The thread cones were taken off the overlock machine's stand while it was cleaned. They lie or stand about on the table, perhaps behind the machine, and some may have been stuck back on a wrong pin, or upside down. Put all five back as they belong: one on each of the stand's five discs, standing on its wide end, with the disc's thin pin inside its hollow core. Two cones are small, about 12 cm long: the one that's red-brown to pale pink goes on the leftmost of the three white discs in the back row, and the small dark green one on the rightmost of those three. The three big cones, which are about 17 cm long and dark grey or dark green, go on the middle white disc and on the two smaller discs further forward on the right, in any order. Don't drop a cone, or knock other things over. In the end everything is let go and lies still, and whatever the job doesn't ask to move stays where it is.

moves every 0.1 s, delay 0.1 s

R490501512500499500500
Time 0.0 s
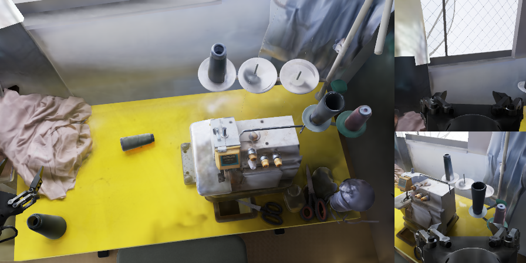C570 R617715298451557566580500560090e611691170 L398713309522525594598499478089e389722157

R481502523499498499500
R478501523499496499500e512481510
R477501523500496499500e513477510
R477506523498497499500
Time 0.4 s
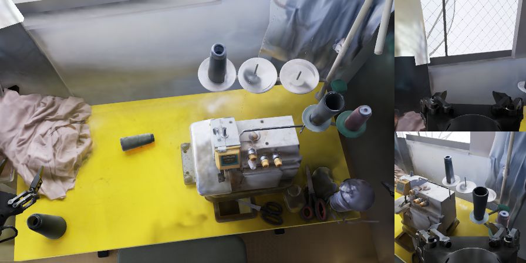C570 R611715306450558565579499561090e614688174 L398713309522525594598499478089e389722157

R472505526498496499500
R480503518499497500500
R480501519500497500500e509486514
R478503524500498499500e511484518
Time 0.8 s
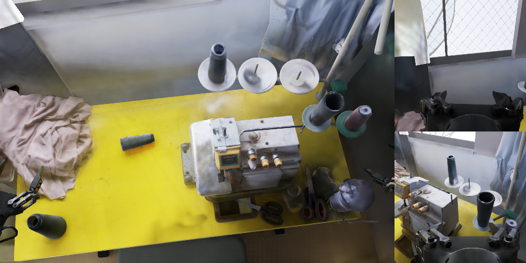C570 R603716315449559562577499564090e618684180 L398713309522525594598499478089e389722157

R472505526498496498500
R479504516498497500500
R480503517500497500500
R478504523500498499500
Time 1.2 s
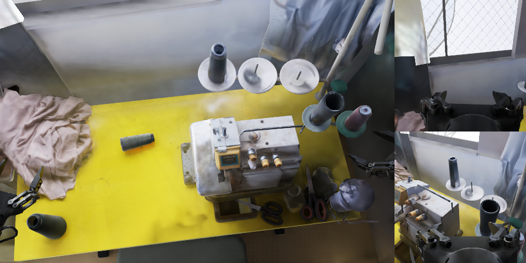C570 R596718323448560560575499566090e622679187 L398713309522525594598499478089e389722157

R471504527499497499500e510486527
R478502517e507486519
R479504516499497499500
R477504522
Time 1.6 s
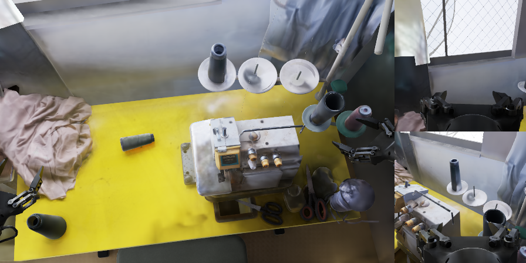C570 R587719332447561559574499568090e624675195 L398713309522525594598499478089e389722157

R471505526500497499500
R480504516
R480503517
R478504522500499499500
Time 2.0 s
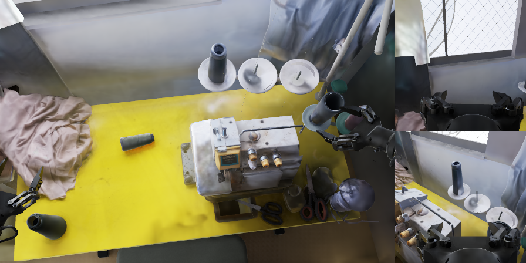C570 R579720340446561558572498569090e626673204 L398713309522525594598499478089e389722157

R471506525499497499500
R480504517
R481505517
R477507521500499499500
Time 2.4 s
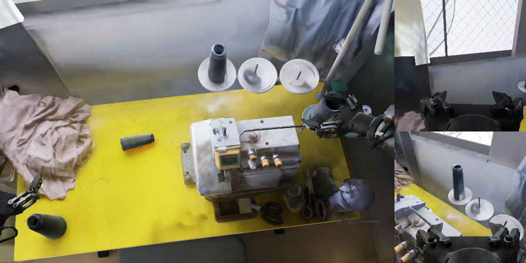C570 R571722348446562557571498570090e627669214 L398713309522525594598499478089e389722157

R470509523
R479506515
R480508515500498499500
R478510521
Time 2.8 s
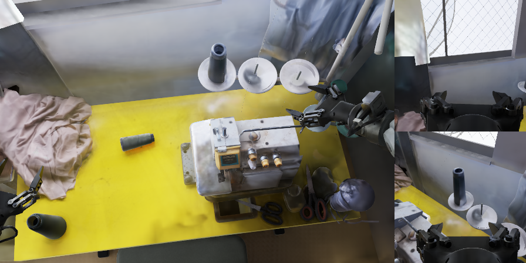C570 R562724356446562556570497571090e626666225 L398713309522525594598499478089e389722157

R471512523
R480508514500498499500
R480509514
R477511519
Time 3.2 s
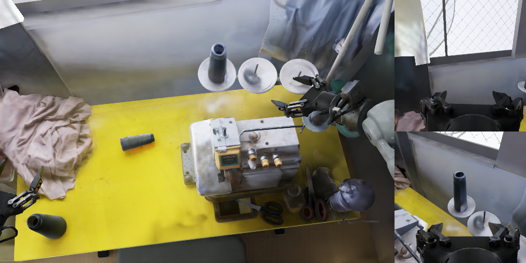C570 R554727364446562556569496572090e624664235 L398713309522525594598499478089e389722157

R470514522499499498500
R479510514
R479510514
R478513519
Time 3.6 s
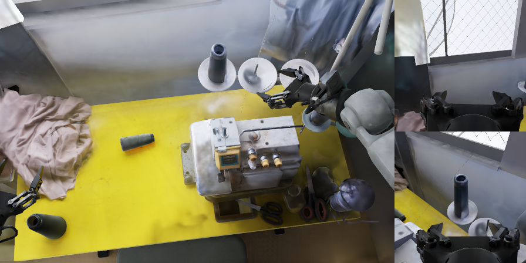C570 R545731371446563556569495572090e621662246 L398713309522525594598499478089e389722157

R472515521500498499500
R480511514
R481513514
R479516519
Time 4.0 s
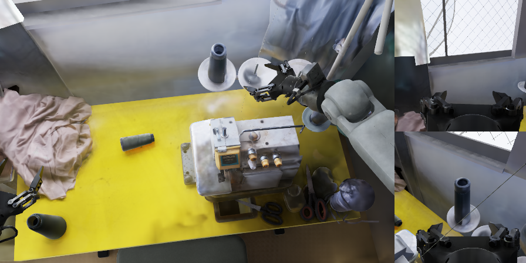C570 R537735378446564555568494573090e616661256 L398713309522525594598499478089e389722157

R473519521
R481512514
R482512514
R480515519
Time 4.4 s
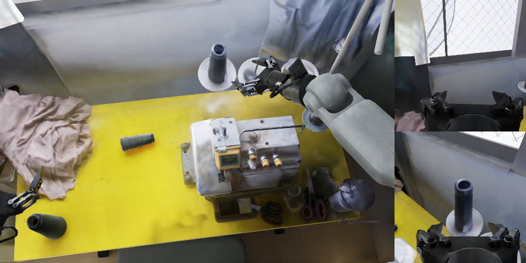C570 R529741385446564555568494573090e610662265 L398713309522525594598499478089e389722157

R477518518501500499500
R477520518
R479521518
R481521517
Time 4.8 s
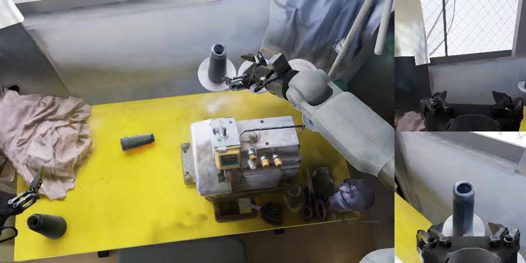C570 R522748392447564556568493573090e603665273 L398713309522525594598499478089e389722157

R488513510
R490510508
R491509510
R490509509
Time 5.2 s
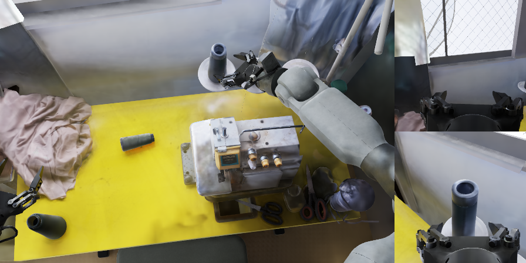C570 R518754397447564556568493573090e597668279 L398713309522525594598499478089e389722157

R491507507
R492506506
R494505505
R495504504
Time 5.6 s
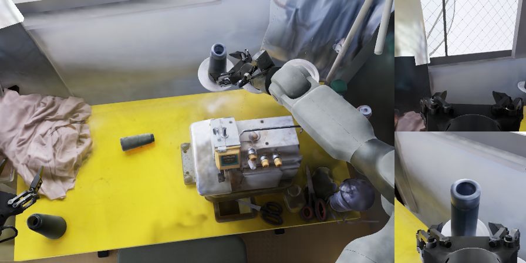C570 R515757399447564556568493573090e594670282 L398713309522525594598499478089e389722157

R495503504
R495503503
R495503503
R496502503
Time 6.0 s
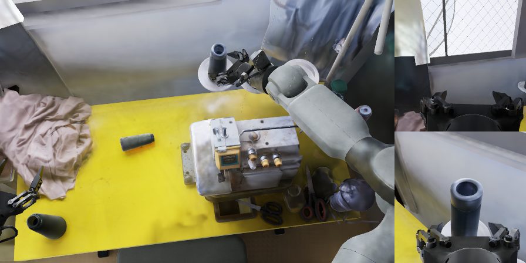C570 R514759401447564556568493573090e592671283 L398713309522525594598499478089e389722157

R497500502
R498499501
hold
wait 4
R500500500500500500460
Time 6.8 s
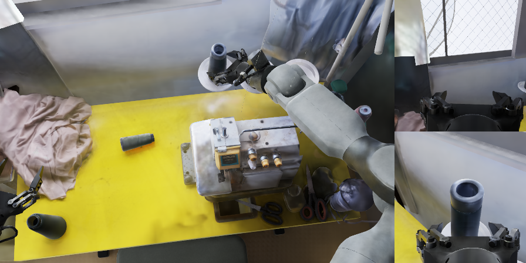C570 R513759401447564556568493573090e591671284 L398713309522525594598499478089e389722157

R500500500500500500460
R500500500500500500460
R500500500500500500460
R500500500500500500460
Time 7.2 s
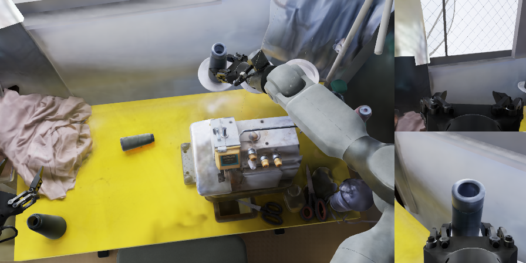C570 R513759401447564556568493573055e591671284 L398713309522525594598499478089e389722157

R500500500500500500460
R500500500500500500460
R500490500
R500480499
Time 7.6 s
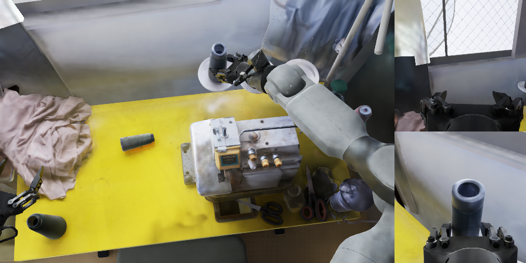C570 R513759401447564556568493573055e591671284 L398713309522525594598499478089e389722157

R499468500
R499463500
R504459500
R510457500501502500490
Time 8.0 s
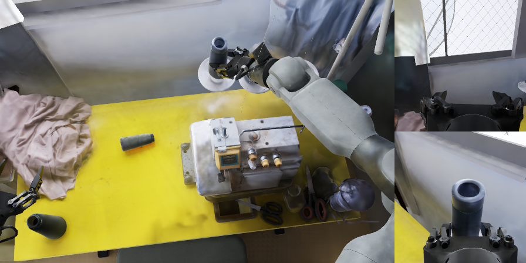C570 R513749400447564555568493573055e594667282 L398713309522525594598499478089e389722157

R526460500502505500490
R538464499502507500490
R544476499502509499490
R538482500502508499490
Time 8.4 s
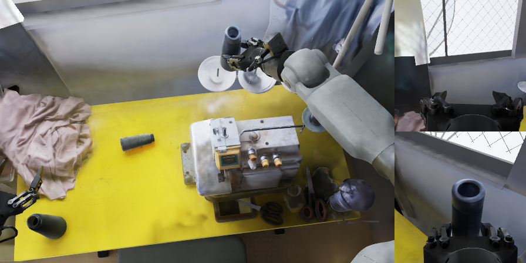C570 R523736400452564560573492568055e601662276 L398713309522525594598499478089e389722157

R528488497501505500490
R519490499501503500490
R517497499501503500490
R515501500501503500490e504494495
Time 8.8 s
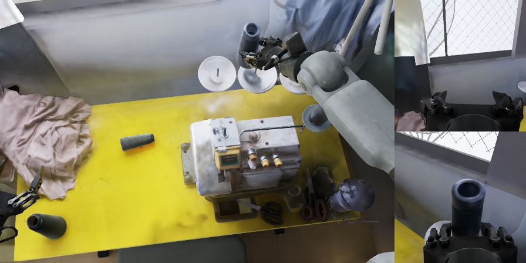C570 R534732399457564564577490562055e606660270 L398713309522525594598499478089e389722157

R514504500500503500490e503494496
R512504499500502499490
R509502500
R508502500501502499490
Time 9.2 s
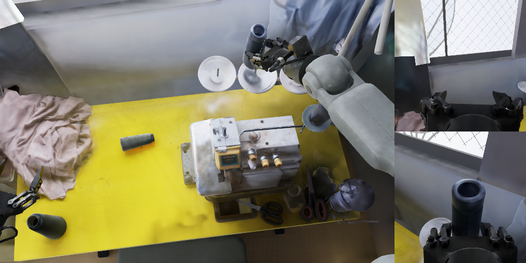C570 R538733399459563565579490560055e607659269 L398713309522525594598499478089e389722157

R508502500
R506502498
R506502499500501500490
R506503499
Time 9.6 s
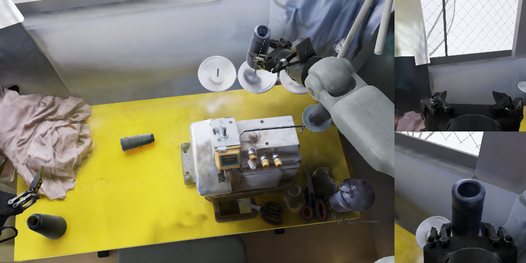C570 R541734399460563567581489558055e608660268 L398713309522525594598499478089e389722157

R504502499
R502501499e499494500
Re499494501
hold
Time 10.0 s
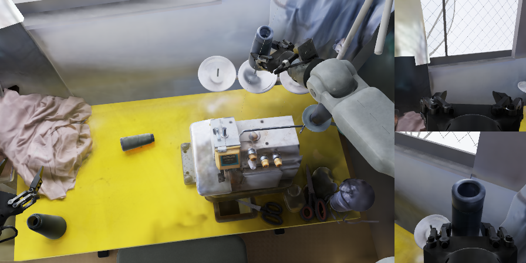C570 R543735399461563567581489558055e608659267 L398713309522525594598499478089e389722157

R499498501
hold
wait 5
R500503499
R500506498
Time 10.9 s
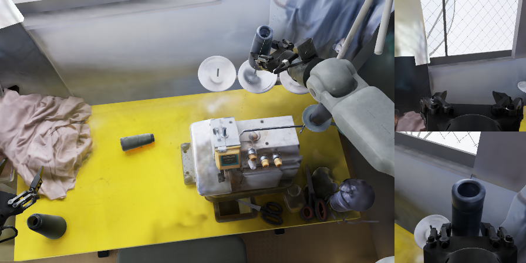C570 R542734399461563567581489558055e608659268 L398713309522525594598499478089e389722157

R501519499
R502531501
R504536501
R504531501
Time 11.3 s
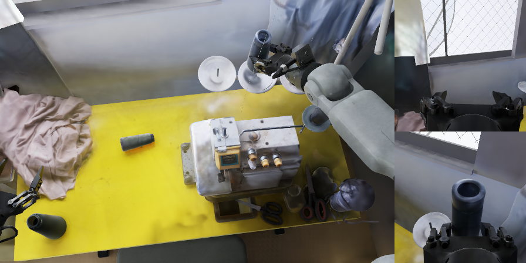C570 R542741400460562567581489558055e607661269 L398713309522525594598499478089e389722157

R503524502
R502515501
R501512500
R501511501
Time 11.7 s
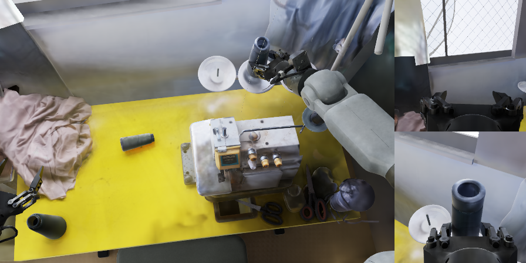C570 R543749400461563567581489558055e605663271 L398713309522525594598499478089e389722157

R501513500
R501511500
R501509500
R502508500
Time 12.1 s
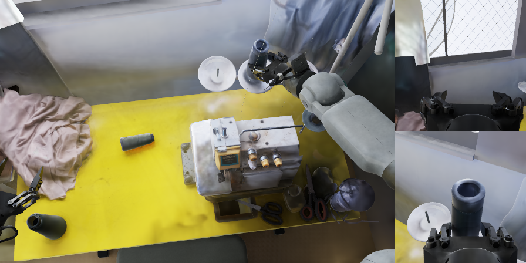C570 R543752401461563567581489558055e604665272 L398713309522525594598499478089e389722157

R502508500
R502508500
R501507500
R501505500
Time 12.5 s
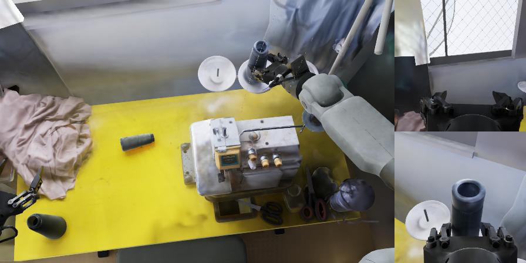C570 R543755401461563567581489558055e604666273 L398713309522525594598499478089e389722157

R501503500
hold
hold
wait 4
R500500500500500500535
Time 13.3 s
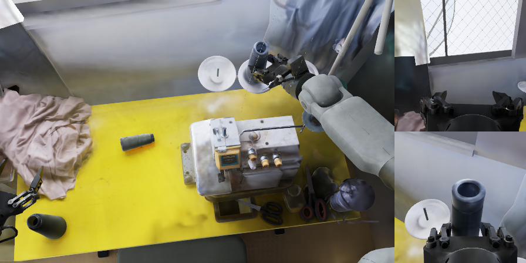C570 R544756401461563567581489558055e604666273 L398713309522525594598499478089e389722157

R500500500500500500535
R500500500500500500531
R500500499500500500513
hold
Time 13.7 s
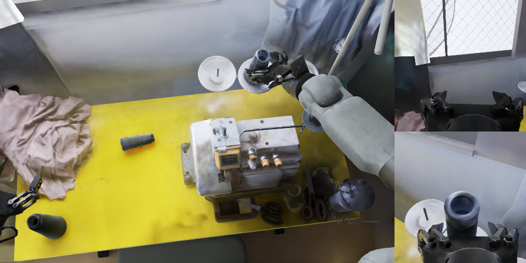C570 R544756401461563567581489558088e604666273 L398713309522525594598499478089e389722157

hold
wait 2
R505492491
R510483483
R518476476
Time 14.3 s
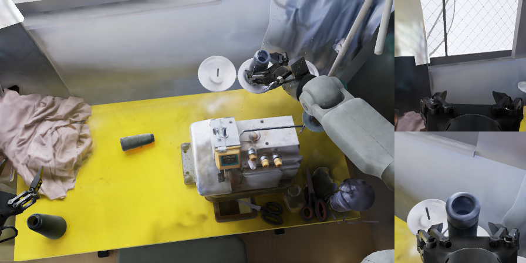C570 R544754399460563567581489558089e606665270 L398713309522525594598499478089e389722157

R521472472
R525474474
R527478478
R528482479
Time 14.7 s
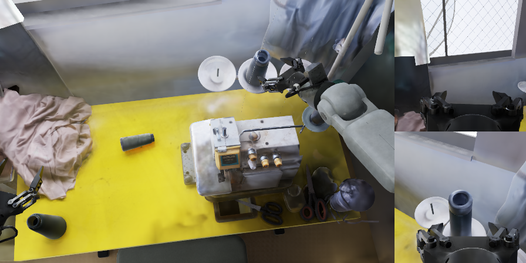C570 R552744389460563567580489558089e614662258 L398713309522525594598499478089e389722157

R529484479
R530484479500501502500
R531485479
R522491486
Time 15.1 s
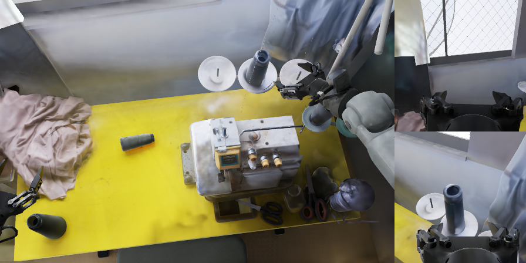C570 R562738380460563567581490558089e620661246 L398713309522525594598499478089e389722157

R521492487
R524491482499501501500
R532489479
R521491487
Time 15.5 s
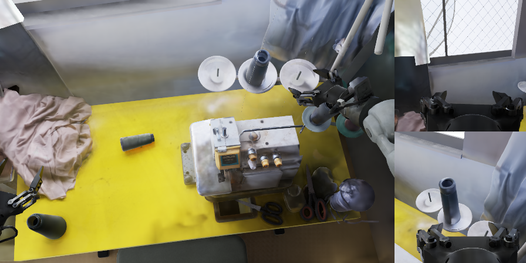C570 R570735375460563567581491558089e624663238 L398713309522525594598499478089e389722157

R521491488
R524491483500500501500
R532490480500502502500
R523493487
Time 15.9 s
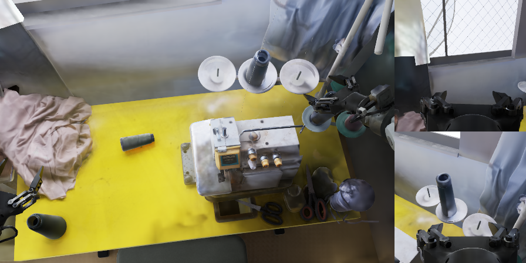C570 R581731367460563567581492557089e626665227 L398713309522525594598499478089e389722157

R522494488
R526495484499501500500
R535495481
R524495488
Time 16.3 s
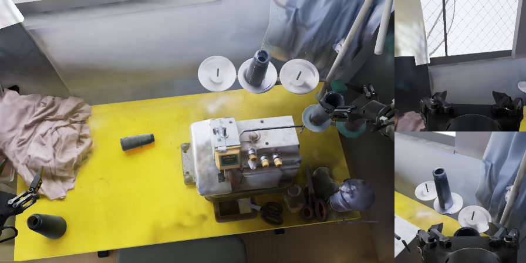C570 R590730361460563566582492557089e627668219 L398713309522525594598499478089e389722157

R524499489
R528502485499502500500
R536503482499503500500
R524501488
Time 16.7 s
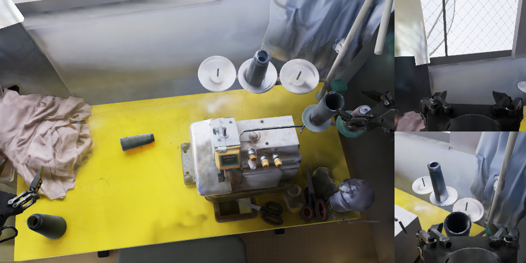C570 R600730355461564566583493556089e627670213 L398713309522525594598499478089e389722157

R524505490500502500500
R528510488499502499500
R535514484498503499500
R523508490
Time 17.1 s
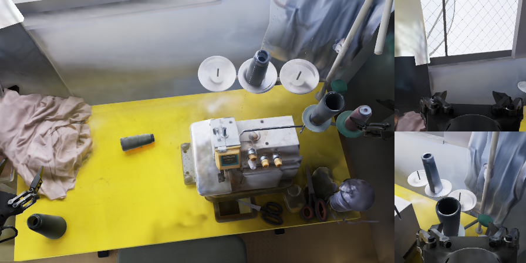C570 R610732350463565567584492554089e627672209 L398713309522525594598499478089e389722157

R522512493
R525518493499501499500
R532526490497502498500
R519516493
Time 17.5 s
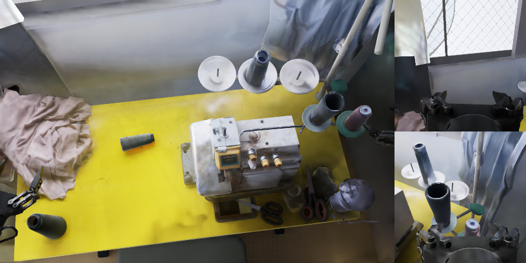C570 R620738347465565567585492553089e627672208 L398713309522525594598499478089e389722157

R513521501498501499500
R510529508
R511534508497501499500
R502531513497501499500
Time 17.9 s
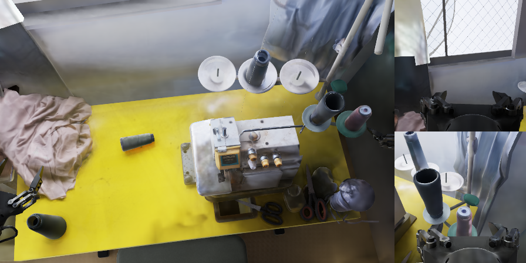C570 R626747348466567566585492552089e627670212 L398713309522525594598499478089e389722157

R492526520
R488524519
R493516510
R495514508
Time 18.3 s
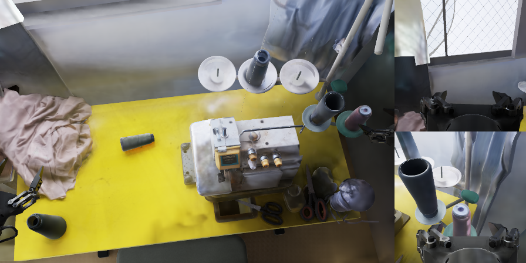C570 R624756355467568566585492551089e627667223 L398713309522525594598499478089e389722157

R496512510
R494513509
R496511507
R497509505
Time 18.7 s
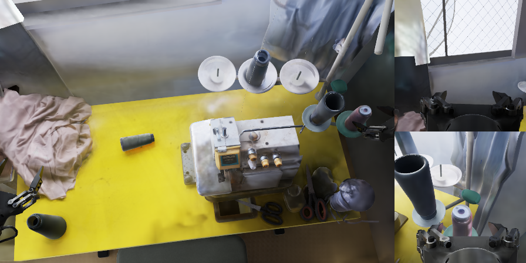C570 R622760358467568566585492551089e626666228 L398713309522525594598499478089e389722157

R498507505
R498506504
R498506504
R499506503
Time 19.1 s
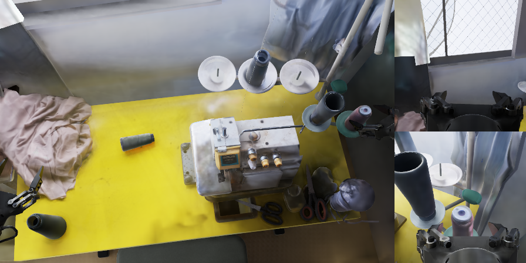C570 R621762360467568566585492552089e625665232 L398713309522525594598499478089e389722157

R499506504
R499505503
R499503501
hold
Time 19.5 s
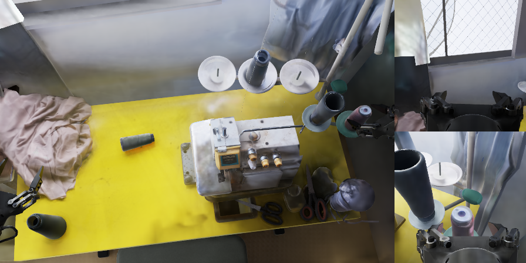C570 R620764362467568565585492552089e625665234 L398713309522525594598499478089e389722157

hold
hold
R501501500500500500460
R501501500500500500460
R501500500500500500460
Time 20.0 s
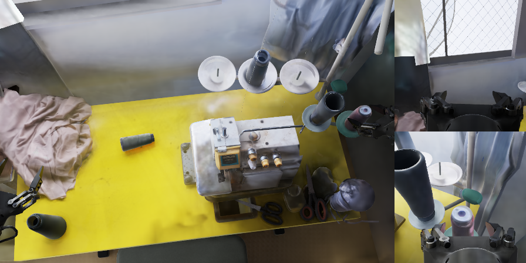C570 R620764362467568565585492552070e625665234 L398713309522525594598499478089e389722157

R500500500500500500460
R500500500500500500460
R500500500500500500460
R500500500500500500460
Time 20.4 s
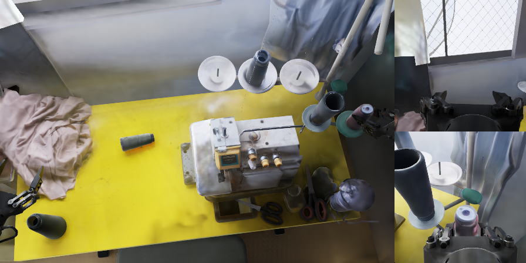C570 R620764362467568565585492552042e625665234 L398713309522525594598499478089e389722157

R500500500500500500460
R499489500
R498479499
R497467502
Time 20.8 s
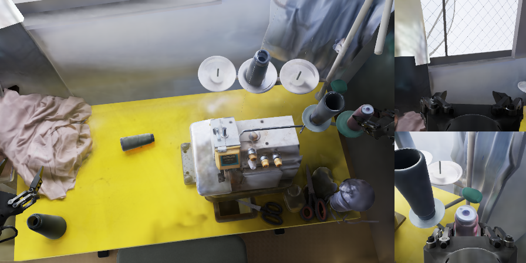C570 R620762361467569564585492552042e625665233 L398713309522525594598499478089e389722157

R496463503
R496457503
R495454502
R490453513503502501490
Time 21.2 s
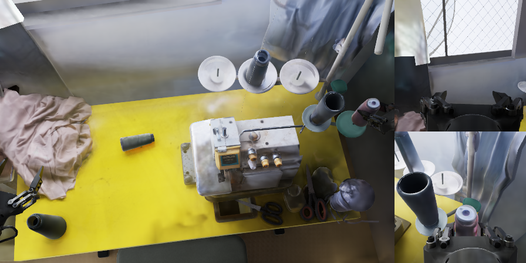C570 R619750360467570564585492552042e626666227 L398713309522525594598499478089e389722157

R483455523504504502490
R476466528505505503490
R473476529505505503490
R473484526503505503490
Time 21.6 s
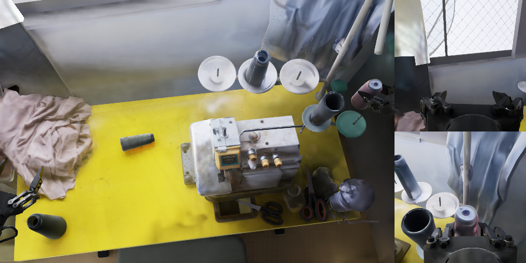C570 R614735369470565570589493545042e626666226 L398713309522525594598499478089e389722157

R481489516502502502490
R477491512501502502490
R473490515502505503490
R463487518502504503490
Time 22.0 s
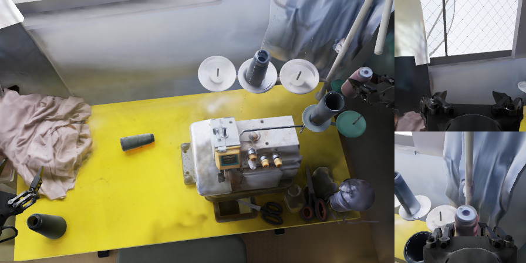C570 R606731376473562573592495538042e626664229 L398713309522525594598499478089e389722157

R475492510
R474493506501501502490
R470492506502503503490
R459489506502502504490
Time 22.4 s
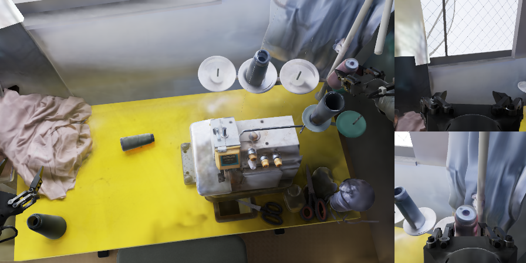C570 R596728380475560576594498533042e625663233 L398713309522525594598499478089e389722157

R472492503
R474489505501501502490
R472485509501504502490
R462480511502503503490
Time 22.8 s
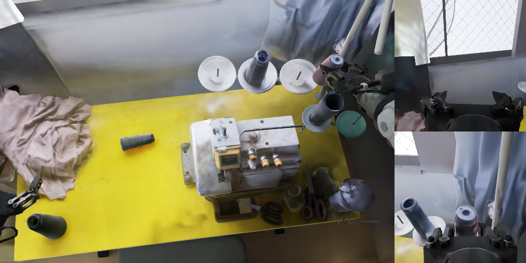C570 R587726382476559577595501530042e624663234 L398713309522525594598499478089e389722157

R474486507
R476485508501502502490
R474482511501505502490
R463477513502504502490
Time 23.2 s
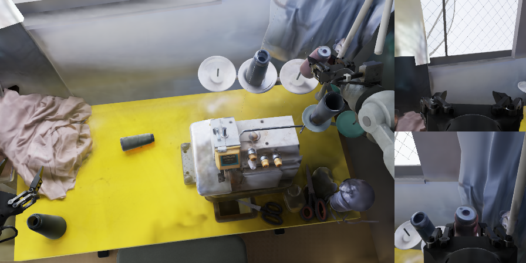C570 R576720385479557579597504523042e623661240 L398713309522525594598499478089e389722157

R474484508
R474485508502501501490
R473483511502505502490
R462479512502504502490
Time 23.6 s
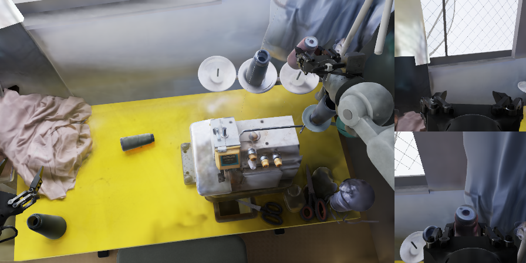C570 R567715389483555582598506517042e620658246 L398713309522525594598499478089e389722157

R472487507
R473489508501502501490e489488519
R471489510500506502490e485486525
R460486512500505502490
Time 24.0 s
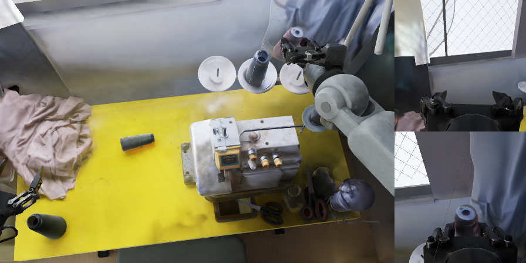C570 R557710393487554583599508510042e616655254 L398713309522525594598499478089e389722157

R471489508
R472495507501503501490
R471499510500508501490
R457500510499507501490
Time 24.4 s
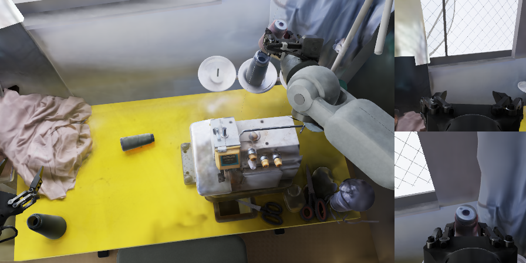C570 R547708396493554584599511502042e610652263 L398713309522525594598499478089e389722157

R469498507
R473507506500503501490
R475515507499508501490
R464520506498507501490
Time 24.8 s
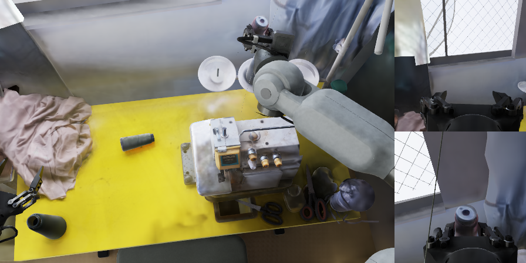C570 R537710399500555584599512492042e601650274 L398713309522525594598499478089e389722157

R473511504499503501490
R480516503499504500490
R484524503499507501490
R475532502498506501490
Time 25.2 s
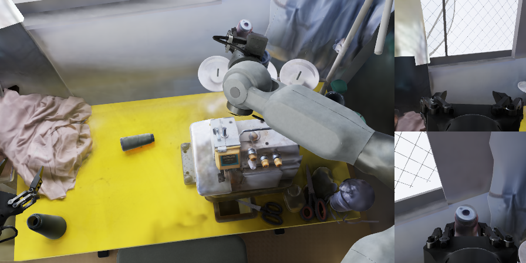C570 R528717401507556583598513483042e591652283 L398713309522525594598499478089e389722157

R483521501498504500490
R485521501498504500490
R487525502499506501490
R484531500498505500490
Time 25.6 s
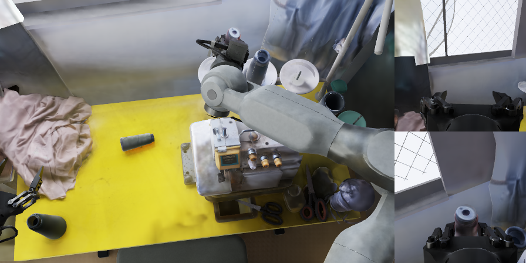C570 R523726402513558580596513475042e582655289 L398713309522525594598499478089e389722157

R487523499498503500490
R491518499499503500490
R495516500
R494516500500502500490
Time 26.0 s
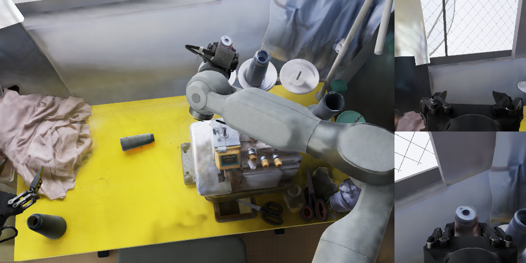C570 R519736401517560579594513470042e575660293 L398713309522525594598499478089e389722157

R496513500
R496510500499501500490
R498507500
R498506500500501500490
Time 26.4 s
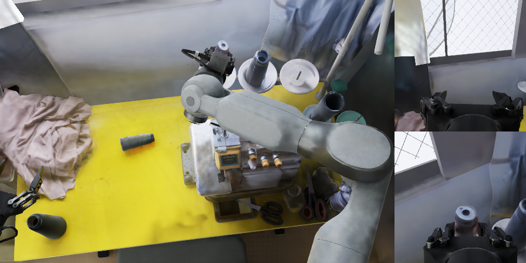C570 R517741401518560578594513468042e572662294 L398713309522525594598499478089e389722157

R498506500
R498505501500501500490
R498505501
R498504500
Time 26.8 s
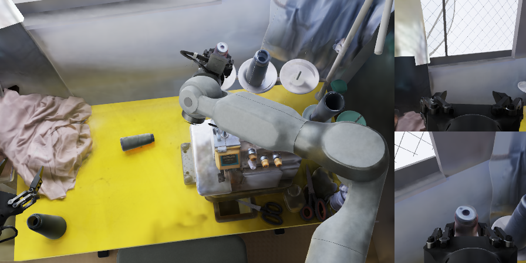C570 R517743401519560577593513467042e571664295 L398713309522525594598499478089e389722157

R499502500
hold
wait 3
R498501501
R497503501
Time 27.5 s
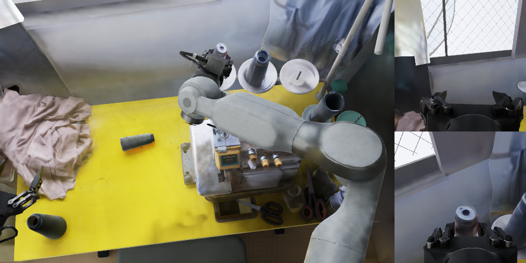C570 R516744401520560577593513466042e570664295 L398713309522525594598499478089e389722157

R498515501
R499522501
R501525500
R500519498
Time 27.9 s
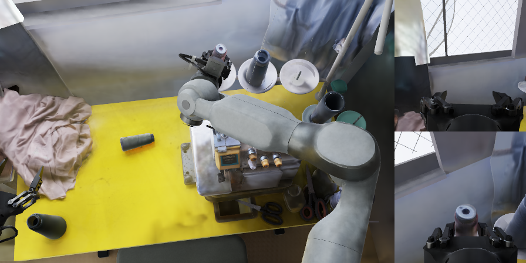C570 R516747403520559579593514466043e569667296 L398713309522525594598499478089e389722157

R499524493
R498528491496500499490
R498531489496500499490
R497533487495499499490
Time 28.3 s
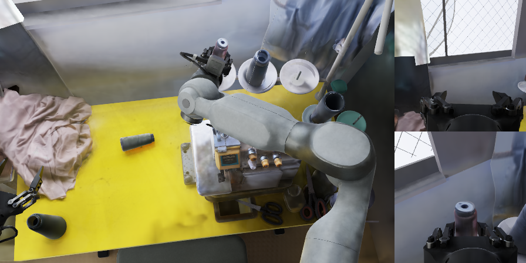C570 R517747406521556580593515466043e568668296 L398713309522525594598499478089e389722157

R497534485494499500490
R497535483494499499490
R496511496
R497507499
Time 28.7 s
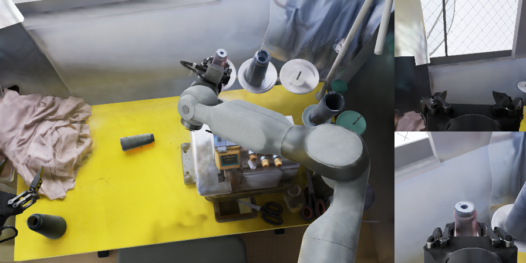C570 R517757402521560577593512465043e567672296 L398713309522525594598499478089e389722157

R498507499
R498505500
R498502500
R498501499
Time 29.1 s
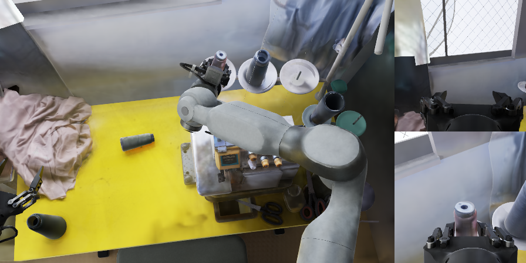C570 R517759402521560577593512465043e566673297 L398713309522525594598499478089e389722157

R498500499
R498500499
R498500499
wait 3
R499500500500499501540
R499500500500499501540
R501500500500500500540
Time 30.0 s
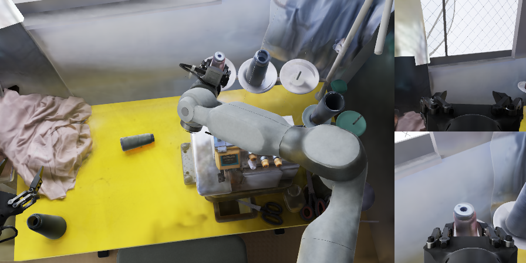C570 R516759402520560577593513466055e566673296 L398713309522525594598499478089e389722157

R503500501500501500524
R502500501500501500510
hold
hold
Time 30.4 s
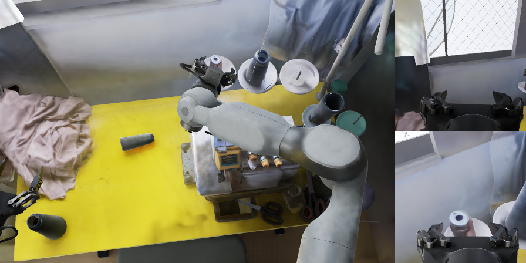C570 R516759402520560577593513466089e566672296 L398713309522525594598499478089e389722157

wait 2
R497492490
R495484480
R491475472500498500500
R493471469
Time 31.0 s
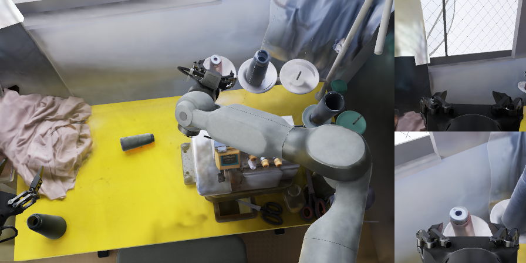C570 R515756397521561577593512465089e569670296 L398713309522525594598499478089e389722157

R505467466502493498500
R517465465503487496500
R531473471502488495500
R533479478502490496500
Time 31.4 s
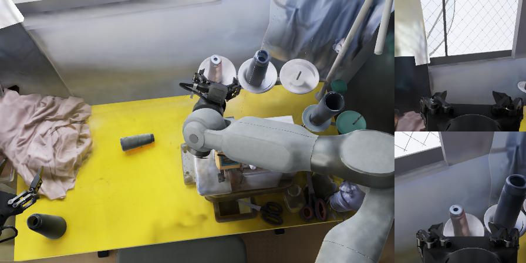C570 R517743383513558580597510477089e581661290 L398713309522525594598499478089e389722157

R533482481502491497500
R523489487501495498500
R525490488501495498500
R526488486502492498500
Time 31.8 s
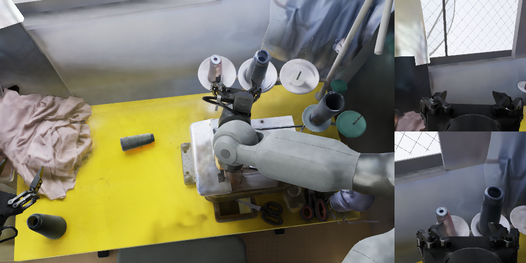C570 R526737377506556583599506489089e596657279 L398713309522525594598499478089e389722157

R536487483502492498500
R526492488501496499500
R527493489501496499500
R527491486502492498500
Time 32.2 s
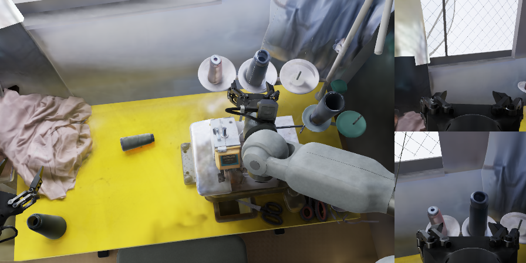C570 R536733372498554584600504499089e608656266 L398713309522525594598499478089e389722157

R538490483502493498500
R527493488501496499500
R527493489501497500500
R528492485502493499500
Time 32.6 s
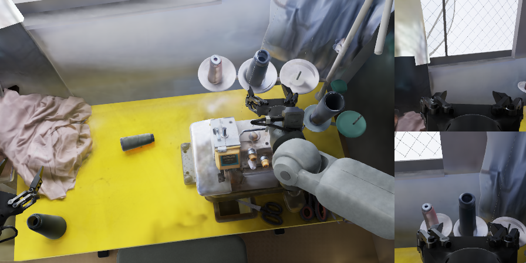C570 R545730367491552585600501510089e619658249 L398713309522525594598499478089e389722157

R538492482503493499500
R528495488502497500500
R528495488501498501500
R527493485502493500500
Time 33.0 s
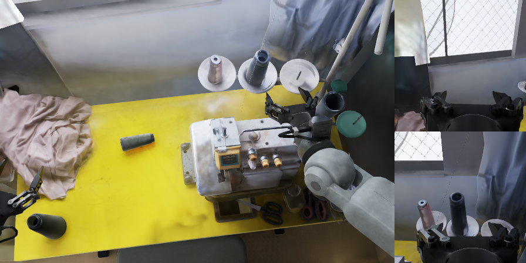C570 R555727362484550585598499519089e625664231 L398713309522525594598499478089e389722157

R538491484503494500500
R529494490
R529495490502498501500
R528495485503494500500
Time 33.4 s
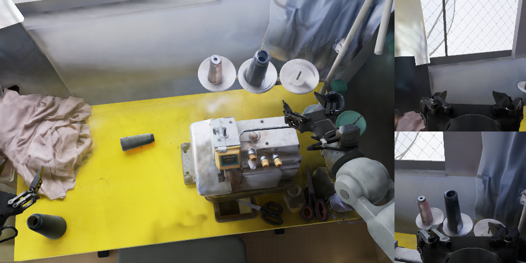C570 R565725357476548584596498529089e627671213 L398713309522525594598499478089e389722157

R540495484504496501500
R540499482504495501500
R540501482504495501500
R540503481503496502500
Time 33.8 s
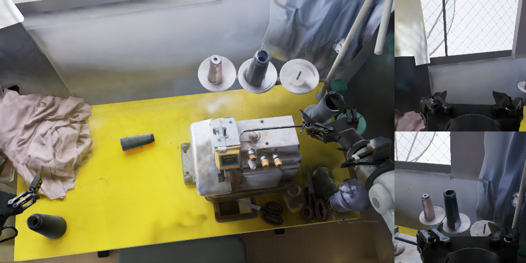C570 R576723350466543584592497539089e625677198 L398713309522525594598499478089e389722157

R527502488
R526506488503498501500
R525507483505494501500
R537515479504495502500
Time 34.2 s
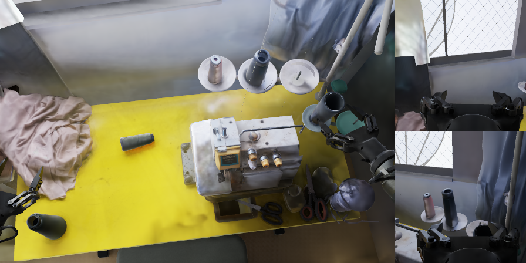C570 R586723344459537583589496545089e623679190 L398713309522525594598499478089e389722157

R525512486502497501500
R524516487503497502500
R522516484506494503500
R532525481505495503500
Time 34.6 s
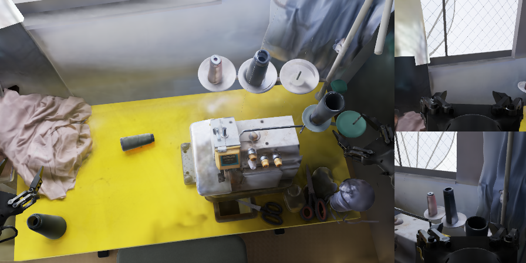C570 R595726338451530582585495552089e621680187 L398713309522525594598499478089e389722157

R521516488503497502500
R518521493504496503500
R517523494509493505500
R520530494506495504500
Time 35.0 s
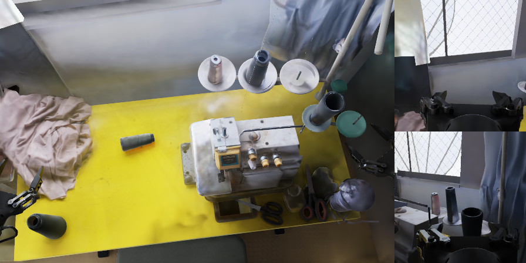C570 R603733333444519581581494558089e622682190 L398713309522525594598499478089e389722157

R514529503505495503500
R508527510507494504500
R502529518506494503500e492545539
R497524525506494503500e480567532
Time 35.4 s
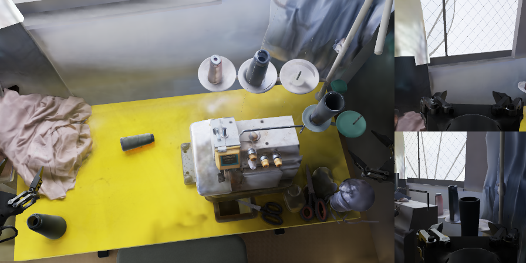C570 R608744333437509577577494564089e623687205 L398713309522525594598499478089e389722157

R490515534507496505500
R485513539506498505500
R484508535505498504500e472547534
R481503530503499503500e476536523
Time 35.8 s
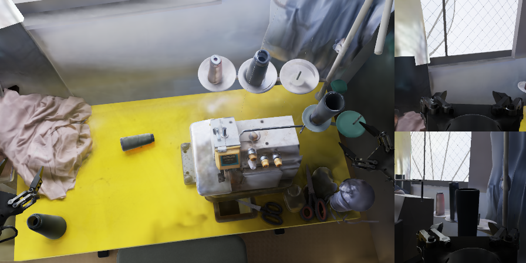C570 R605753343431502573572492569089e616707217 L398713309522525594598499478089e389722157

R479496531502501503500
R477496525
R484497514e489513506
R486500511e488515504
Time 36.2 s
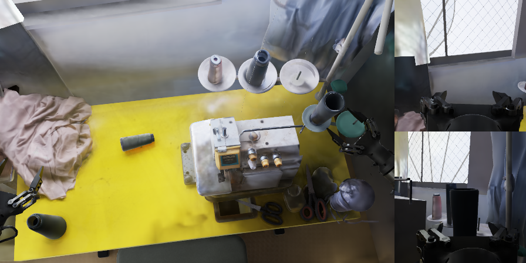C570 R598753353431500573573493568089e610716224 L398713309522525594598499478089e389722157

R488497513
R487497513
R488499510
R490500507
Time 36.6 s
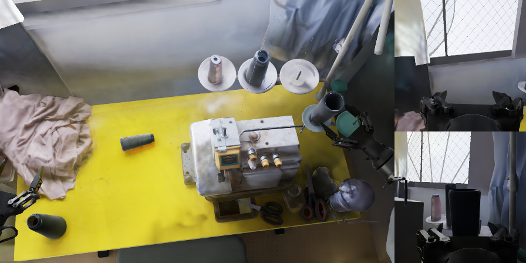C570 R594752358432499573573493568089e607720226 L398713309522525594598499478089e389722157

R491501505e492509503
R492501505e491509503
R493497506
R493498505
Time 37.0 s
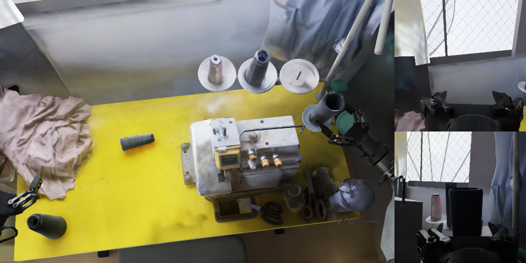C570 R592753360431500573573493568089e605722227 L398713309522525594598499478089e389722157

R494499505
R494500504
R496501502
R497501500
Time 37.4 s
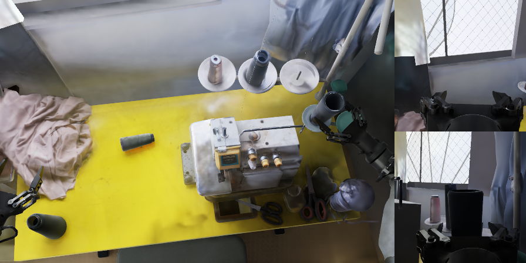C570 R591752362432499573573493568089e604722228 L398713309522525594598499478089e389722157

R497502500
R497502500
R497502500
hold
hold
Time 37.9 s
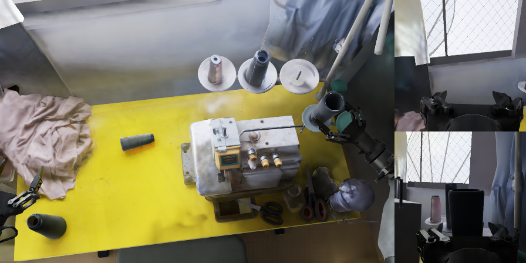C570 R590753362431499573573493568089e604722228 L398713309522525594598499478089e389722157

hold
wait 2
R500500500500500500460 L500500500500500500491
R500500500500500500460 L500500500500500500491
R500500500500500500460 L500500500500500500494
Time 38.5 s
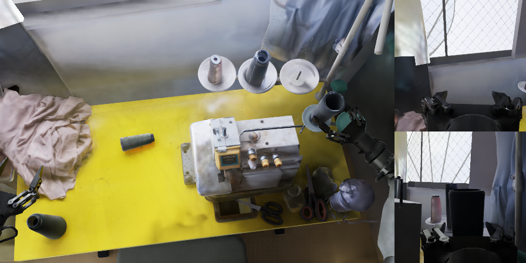C570 R590753362431499573572493569070e604722228 L398713309522525594598499478085e389722157

R500500500500500500460
R500500500500500500460
R500500500500500500460
R500500500500500500460
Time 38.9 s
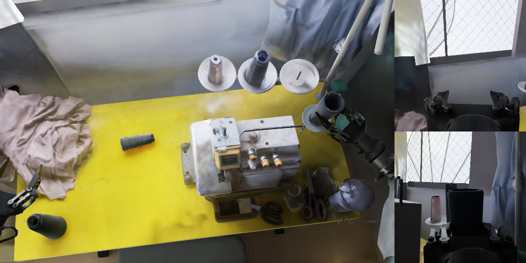C570 R590753362431499573572493568056e604722228 L398713309522525594598499478081e388722157

R500489499 L505512508498505502500
R500479498 L510524516497510504500
R502480498 L506520513497507503500e467478510
R503479498 L505522513496507503500e464473512
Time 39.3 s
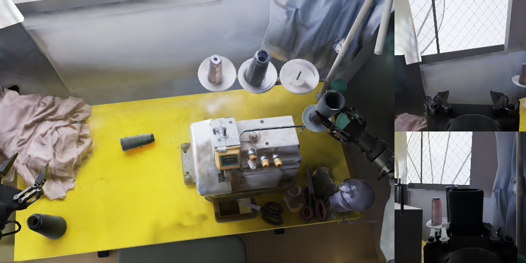C570 R589749361431499572572493569056e605721226 L401718313528528592595502470081e382719161

R502475498 L510528515495511505500
R503473498 L509528515495510505500
R503469497 L508527516495510505500
R502464497 L510529517494512505500e465472535
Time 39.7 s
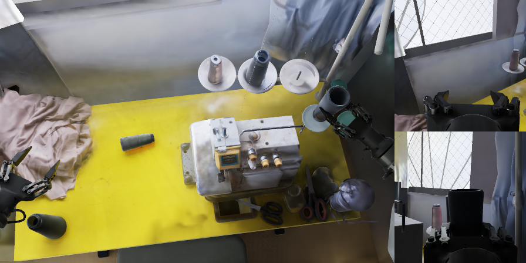C570 R589740361431500573572494569056e609718222 L405728319539535585590505457081e369710169

R502466497 L506525515495509505500e470473531
R501474499505501492490 L504519510496506504500
R501479501508502485490 L504514507497505502500
R500482502509502482490 L504511507498505502500
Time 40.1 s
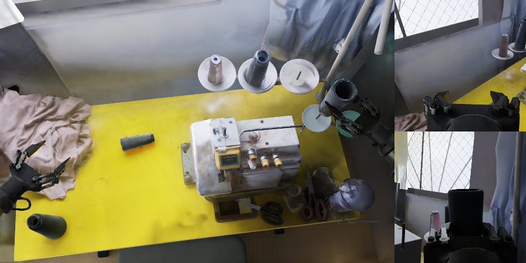C570 R589730360432502574573486567056e612713218 L408736324546543578584508446081e359702180

R501488503509502482490e505492492 L504512507498505502500
R500494503509501482490e503495494 L504512506498505502500
R501494504509501483490 L503512507497505503500
R502495504509501483490 L503512507497505503500e492491519
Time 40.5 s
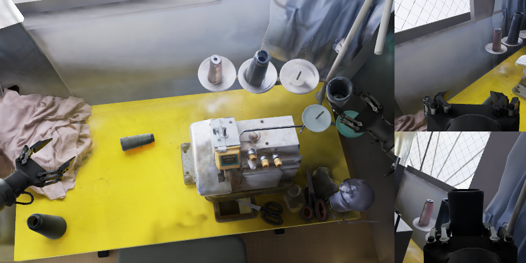C570 R589727362436510576567459562056e615710215 L410741326551546573579508440081e355699187

R502496504509501482490 L503511507498504503500
R502497503509501482490 L503512506498504502500
R502497503510500483490 L504512506497505502500
R503498504510500483490e497505498 L503511507497505503500
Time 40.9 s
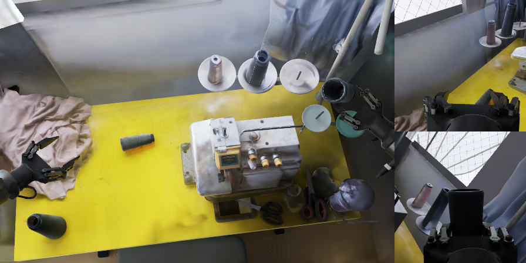C570 R590727363440516579554436554056e616707213 L412745329554551567574509434081e354698193

R503499504509500483490e496507498 L503511507498505503500
R503495504510500484490 L503511506498504502500
R503495504510500483490 L504511506497504502500
R504497503510500483490 L504511506497505502500
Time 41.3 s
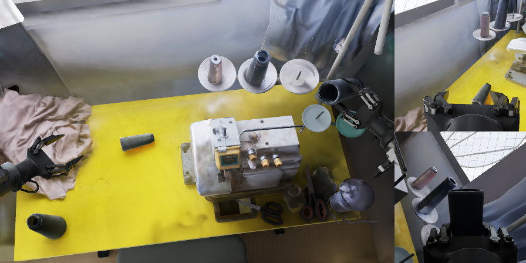C570 R592728365445521581535418545056e615709212 L414750331556555561569509428081e354701200

R504498503510499484490 L504510507498505502500
R505499503509499484490 L503512507498504502500
R505498503509499483490 L504511506498504502500
R504495503510499483490 L504511506497504502500
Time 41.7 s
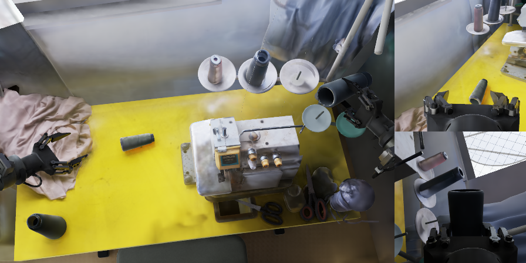C570 R593729366450524583511406534056e615710211 L416754333559559555564508423081e356704206

R505497502510498484490 L504511506497505503500
R505498501510498484490e506490498 L504511506498505503500
R508498502510499484490e509484497 L504511506498504502500
R506503500508498482490 L504512506497504502500
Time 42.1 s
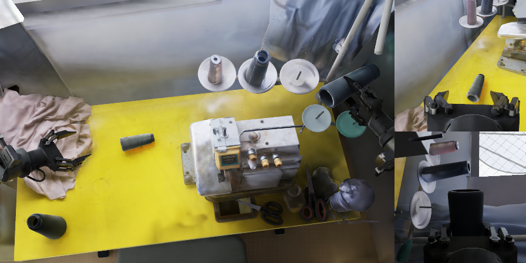C570 R596728367454523586487403519056e615710210 L417759335560563549558508419081e358707213

R506503500508497483490 L504512506497505502500
R507500501509497484490e509482500 L505511506498505502500
R509501501509498484490e512476500 L505512506498504503500
R508505499508497482490 L505512506497504503500
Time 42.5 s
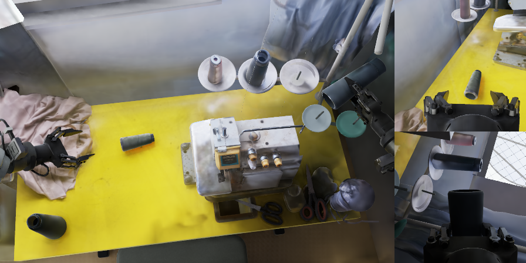C570 R598728368457521588463407505056e617705210 L419764337561567542552507415081e360709219

R508505498508497482490 L506512506497504502500
R510502499508498483490 L505513506498504502500
R510501499509497484490e507484501 L506514506498505502500
R510501498509497484490e507484502 L506513506497505502500
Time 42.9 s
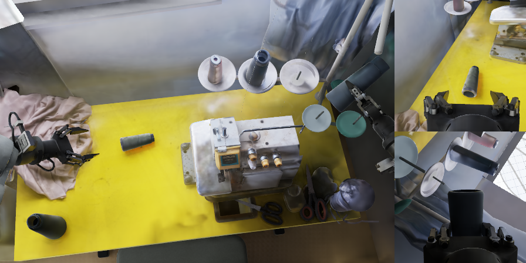C570 R601730367459520589441420491056e620700210 L422769339561570536546505411081e363711226

R510505497508497482490 L506513506497504503500
R510503497509497483490 L506514506498504503500
R511503497509497484490 L508514506498504502500
R511503496508496483490 L508515506498503502500
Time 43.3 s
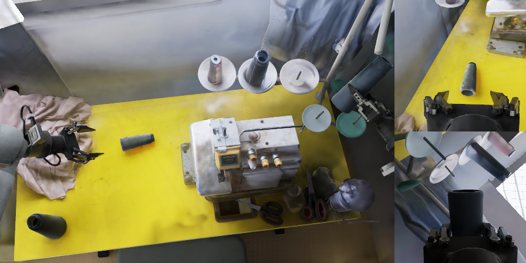C570 R604730366460518590424439478056e621696210 L425774341561574529540504408081e366713233

R511503496508496483490 L508515506498503502500
R512502497509497483490 L508515505497504502500
R512504496509497484490 L508514505497503502500
R511504495509496484490 L507513505499502501500
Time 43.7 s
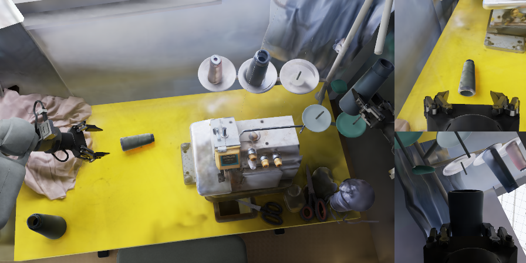C570 R608732365459516590413463467056e622694211 L428780343560576524535502406081e370714239

R512504495509496483490 L507513504499502501500
R513505496509497483490 L507514504
R514508496509497484490 L509512505499502501500
R511511496506497489490e500499506 L506510503
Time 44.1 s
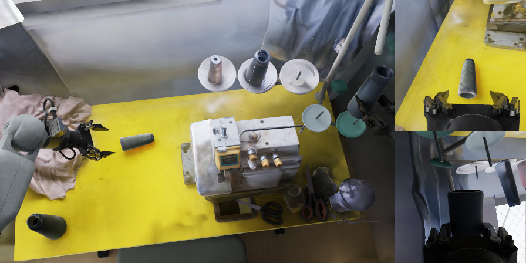C570 R612734362457514589410491458056e622693212 L432785345560577521532501405081e374716243

R510511498504499493490e500501505 L504506502
R507509499502499495490 L501505501
R505505500502500496490 L502504501499501500500
R505504500502500497490 L502503501
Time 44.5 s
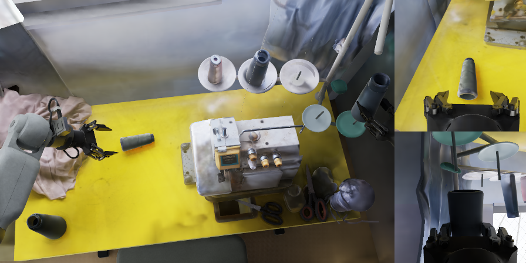C570 R615739361456514589411502455056e622694214 L433788346560578520531500405081e376716245

R505505500502500497490 L501502502
R505505500502500498490e495512500 L501503501
R504504500502500498490e495513499 L501503500
R505502500502500498490 L502502501
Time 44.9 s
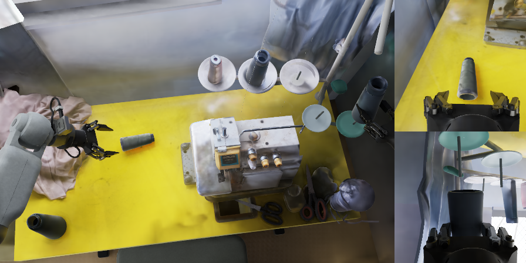C570 R615742360455514588411507454056e621697214 L434789346560578519531499405081e377716246

R504499501 L501502500
R504498501
R502498500
R502498500
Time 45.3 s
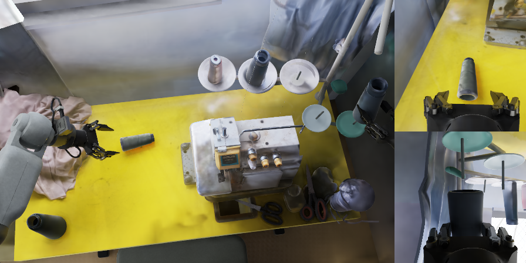C570 R616742360455514588412509454056e620699215 L434789346560578519531499405081e377717246

R502498501
R502497501
R502498501
R502499500
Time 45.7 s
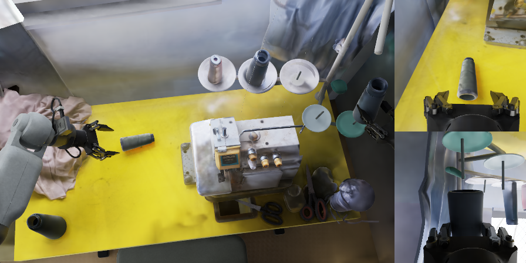C570 R616742360455514588412509454056e620699215 L434789346560578519531499405081e377717246

hold
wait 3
R500505502500500502490 L509511505500502501500
R500510504500501504490 L518522509500504501500
R500511503499501503490 L517519507499503500500
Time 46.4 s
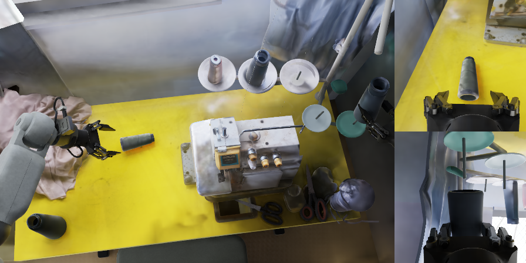C570 R617742361456512589411508454056e620700215 L436792347560578518529500404081e379717248

R500520501 L509515505
R502529500e484531510 L507513505
R502534500e480536511 L511514503
R503526502501501503490 L508512503
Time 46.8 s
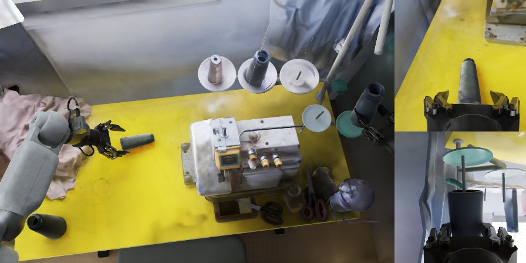C570 R617751361455514588412507454056e616707218 L442799349560578516527500404081e385719252

R502519502 L506510502
R500513502 L503506501
R499512501 L503504501
R499512500e489515505 L503505501
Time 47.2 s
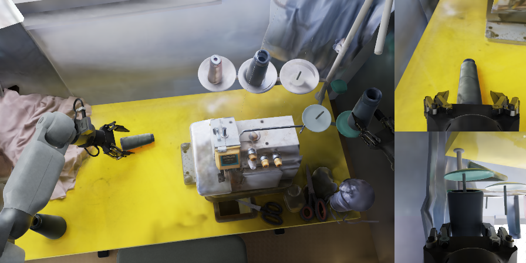C570 R619758361455512589411506455056e611714222 L444802350560579516527499404081e388720254

R499513500e488516505 L504505501
R501507502 L503504501
R500506502 L502504501
R500506501 L502503501
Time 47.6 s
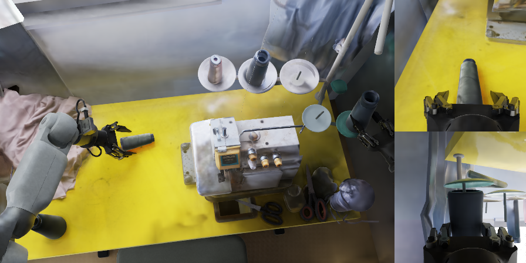C570 R619762361455512589411506455056e608718224 L445804350560579516527499404081e389721254

R498508500 L501503501
R498509500 L502503501
R498508500e493508503 L502502501
R498505500e494507501
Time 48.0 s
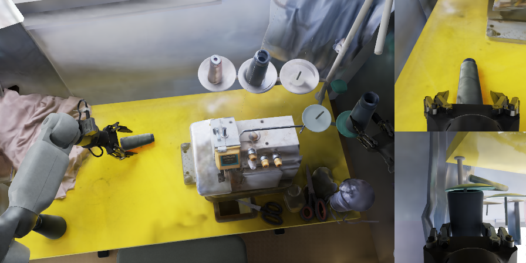C570 R619764361455512589411507454056e607719225 L446805350560579516527499404081e390721255

R498502501
R498503500
R498503500
R498503500
R498503500
R499502500
R499502499
R499502499500500500535 L500500500500500500460
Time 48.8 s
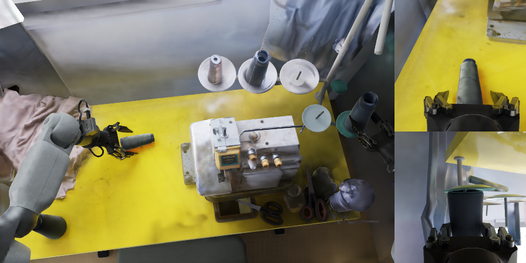C570 R619764361455511589411506455056e606720226 L446805350560579516527499404081e390721255

R499502499500500500535 L500500500500500500460
R500501500500500500530 L500500500500500500460
R501499500500500500512 L500500500500500500460
R501498500 L500500500500500500460
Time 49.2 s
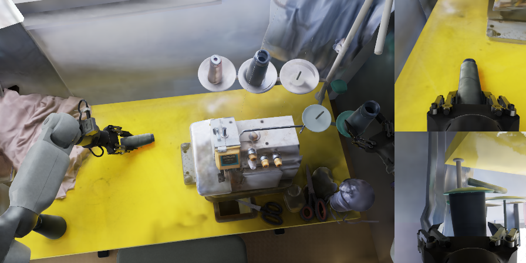C570 R619765361455512589411506455088e606721226 L446805350560579516527499404045e390721255

R500498500 L500500500500500500460
L500500500500500500460
hold
R507498488 L500486500
R513496476 L500473500
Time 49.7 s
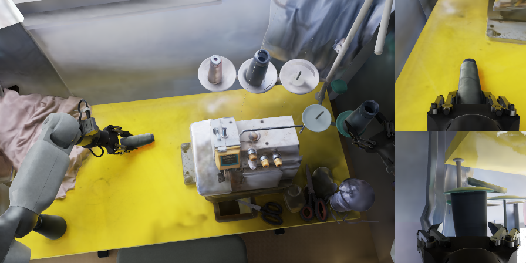C570 R619765360455512589411506454089e606720225 L446805350560579516527499404045e389721255

R515495470 L505463505503501497490
R511493469 L511461507506501495490
R509493470 L512465506506501495490
R491482469500497503500 L521462507508502493490
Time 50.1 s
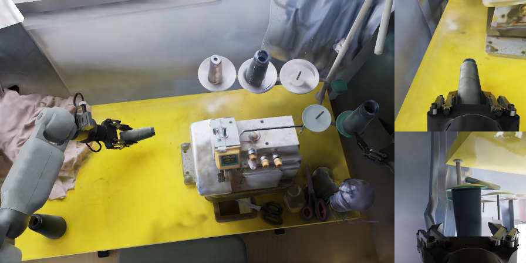C570 R624762350455511589411505455089e609718215 L449791352563576519526503404045e386720253

R473470469500495506500 L530457509511503490490
R462468472500494506500 L536454508512504489490
R459470476500494506500 L537456507512503489490
R457471479500495507500 L539456506513503488490
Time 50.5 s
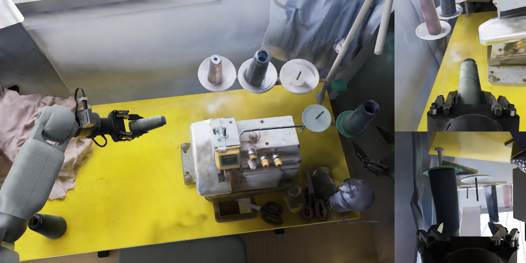C570 R613750339449507586414499449089e611713201 L460775356573563527524514404045e385721251

R457472481500496507500 L540456504513503488490
R457472482500496507500e500487471 L539456502512503488490
R457471484500496507500e500485474 L540455501512503488490
R455473484499496507500 L539456499512503488490e515515495
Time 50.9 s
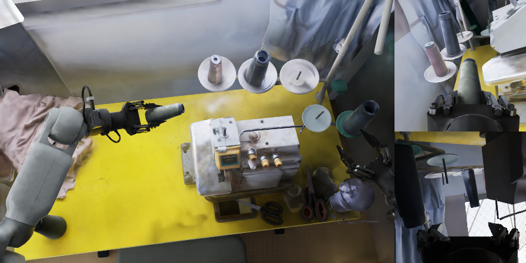C570 R596738333444501583417490445089e610710189 L476757358583544534524528407045e388725249

R456471484499496507500 L539456497512503488490e517515495
R456470485499497507500 L538457496512502488490
R457469486500497507500 L539457493512502487490
R455469487500497506500e498489483 L540458490512502487490
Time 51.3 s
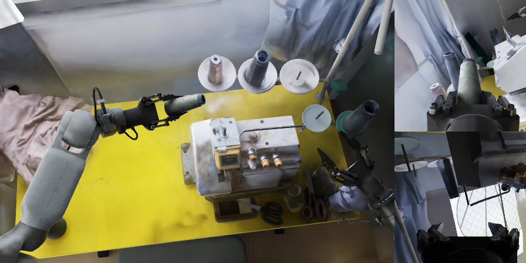C570 R579727327440497580422481441089e609706180 L492739358590523537526540412045e394730247

R456470488499497506500e500487485 L541459488512502487490
R460475491499497505500 L535466488510502490490
R467479495500498504500 L529474488507502491490
R471480496500498504500 L526476489507501492490
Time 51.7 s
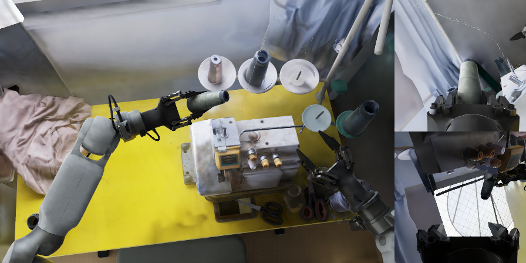C570 R563716324438493578426474438089e608703175 L507724354593502537531549418045e401734246

R481487497 L517486492504501495490
R481489500499499502500 L517485491504501495490
R476487504499499503500 L521480490506501493490
R469483503500498503500e507496508 L528476486507502492490
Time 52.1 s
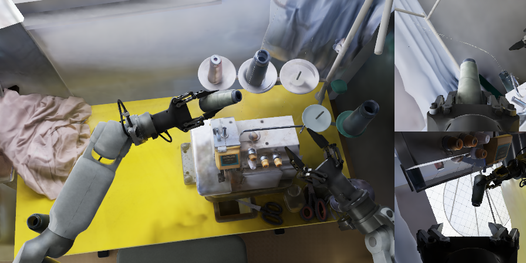C570 R554710323437491577428471438089e608703175 L515717351593491536535552422045e406737245

R479489502e506495507 L517486491504501495490
R478491506500498501500 L516485491504501495490e502499503
R476490512 L520480490505501493490e503499504
R472486512500498502500 L524479487506502493490
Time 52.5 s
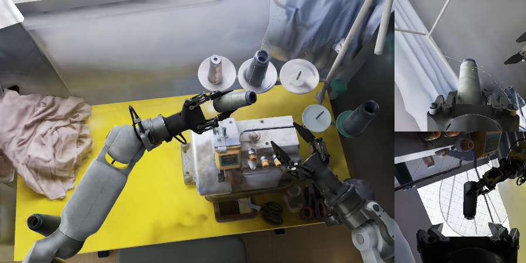C570 R545706326437490577429468437089e610703179 L524709347592480534539554426045e410738246

R473489518 L514488492503501496490
R475493523 L503498498
R478493522 Le489494504
R487495514 Le487492506
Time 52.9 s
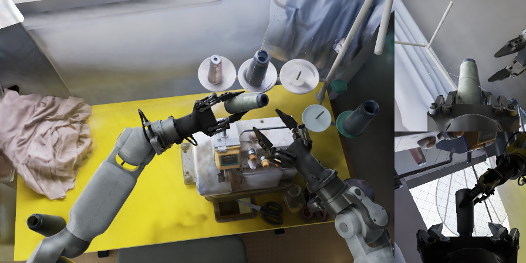C570 R535703333436489576430467436089e614704189 L529705344591474532541555427045e412738247

R490496512e507495519
R491497513e507495519
R490498512
R492498510 Le490494505
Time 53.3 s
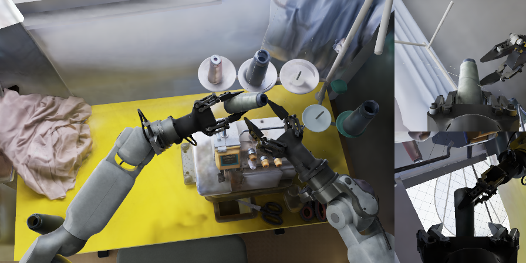C570 R531701338435489576431467436089e616703197 L528705344591474532541555427045e410737248

R494498508 Le489492506
R496498507
R497498506
R497498506
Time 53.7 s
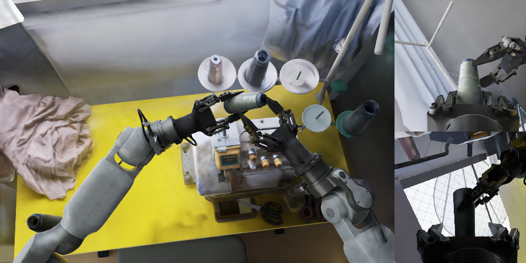C570 R528701341435489575431467436089e617704201 L528705344591474532541555427045e408735249

R497499506
R498499506 Le492494505
R499499505 Le492493505
R500499503
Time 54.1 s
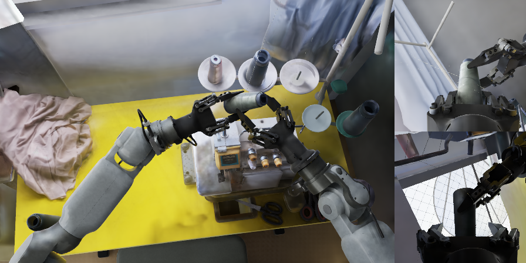C570 R527700343435489575431467436089e617704204 L528705344591474532541555427045e406734250

hold
hold
hold
hold
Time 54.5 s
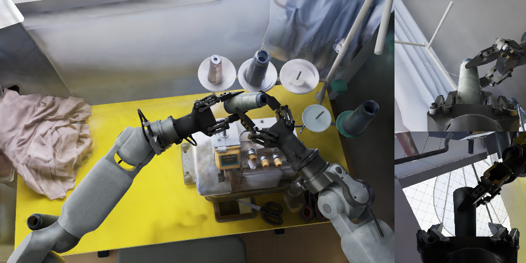C570 R526700343435489575431467436089e617704204 L528705344591474532541555427045e406734250

hold
hold
hold
hold
R500500500501500500460
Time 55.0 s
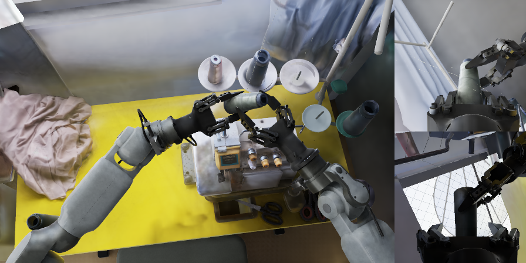C570 R527700344435489575431467436089e617704204 L528705344591474532541555427045e405733250

R500500500501500500460
R500500500500500500460
R500500500500500500460
R500500500500500500460
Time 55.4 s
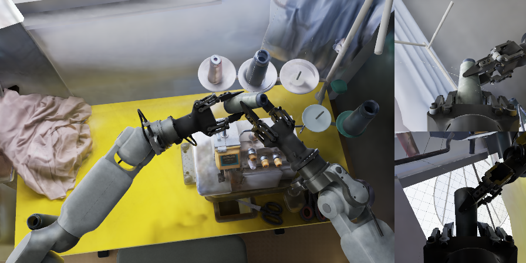C570 R527700344435489575431467436044e617704204 L528705344591474532541555427045e405733250

R501500500500501500460
R501500500500501500460
R501500500500500500460
hold
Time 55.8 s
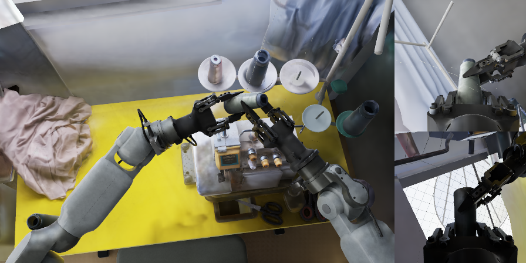C570 R526701344436489576431467436041e617705204 L528705344591474532541555427045e405733250

hold
hold
hold
L500500500500500500540
L500500500500500500540
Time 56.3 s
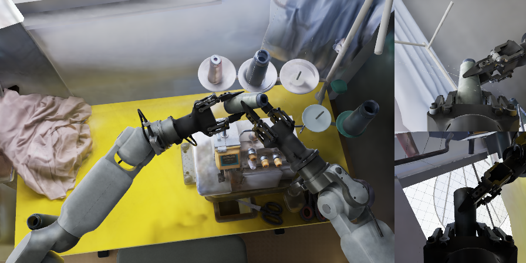C570 R527700344435489576431467436041e617704204 L528705344591474532541555427047e405733250

L500500500500500500540
L500501500500500500521
L500501500500500500507
hold
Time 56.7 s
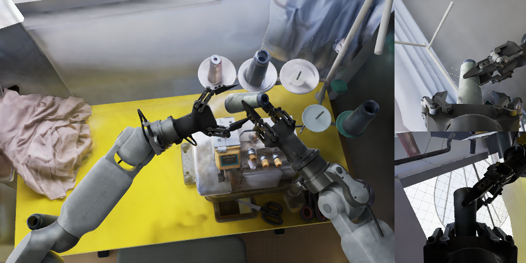C570 R527701344436489576430467436041e617704204 L528705344591474532541555427088e405733250

hold
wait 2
R513504504497502496490 L490503496
R527508508495504492490 L480506492
R528505509496505492490 L480506493
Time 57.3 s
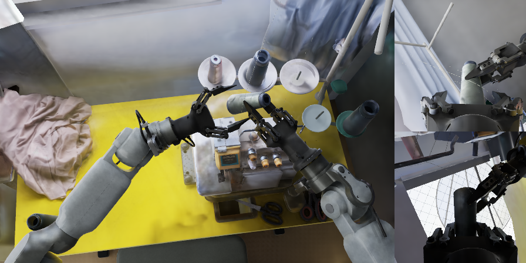C570 R528702344436491576430467437041e618703204 L527705344591474532541555427088e404733250

R529508511495505492490 L480505492
R532510513494505491490 L476506490
R536510515495506490490 L471509490
R524506510497504494490 L483505493
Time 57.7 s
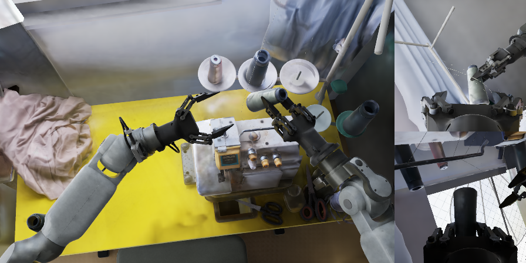C570 R541706349441507581421472445041e620697202 L516709340591474532541555427088e396733244

R522507513497504494490e506485506 L481507493498500500500
R527511517495505492490e508481510 L474510489
R532512521494505490490 L467515489497499500500
R521507514496504493490 L480509492e491502483
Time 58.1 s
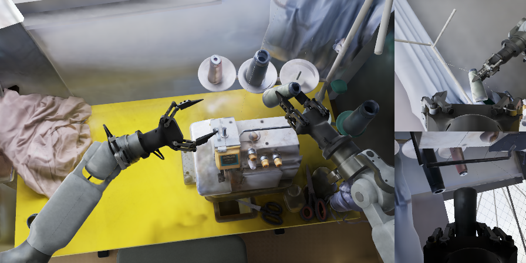C570 R551710354447518583416477451041e622692204 L506713337591475533541554426088e390733237

R513503510498503496490 L480507491498499500500e491502482
R509503508499502497490 L473508489498499500500
R511504509499502497490 L467511488497498501500
R508504507 L478507492
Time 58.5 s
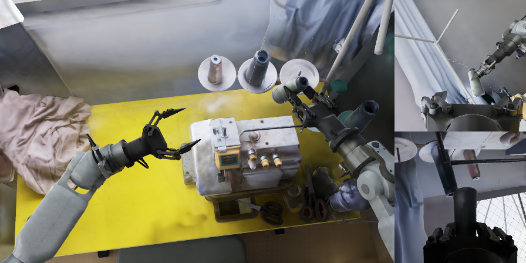C570 R556712358452524584413481455041e624688207 L495717333591476535542551425088e384732229

R508504507498501498490 L479506490497499500500
R510504508498502497490 L473508488496498500500e488497475
R511504510499503496490 L467511487496497500500e486496471
R508504507499502498490 L478506491497498499500
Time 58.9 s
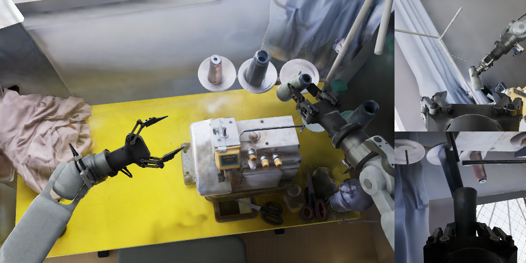C570 R560714361454527585411483457041e624686209 L485720329590479539544548424088e377729221

R507504506499501498490 L477506491497498500500
R510504508498502497490 L473507487497498501500
R511504509498502497490 L467510486496497501500
R508502507 L478506490497498500500e494495480
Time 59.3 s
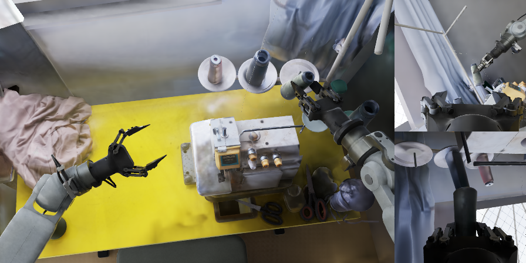C570 R562715363457531585410485460041e625683212 L474724325588481543547545424088e371725212

R508504507499502498490 L478507490497498500500e496497480
R508505509499502497490 L473507488497498500500
R509505510499502496490 L467510487496497501500
R507503508499502497490 L478506491497498501500
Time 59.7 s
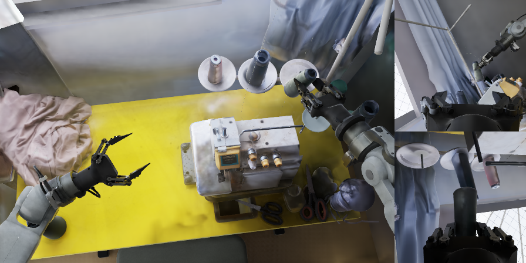C570 R565717366460534585409487462041e626679215 L463727321587483547549541423088e367721204

R507503507499502498490 L479507489497498500500e495492481
R509504509499502498490 L473507487496497500500e495491476
R511505510499502497490 L467511486495496501500
R508503507499501497490 L478506490497498501500
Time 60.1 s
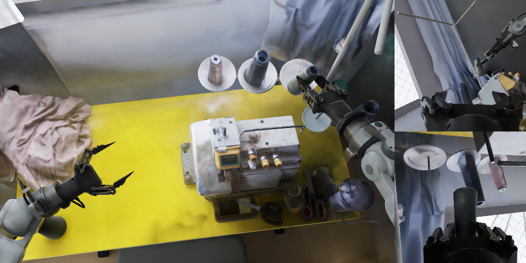C570 R568719369463536585407489464041e626675218 L452730316585487551552538423088e364716196

R507504507499502497490 L479507489497498500500
R508505509499502497490 L473509487496497500500e498491478
R508506510498502497490 L468513485495496500500e500492475
R507505508499502498490 L477509491497497499500
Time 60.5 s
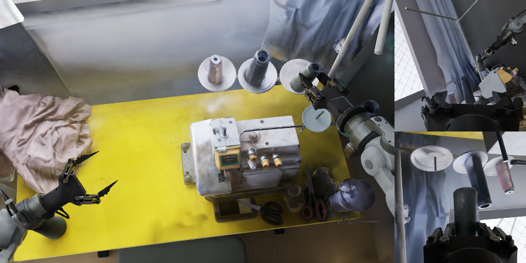C570 R570721372466539585406491466041e626669222 L441733311583490555555534423088e361710189

R506505508499501497490 L478510490497497500500
R507508508499502497490 L473511487496496500500
R508508510499502497490 L469515484495496501500e507498475
R505508507499501498490 L478511489497498500500e514511477
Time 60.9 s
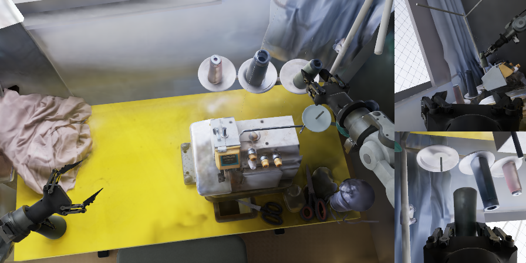C570 R572723375469541586405493469041e626661227 L431738306581492559558530424088e360705182

R506507507499501497490 L476509490497496499500
R506507508498502497490 L472510487496496500500
R507507510499502497490 L470514483496496500500e512503476
R505504509 L478510489497497500500e519515479
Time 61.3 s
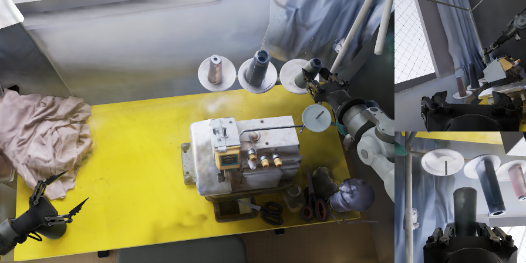C570 R574726378471543585405495470041e624656233 L421742301578495562561527426088e362705174

R505506508499502498490 L477510489497495500500
R505506510499502498490 L473510486497496500500
R504505511500501497490 L470514482495496500500e516506480
R504504508 L478511488496496500500e520514483
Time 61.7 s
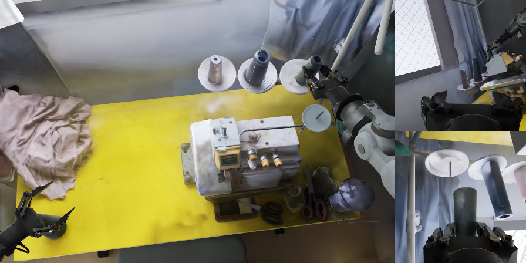C570 R575728381474545585404497472041e622652238 L411746295575498566565523427088e367707166

R503505508500502498490 L477509488498495500500
R504506510 L474511484497496500500
R502507511500501498490 L470514481495495500500e516506485
R503505508 L480510486496497500500e519513488
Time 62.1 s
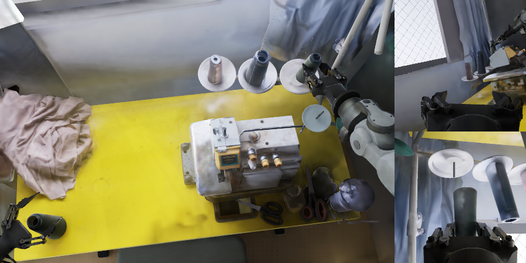C570 R576731384477546586403499474041e620649243 L401751289571502570569520430088e373709160

R502505508500501499490 L479509487497496499500
R504506510500502499490 L475511484497495500500
R504507511499502498490 L472516479495495500500e514504487
R503504509 L481512484496497500500e516509492
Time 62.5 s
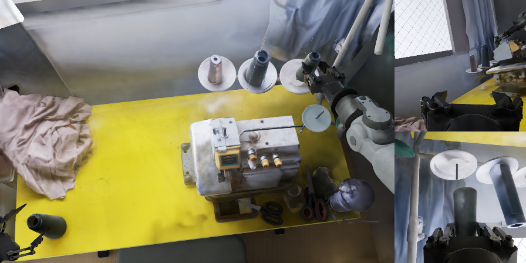C570 R577734387479547586403500476041e618648248 L392755283567506574572516433088e378711156

R502504508500501498490 L481512486497496500500
R502506509 L480515482496495500500
R502507510501502499490 L477520477495494500500
R502504507 L484514483496496500500e510503494
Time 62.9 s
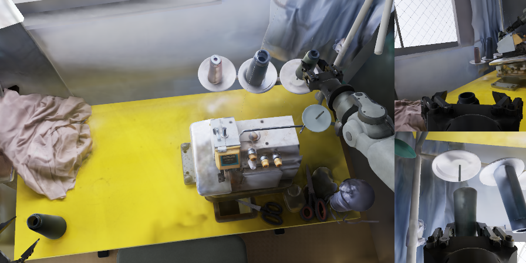C570 R577736390481548586403502477041e616647253 L384761275563510577576512437088e382712152

R501505506 L487516484496496499500e510505495
R503505508500501499490 L486520482496496499500
R502506508 L486524480495496500500
R501504507 L489519484495496500500
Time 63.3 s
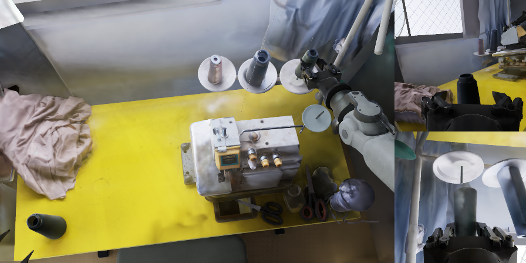C570 R577739392482548586402503478041e614647256 L379769268559515580580508440088e385712150

R502504507501501499490 L495517493496497499500
R502503506 L499517499497497499500e508509502
R501503505 L502516502497498499500e509511502
R502502505500501499490 L502512502498498500500
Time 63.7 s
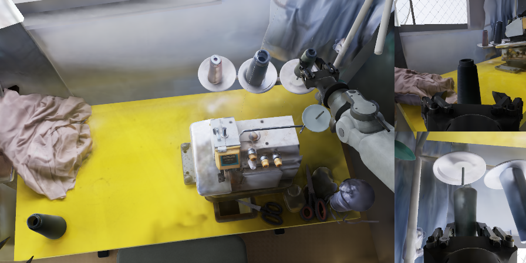C570 R578741394483548586402504479041e612648259 L377776265555519581582505443088e387713149

R502501505 L501509502
R501500504 L502508501499499499500
R502500503 L501507501
R502500503 L502506501499499500500
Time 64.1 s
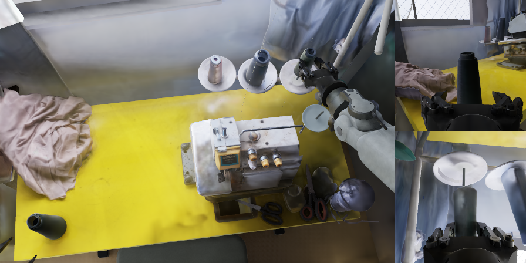C570 R578743395484549586402504480041e611648261 L377780266554520582583504444088e389716150

R502499504 L502506501
R501499503 L502506501499499499500e507507501
R501498503 L501505501e507507501
R501498502
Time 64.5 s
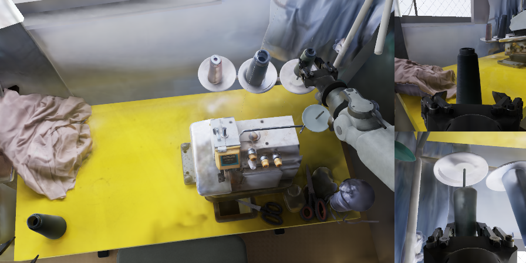C570 R578743396484549586402504480041e611648261 L377782266553521582584503445088e390717150

R501498502
R501498502
R501498502
R501498502
hold
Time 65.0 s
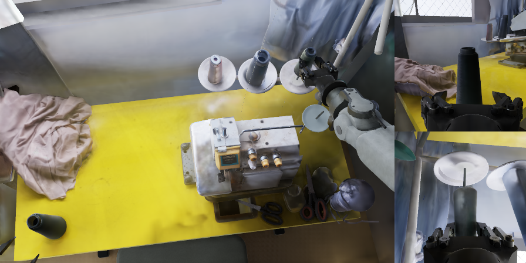C570 R578743396484548586402504480041e611648261 L377782266553521582584503446088e390718151

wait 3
R500502500 L508504512499500499500
R500505501 L515508524499500498500
R500505500500501500490 L514504521
R501514500 L511503516
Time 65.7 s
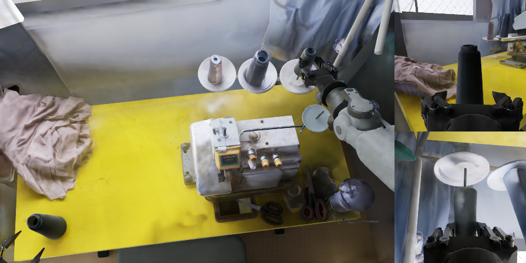C570 R578744397485548586402504480041e610649262 L380784272553521582584501446088e391720153

R500521500 L510504515
R500525498 L512503516
R500515498 L507501509
R500511499 L506501507e506507504
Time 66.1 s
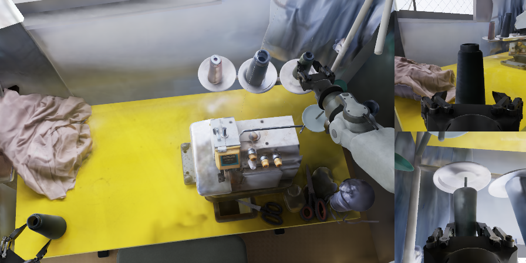C570 R578750397485548587402504481041e609652265 L384786277553521582584501446088e391723156

R500510500 L506501508e506507504
R500512500 L506499509
R500510499 L504500507
R500508500 L505501505
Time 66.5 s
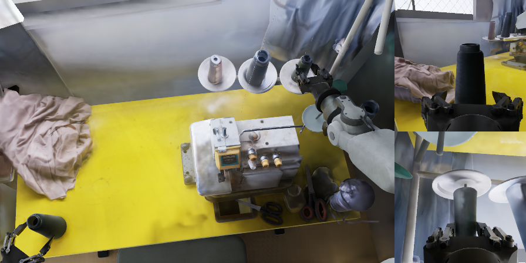C570 R578754397485548587402504481041e608653267 L386786280553521582584501446088e393725157

R500507500 L504501505
R500507500 L504501505
R500507499 L504501505
R500506499 L504501504
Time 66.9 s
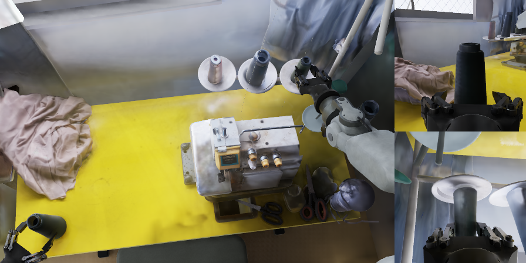C570 R578757397485548587402504481041e607655268 L387787282553521582584501446088e393726158

R500503500 L502500502
hold
hold
hold
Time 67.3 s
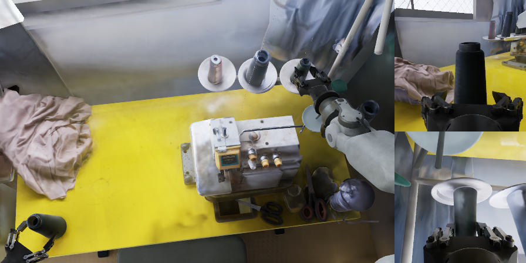C570 R578758397485548586402504481041e607655268 L387787283553521582584500446088e393726158

hold
R500500500500500500540 L501499501500500500460
R500500500500500500540 L501499501500500500460
R500500500500500500540 L501500500500500500460
R500501500500500500523 L500501499499500500460
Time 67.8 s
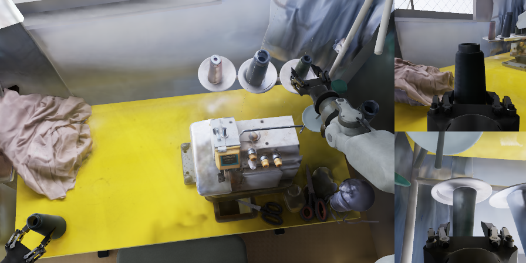C570 R578758397485548587402504481070e607655268 L388787283553521582584501446058e393726158

R500501500500500500509 L500500499499500500460
L500500499500500500460
L500501500500500500460
hold
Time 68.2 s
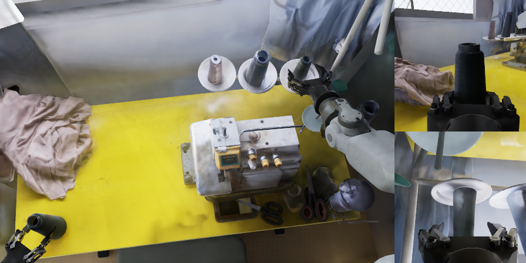C570 R578758397485548586402504481086e607655268 L388787283553521582584500446058e393726158

hold
R502493488 L500486500
R504487476 L500472500
R507480465 L510460513504503501490
R506475461499501502500 L521458525506506501490
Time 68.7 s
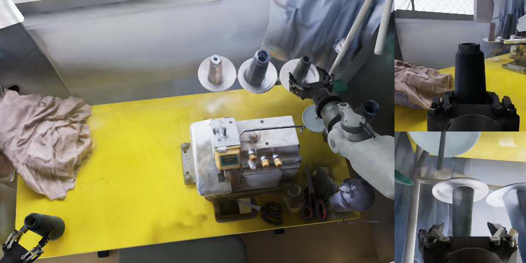C570 R579754391485548586402505480086e611653262 L388781283553522582584500446058e392724156

R499471471497504507500 L526466528506507501490
R493470482496506510500 L526474526505507501490
R487468488496505511500 L527480523505506501490
R491478492498503507500 L518485516504504501490
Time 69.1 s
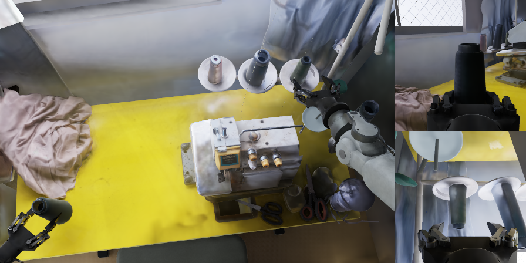C570 R577745380485552584401495485086e619651248 L398770293560517578579504438058e390725160

R493481493498504507500 L519487515503504501490
R491484489495505509500 L523486519503505501490
R488480489495505510500 L528481523505507501490
R492484493497503507500 L519486515504505501490
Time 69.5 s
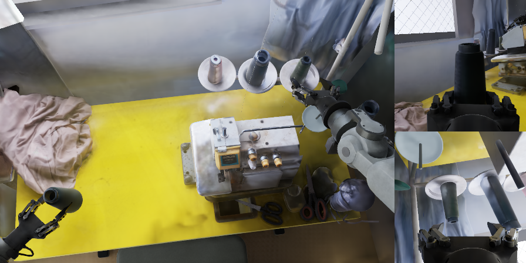C570 R574738376484555582402483492086e622652240 L407765300565515575574508434058e388727164

R492486493497503507500 L519486514503504501490
R492487490495505509500 L524486517503505501490
R489483489495505510500 L529481521505506501490
R492486492497503507500 L520486515504504501490
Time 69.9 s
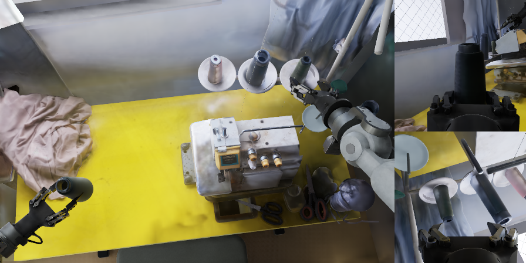C570 R571733372482559579404472500086e624655235 L415760306570513571570512429058e387730170

R493487492497503507500 L520486514503505501490
R493487489494504509500 L525485517504506501490
R491483489494504510500 L530481519505506501490
R494486494497503506500 L520487513503504501490
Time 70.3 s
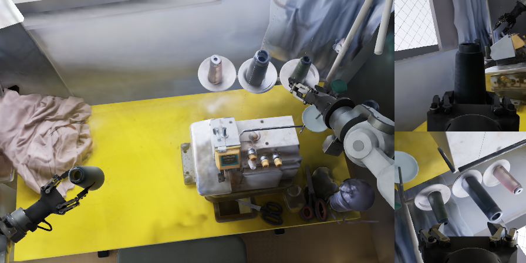C570 R568728368480563575408461508086e625658231 L425755312574511566564516425058e386732177

R493488492497502507500 L520486512503504501490
R492488488495503509500 L525484515504505502490
R492484488495504510500 L531480517505506502490
R494488492497503507500 L521485512503504501490
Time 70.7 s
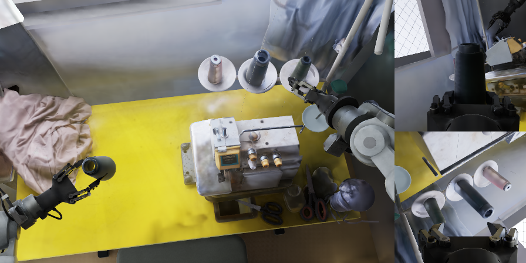C570 R566724364476565572414451515086e626661227 L434751318578511561558521422058e386734184

R494488492497502507500 L521485511503504500490
R493488488495503509500 L526483514504505501490
R493484488494504510500 L531480516505506502490
R495488492496502507500 L521485510503505501490
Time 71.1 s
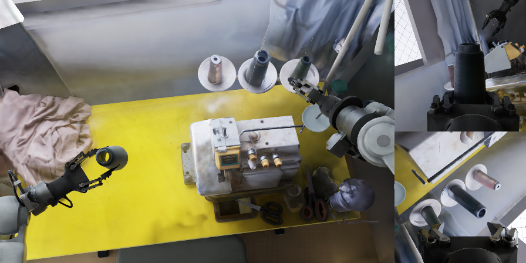C570 R563719360472567569421443523086e626665225 L444745323582510557553525419058e386737192

R495487492497502506500 L521485509503505501490
R495488488495503509500 L526483512504505502490
R492484486495503511500 L532479514505505502490
R496488491497502507500 L522484509503504501490
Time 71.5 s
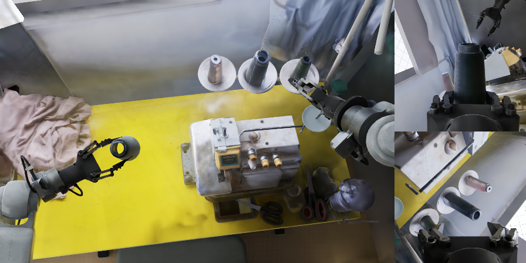C570 R561714356466568565430436531086e626668223 L453740327585510551546530417058e387738201

R496488491497501507500 L522484508503504501490
R495487487494502509500 L526482510504505502490
R496484487494503510500 L532478511505506502490
R498488493497502507500 L521484508503504501490
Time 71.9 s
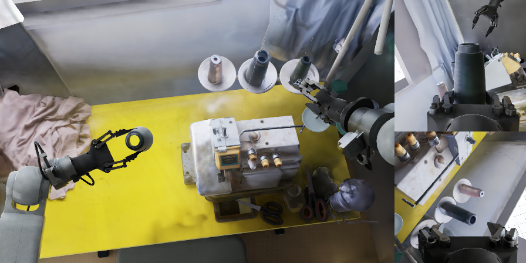C570 R559710351460568561439430538086e626672221 L463734331588511546540535415058e389739210

R498489492497502507500 L522485507503504501490
R497488488495503509500 L527484508503504502490
R497484487494503510500 L533479510504505502490
R498489492496502507500 L522484506504504502490
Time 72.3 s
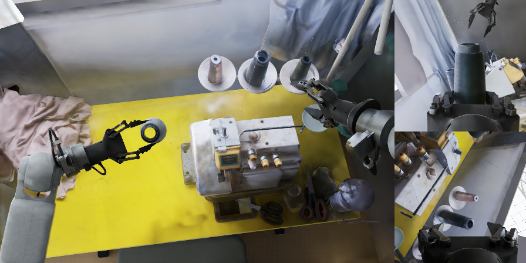C570 R557705346454567557449427545086e626676219 L473729335590512541534539414058e391740219

R499488493497502507500 L522485506504504502490
R497487488495502509500 L527484507504505503490
R498484487494502511500 L533479508504506502490
R499489492496502507500 L521485506503503501490
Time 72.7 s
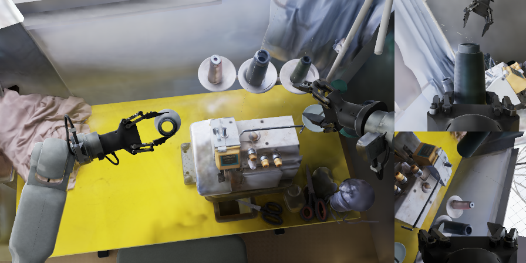C570 R555700342447565554459425551086e626678218 L484723337592513536527544414058e395739228

R500490492496502507500 L522486505503503502490
R496488487495501509500 L528485506504504503490
R498485487495502511500 L534479507505506503490
R499489492496502507500 L522487505503504502490
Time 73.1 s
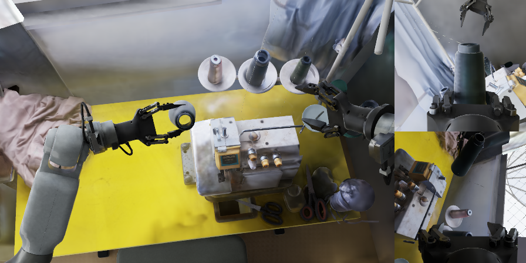C570 R554695337440562550470424558086e625681217 L494718340594515532520549415058e399738237

R499490492496501507500e500501496 L522487505503503502490
R496488488495501509500 L528487505504504503490
R497489487493502510500 L535481503505505502490
R498493491495501507500 L523487503503503502490
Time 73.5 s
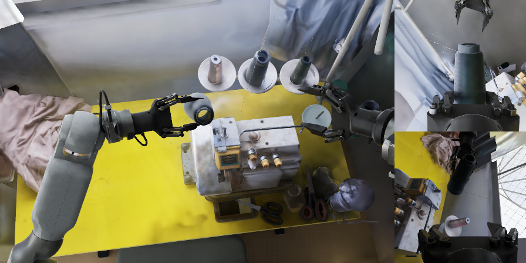C570 R553690333433558547480426564086e625683215 L505713342595518527514554417058e403735247

R497493493496501507500 L524490502503504502490e502488519
R494490490495501509500 L529489502504504503490e504485523
R493489489494501510500 L535487501505505503490
R495493493496500507500e500498496 L525490501503504502490
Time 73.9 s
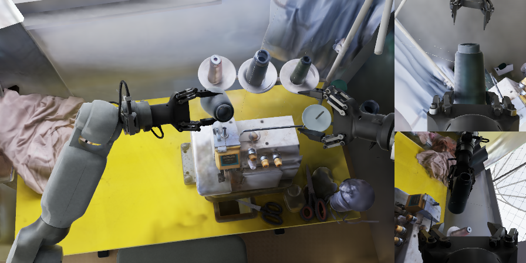C570 R550686329427553544490429570086e625685214 L516709343595520523507558419058e407731255

R487499497496500507500e502493497 L524490501503503502490
R477504499494500509500 L529490501504504503490e506483522
R472506497493499509500 L536487499505505503490e507479525
R471513503495499504500 L520492500503503502490
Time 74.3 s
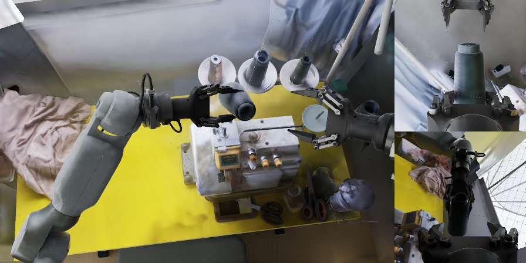C570 R544684328421546541500433574086e625683214 L527705343596523519501562422058e411726262

R472518509 L506496500
R474519508
R483513503 L500498500e489492504
R486510502 L500497500e487490504
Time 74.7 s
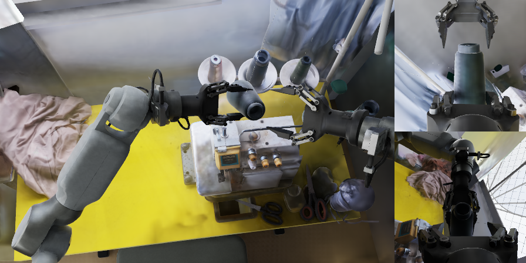C570 R535689332420545540502435576086e626677217 L531704343596524517499563422058e412723266

R486509504
R485510503 L501498499
R488509502
R490507501 Le489491503
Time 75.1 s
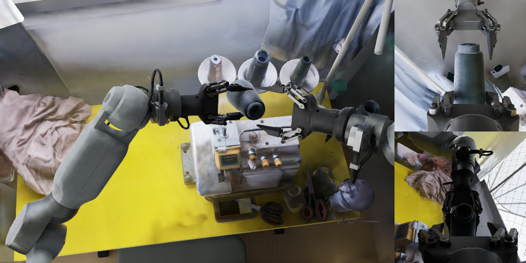C570 R530692334420545540502435576086e626673219 L531704343596524517498563423058e409721267

R492506500 Le488490504
R492506500
R493505500
R493505500
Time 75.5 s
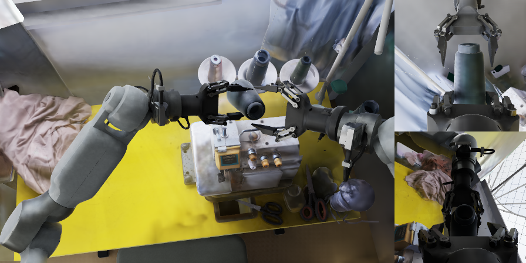C570 R528693336420545540501435576086e627670221 L531704343596524517498563423058e407719267

R493505500
R494505499 Le491492503
R496503498 Le492493503
R498502498
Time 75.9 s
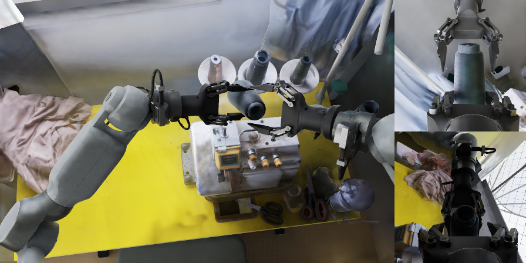C570 R526694336420545540501435576086e626668223 L531704343596523517499563423058e406718268

R499501498
R499502498
R499501498
hold
hold
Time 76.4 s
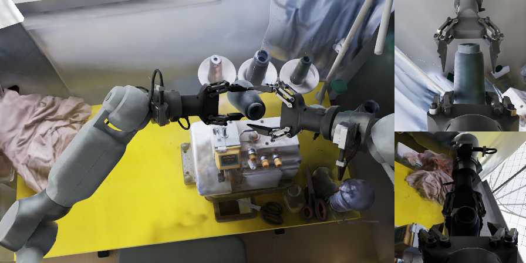C570 R525695336420546539501435576086e626668223 L531704343596524517498563423058e405718268

hold
hold
hold
R500500500500500500460
R500500500500500500460
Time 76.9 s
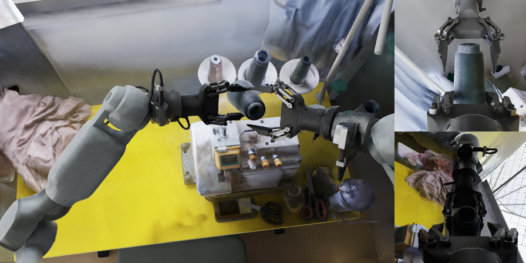C570 R525695336420546539501436576081e626668223 L531704343596524517498563423058e405718268

R500500500500500500460
R500500500500500500460
R500500500500500500460
R500500500500500500460
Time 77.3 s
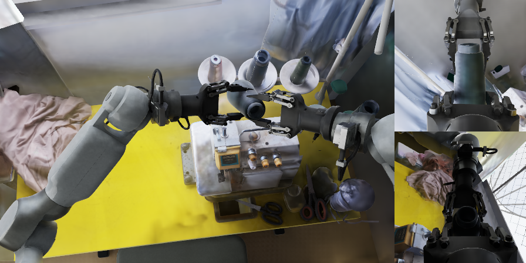C570 R526695336420546539501436576049e626668223 L531704343596524517498563423058e405717268

R500500500500500500460
hold
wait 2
L500500500500500500532
L500500500500500500532
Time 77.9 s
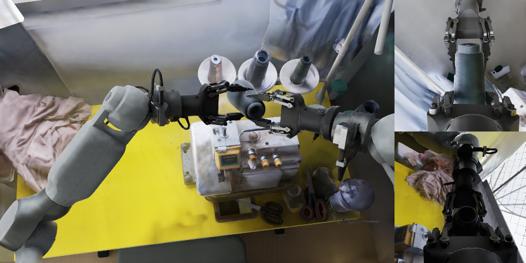C570 R526695336420546539501436576049e626668223 L531704343596524517498563423059e405717268

L500500500500500500528
L500501500500500500510
hold
hold
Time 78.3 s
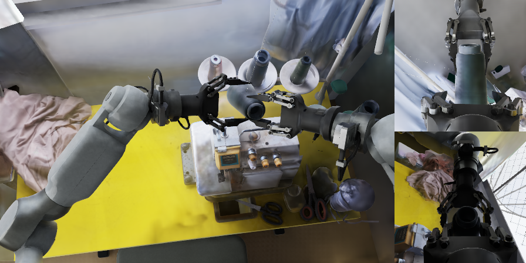C570 R525695336420546539500436577049e626668223 L531704343596523517499564423088e405717268

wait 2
R513501507497503501490 L489498498
R526503514493506501490 L478495496
R527503515493506501490 L478495497
R527502515494505500490 L479495496
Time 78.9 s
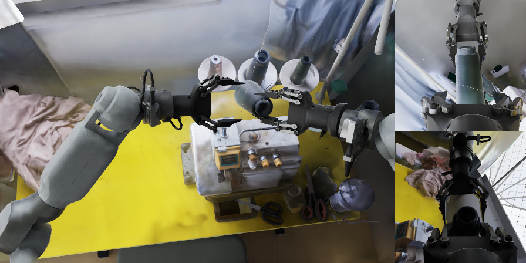C570 R531696338421547540505441580049e626668223 L525703342596524518499563423088e401717266

R531503516492506500490 L475495494
R535504518492508501490 L470494495
R523502512495505501490 L481496496
R523503510494505501490 L479501495499500501500
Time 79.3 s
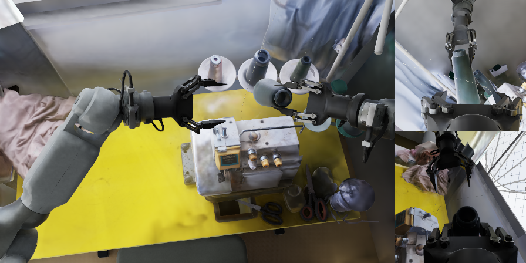C570 R543697344424551541512449585049e626666224 L516701341596524518499563423088e394717263

R528505512492506500490 L471504492
R535506516491508500490 L463504494499501501500
R523505510494505500490 L477503495
R524506509494505500490 L480502496
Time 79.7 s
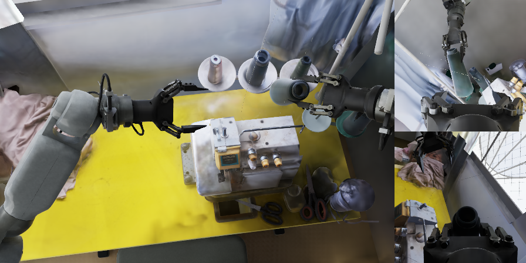C570 R553699349427554542520458588049e626663226 L504702338595525516497562422088e387716258

R530508510492507501490 L477503493
R536509513491509501490 L472504494499500501500
R523507508494505500490 L483502496
R523510507494505500490 L483502496
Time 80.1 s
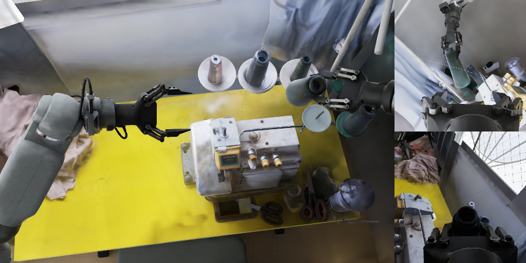C570 R565701353430557543529467590049e626661228 L495703336595526516496562421088e382716253

R528514507492507501490 L477503493
R535517509490509501490 L471504494
R522511505493506500490 L482502496
R520515504494505500490 L483502495499499501500e495502490
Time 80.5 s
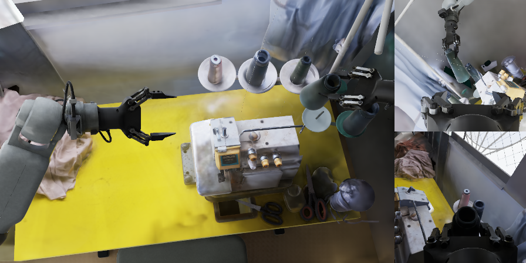C570 R575706356434561543537477590049e625658230 L486704334595526516496562421088e377715248

R523522504493506500490 L479503493e492502487
R527527504492508500490 L475503494
R519519503494506500490 L483503495
R513516502495504500490 L486502496
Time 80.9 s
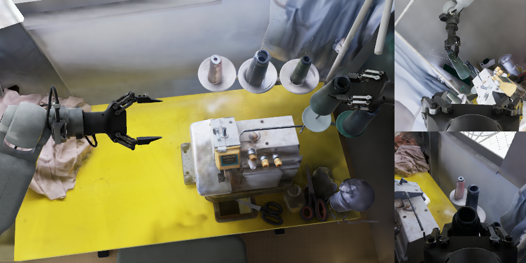C570 R584713357437565544545485588049e625657232 L478705332595527516496561421088e373715243

R510516502496503500490 L487502496499501501500
R509517501497502500490 L487502497
R507514500498502500490 L490501498
R506511500 L491501498
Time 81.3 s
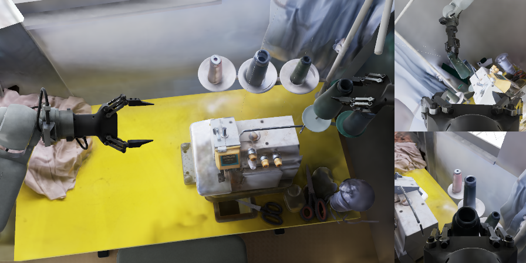C570 R587719358439566543549489587049e624656234 L473706330595528515495560420088e371714241

R504509500498501500490 L493501498
R505508500 L494501499
R504506501498501500490 L495501499
R504506501 L495501499
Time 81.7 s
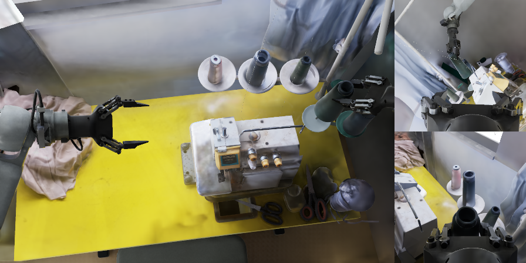C570 R589722358439567543550490586049e624655235 L471706330595528515495560420088e370713239

R503507500 L495501499
R503506500499501500490 L495501499
R502504500 L497501499e495495497
R501502500 Le496496499
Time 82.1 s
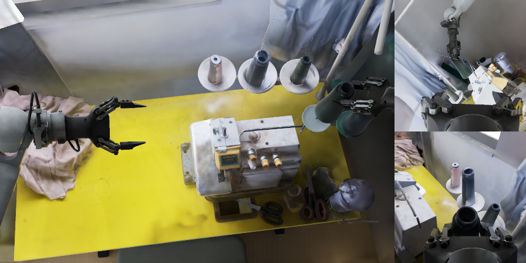C570 R590724358439567543551491586049e624655236 L469707329595528515495560420088e369713238

hold
hold
hold
R498504501
R496507502
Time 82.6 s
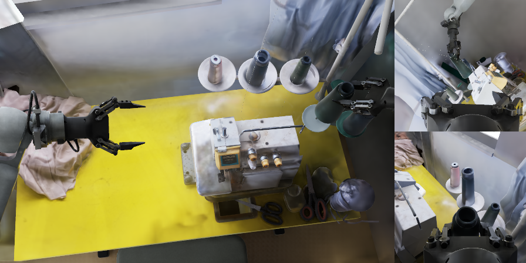C570 R590724358440567543551492586049e623655236 L469707329595528515495560420088e368712238

R496521502
R497530502
R500534499
R501521499
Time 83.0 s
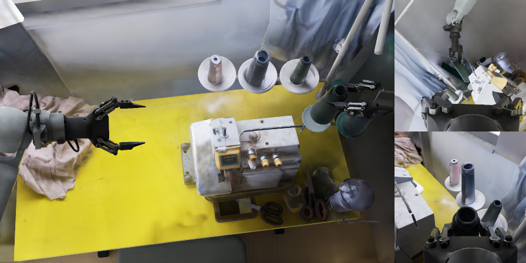C570 R588732360439567543551491585049e623655239 L469707329595528515495560420088e368712238

R501516500
R501515502
R501516500
R500514500
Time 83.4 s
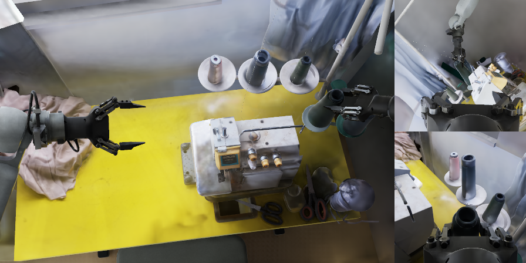C570 R589739360440567543551492585049e622655241 L469707329595528515495560420088e368712238

R500511501
R500509500
R500507500
R500506501
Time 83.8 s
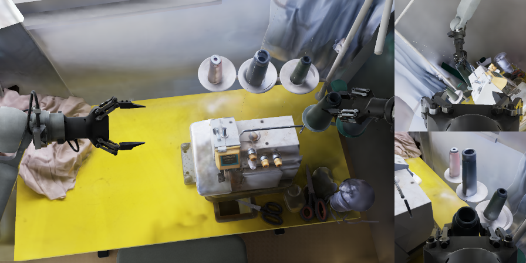C570 R589743360440567543551492585049e621655243 L469707329595528515495560420088e368712238

R500506501
R501506500
R501505500
R501502501
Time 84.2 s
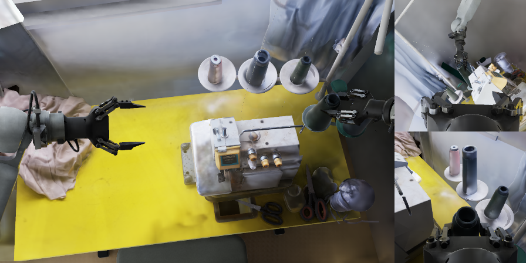C570 R589745360440567543551492586049e621655244 L469707329595528515495560420088e368712238

R500501501
hold
hold
hold
R500500500500500500538
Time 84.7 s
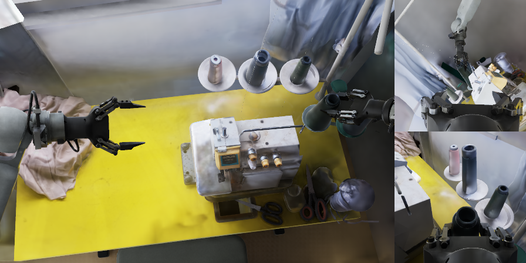C570 R589745360440567543551492586049e621655245 L469707329595528515495560420088e368712238

R500500500500500500538
R500500500500500500534
R500500500500500500515
hold
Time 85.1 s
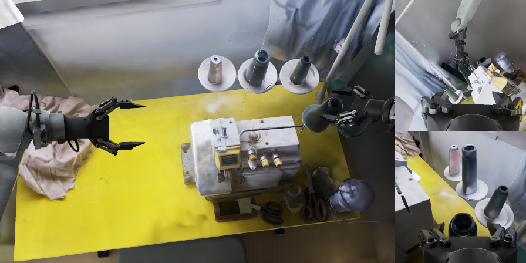C570 R589745360440567543551492586085e621655245 L469707329595528515495560420088e368712238

hold
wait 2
R508491494
R515482489
R523474485
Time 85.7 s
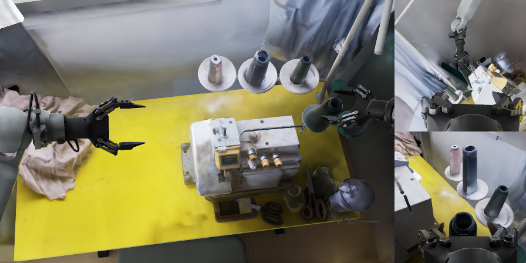C570 R590743359440568542551492586086e621656243 L469707329595528515495560420088e368712238

R525470482
R526463478502500502500
R525457475503499503500
R522457472503498504500
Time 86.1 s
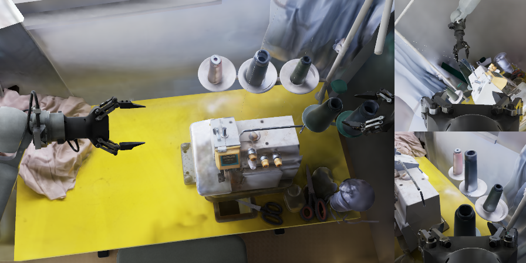C570 R600732350439568541549493587086e625660232 L469707329595528515495560420088e368712238

R520459470503498504500
R513474483502500503500
R504488497502501502500
hold
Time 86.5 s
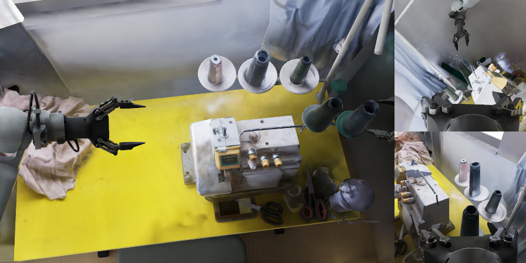C570 R607720341436565541548493587086e627668222 L469707329595528515495560420088e368712238

hold
hold
hold
hold
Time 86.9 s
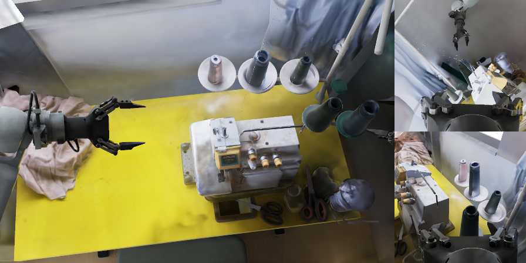C570 R607719341436565541548492587086e627668222 L469707329595528515495560420088e368712238

hold
hold
hold
hold
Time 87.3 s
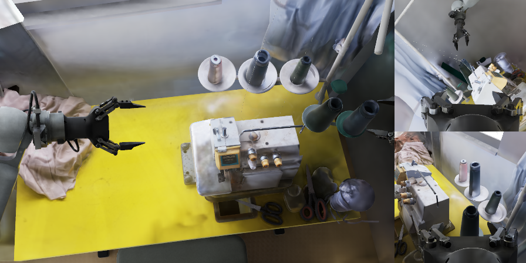C570 R607719341436565541548493587086e627669222 L469707329595528515495560420088e368712238

hold
hold
hold
hold
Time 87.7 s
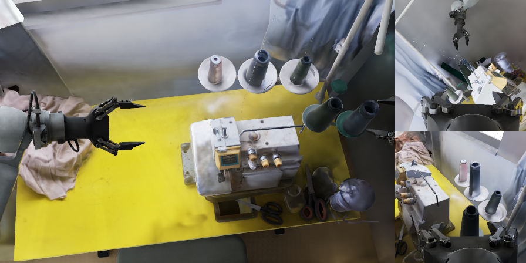C570 R607719341436565541548493587086e627669222 L469707329595528515495560420088e368712238

done
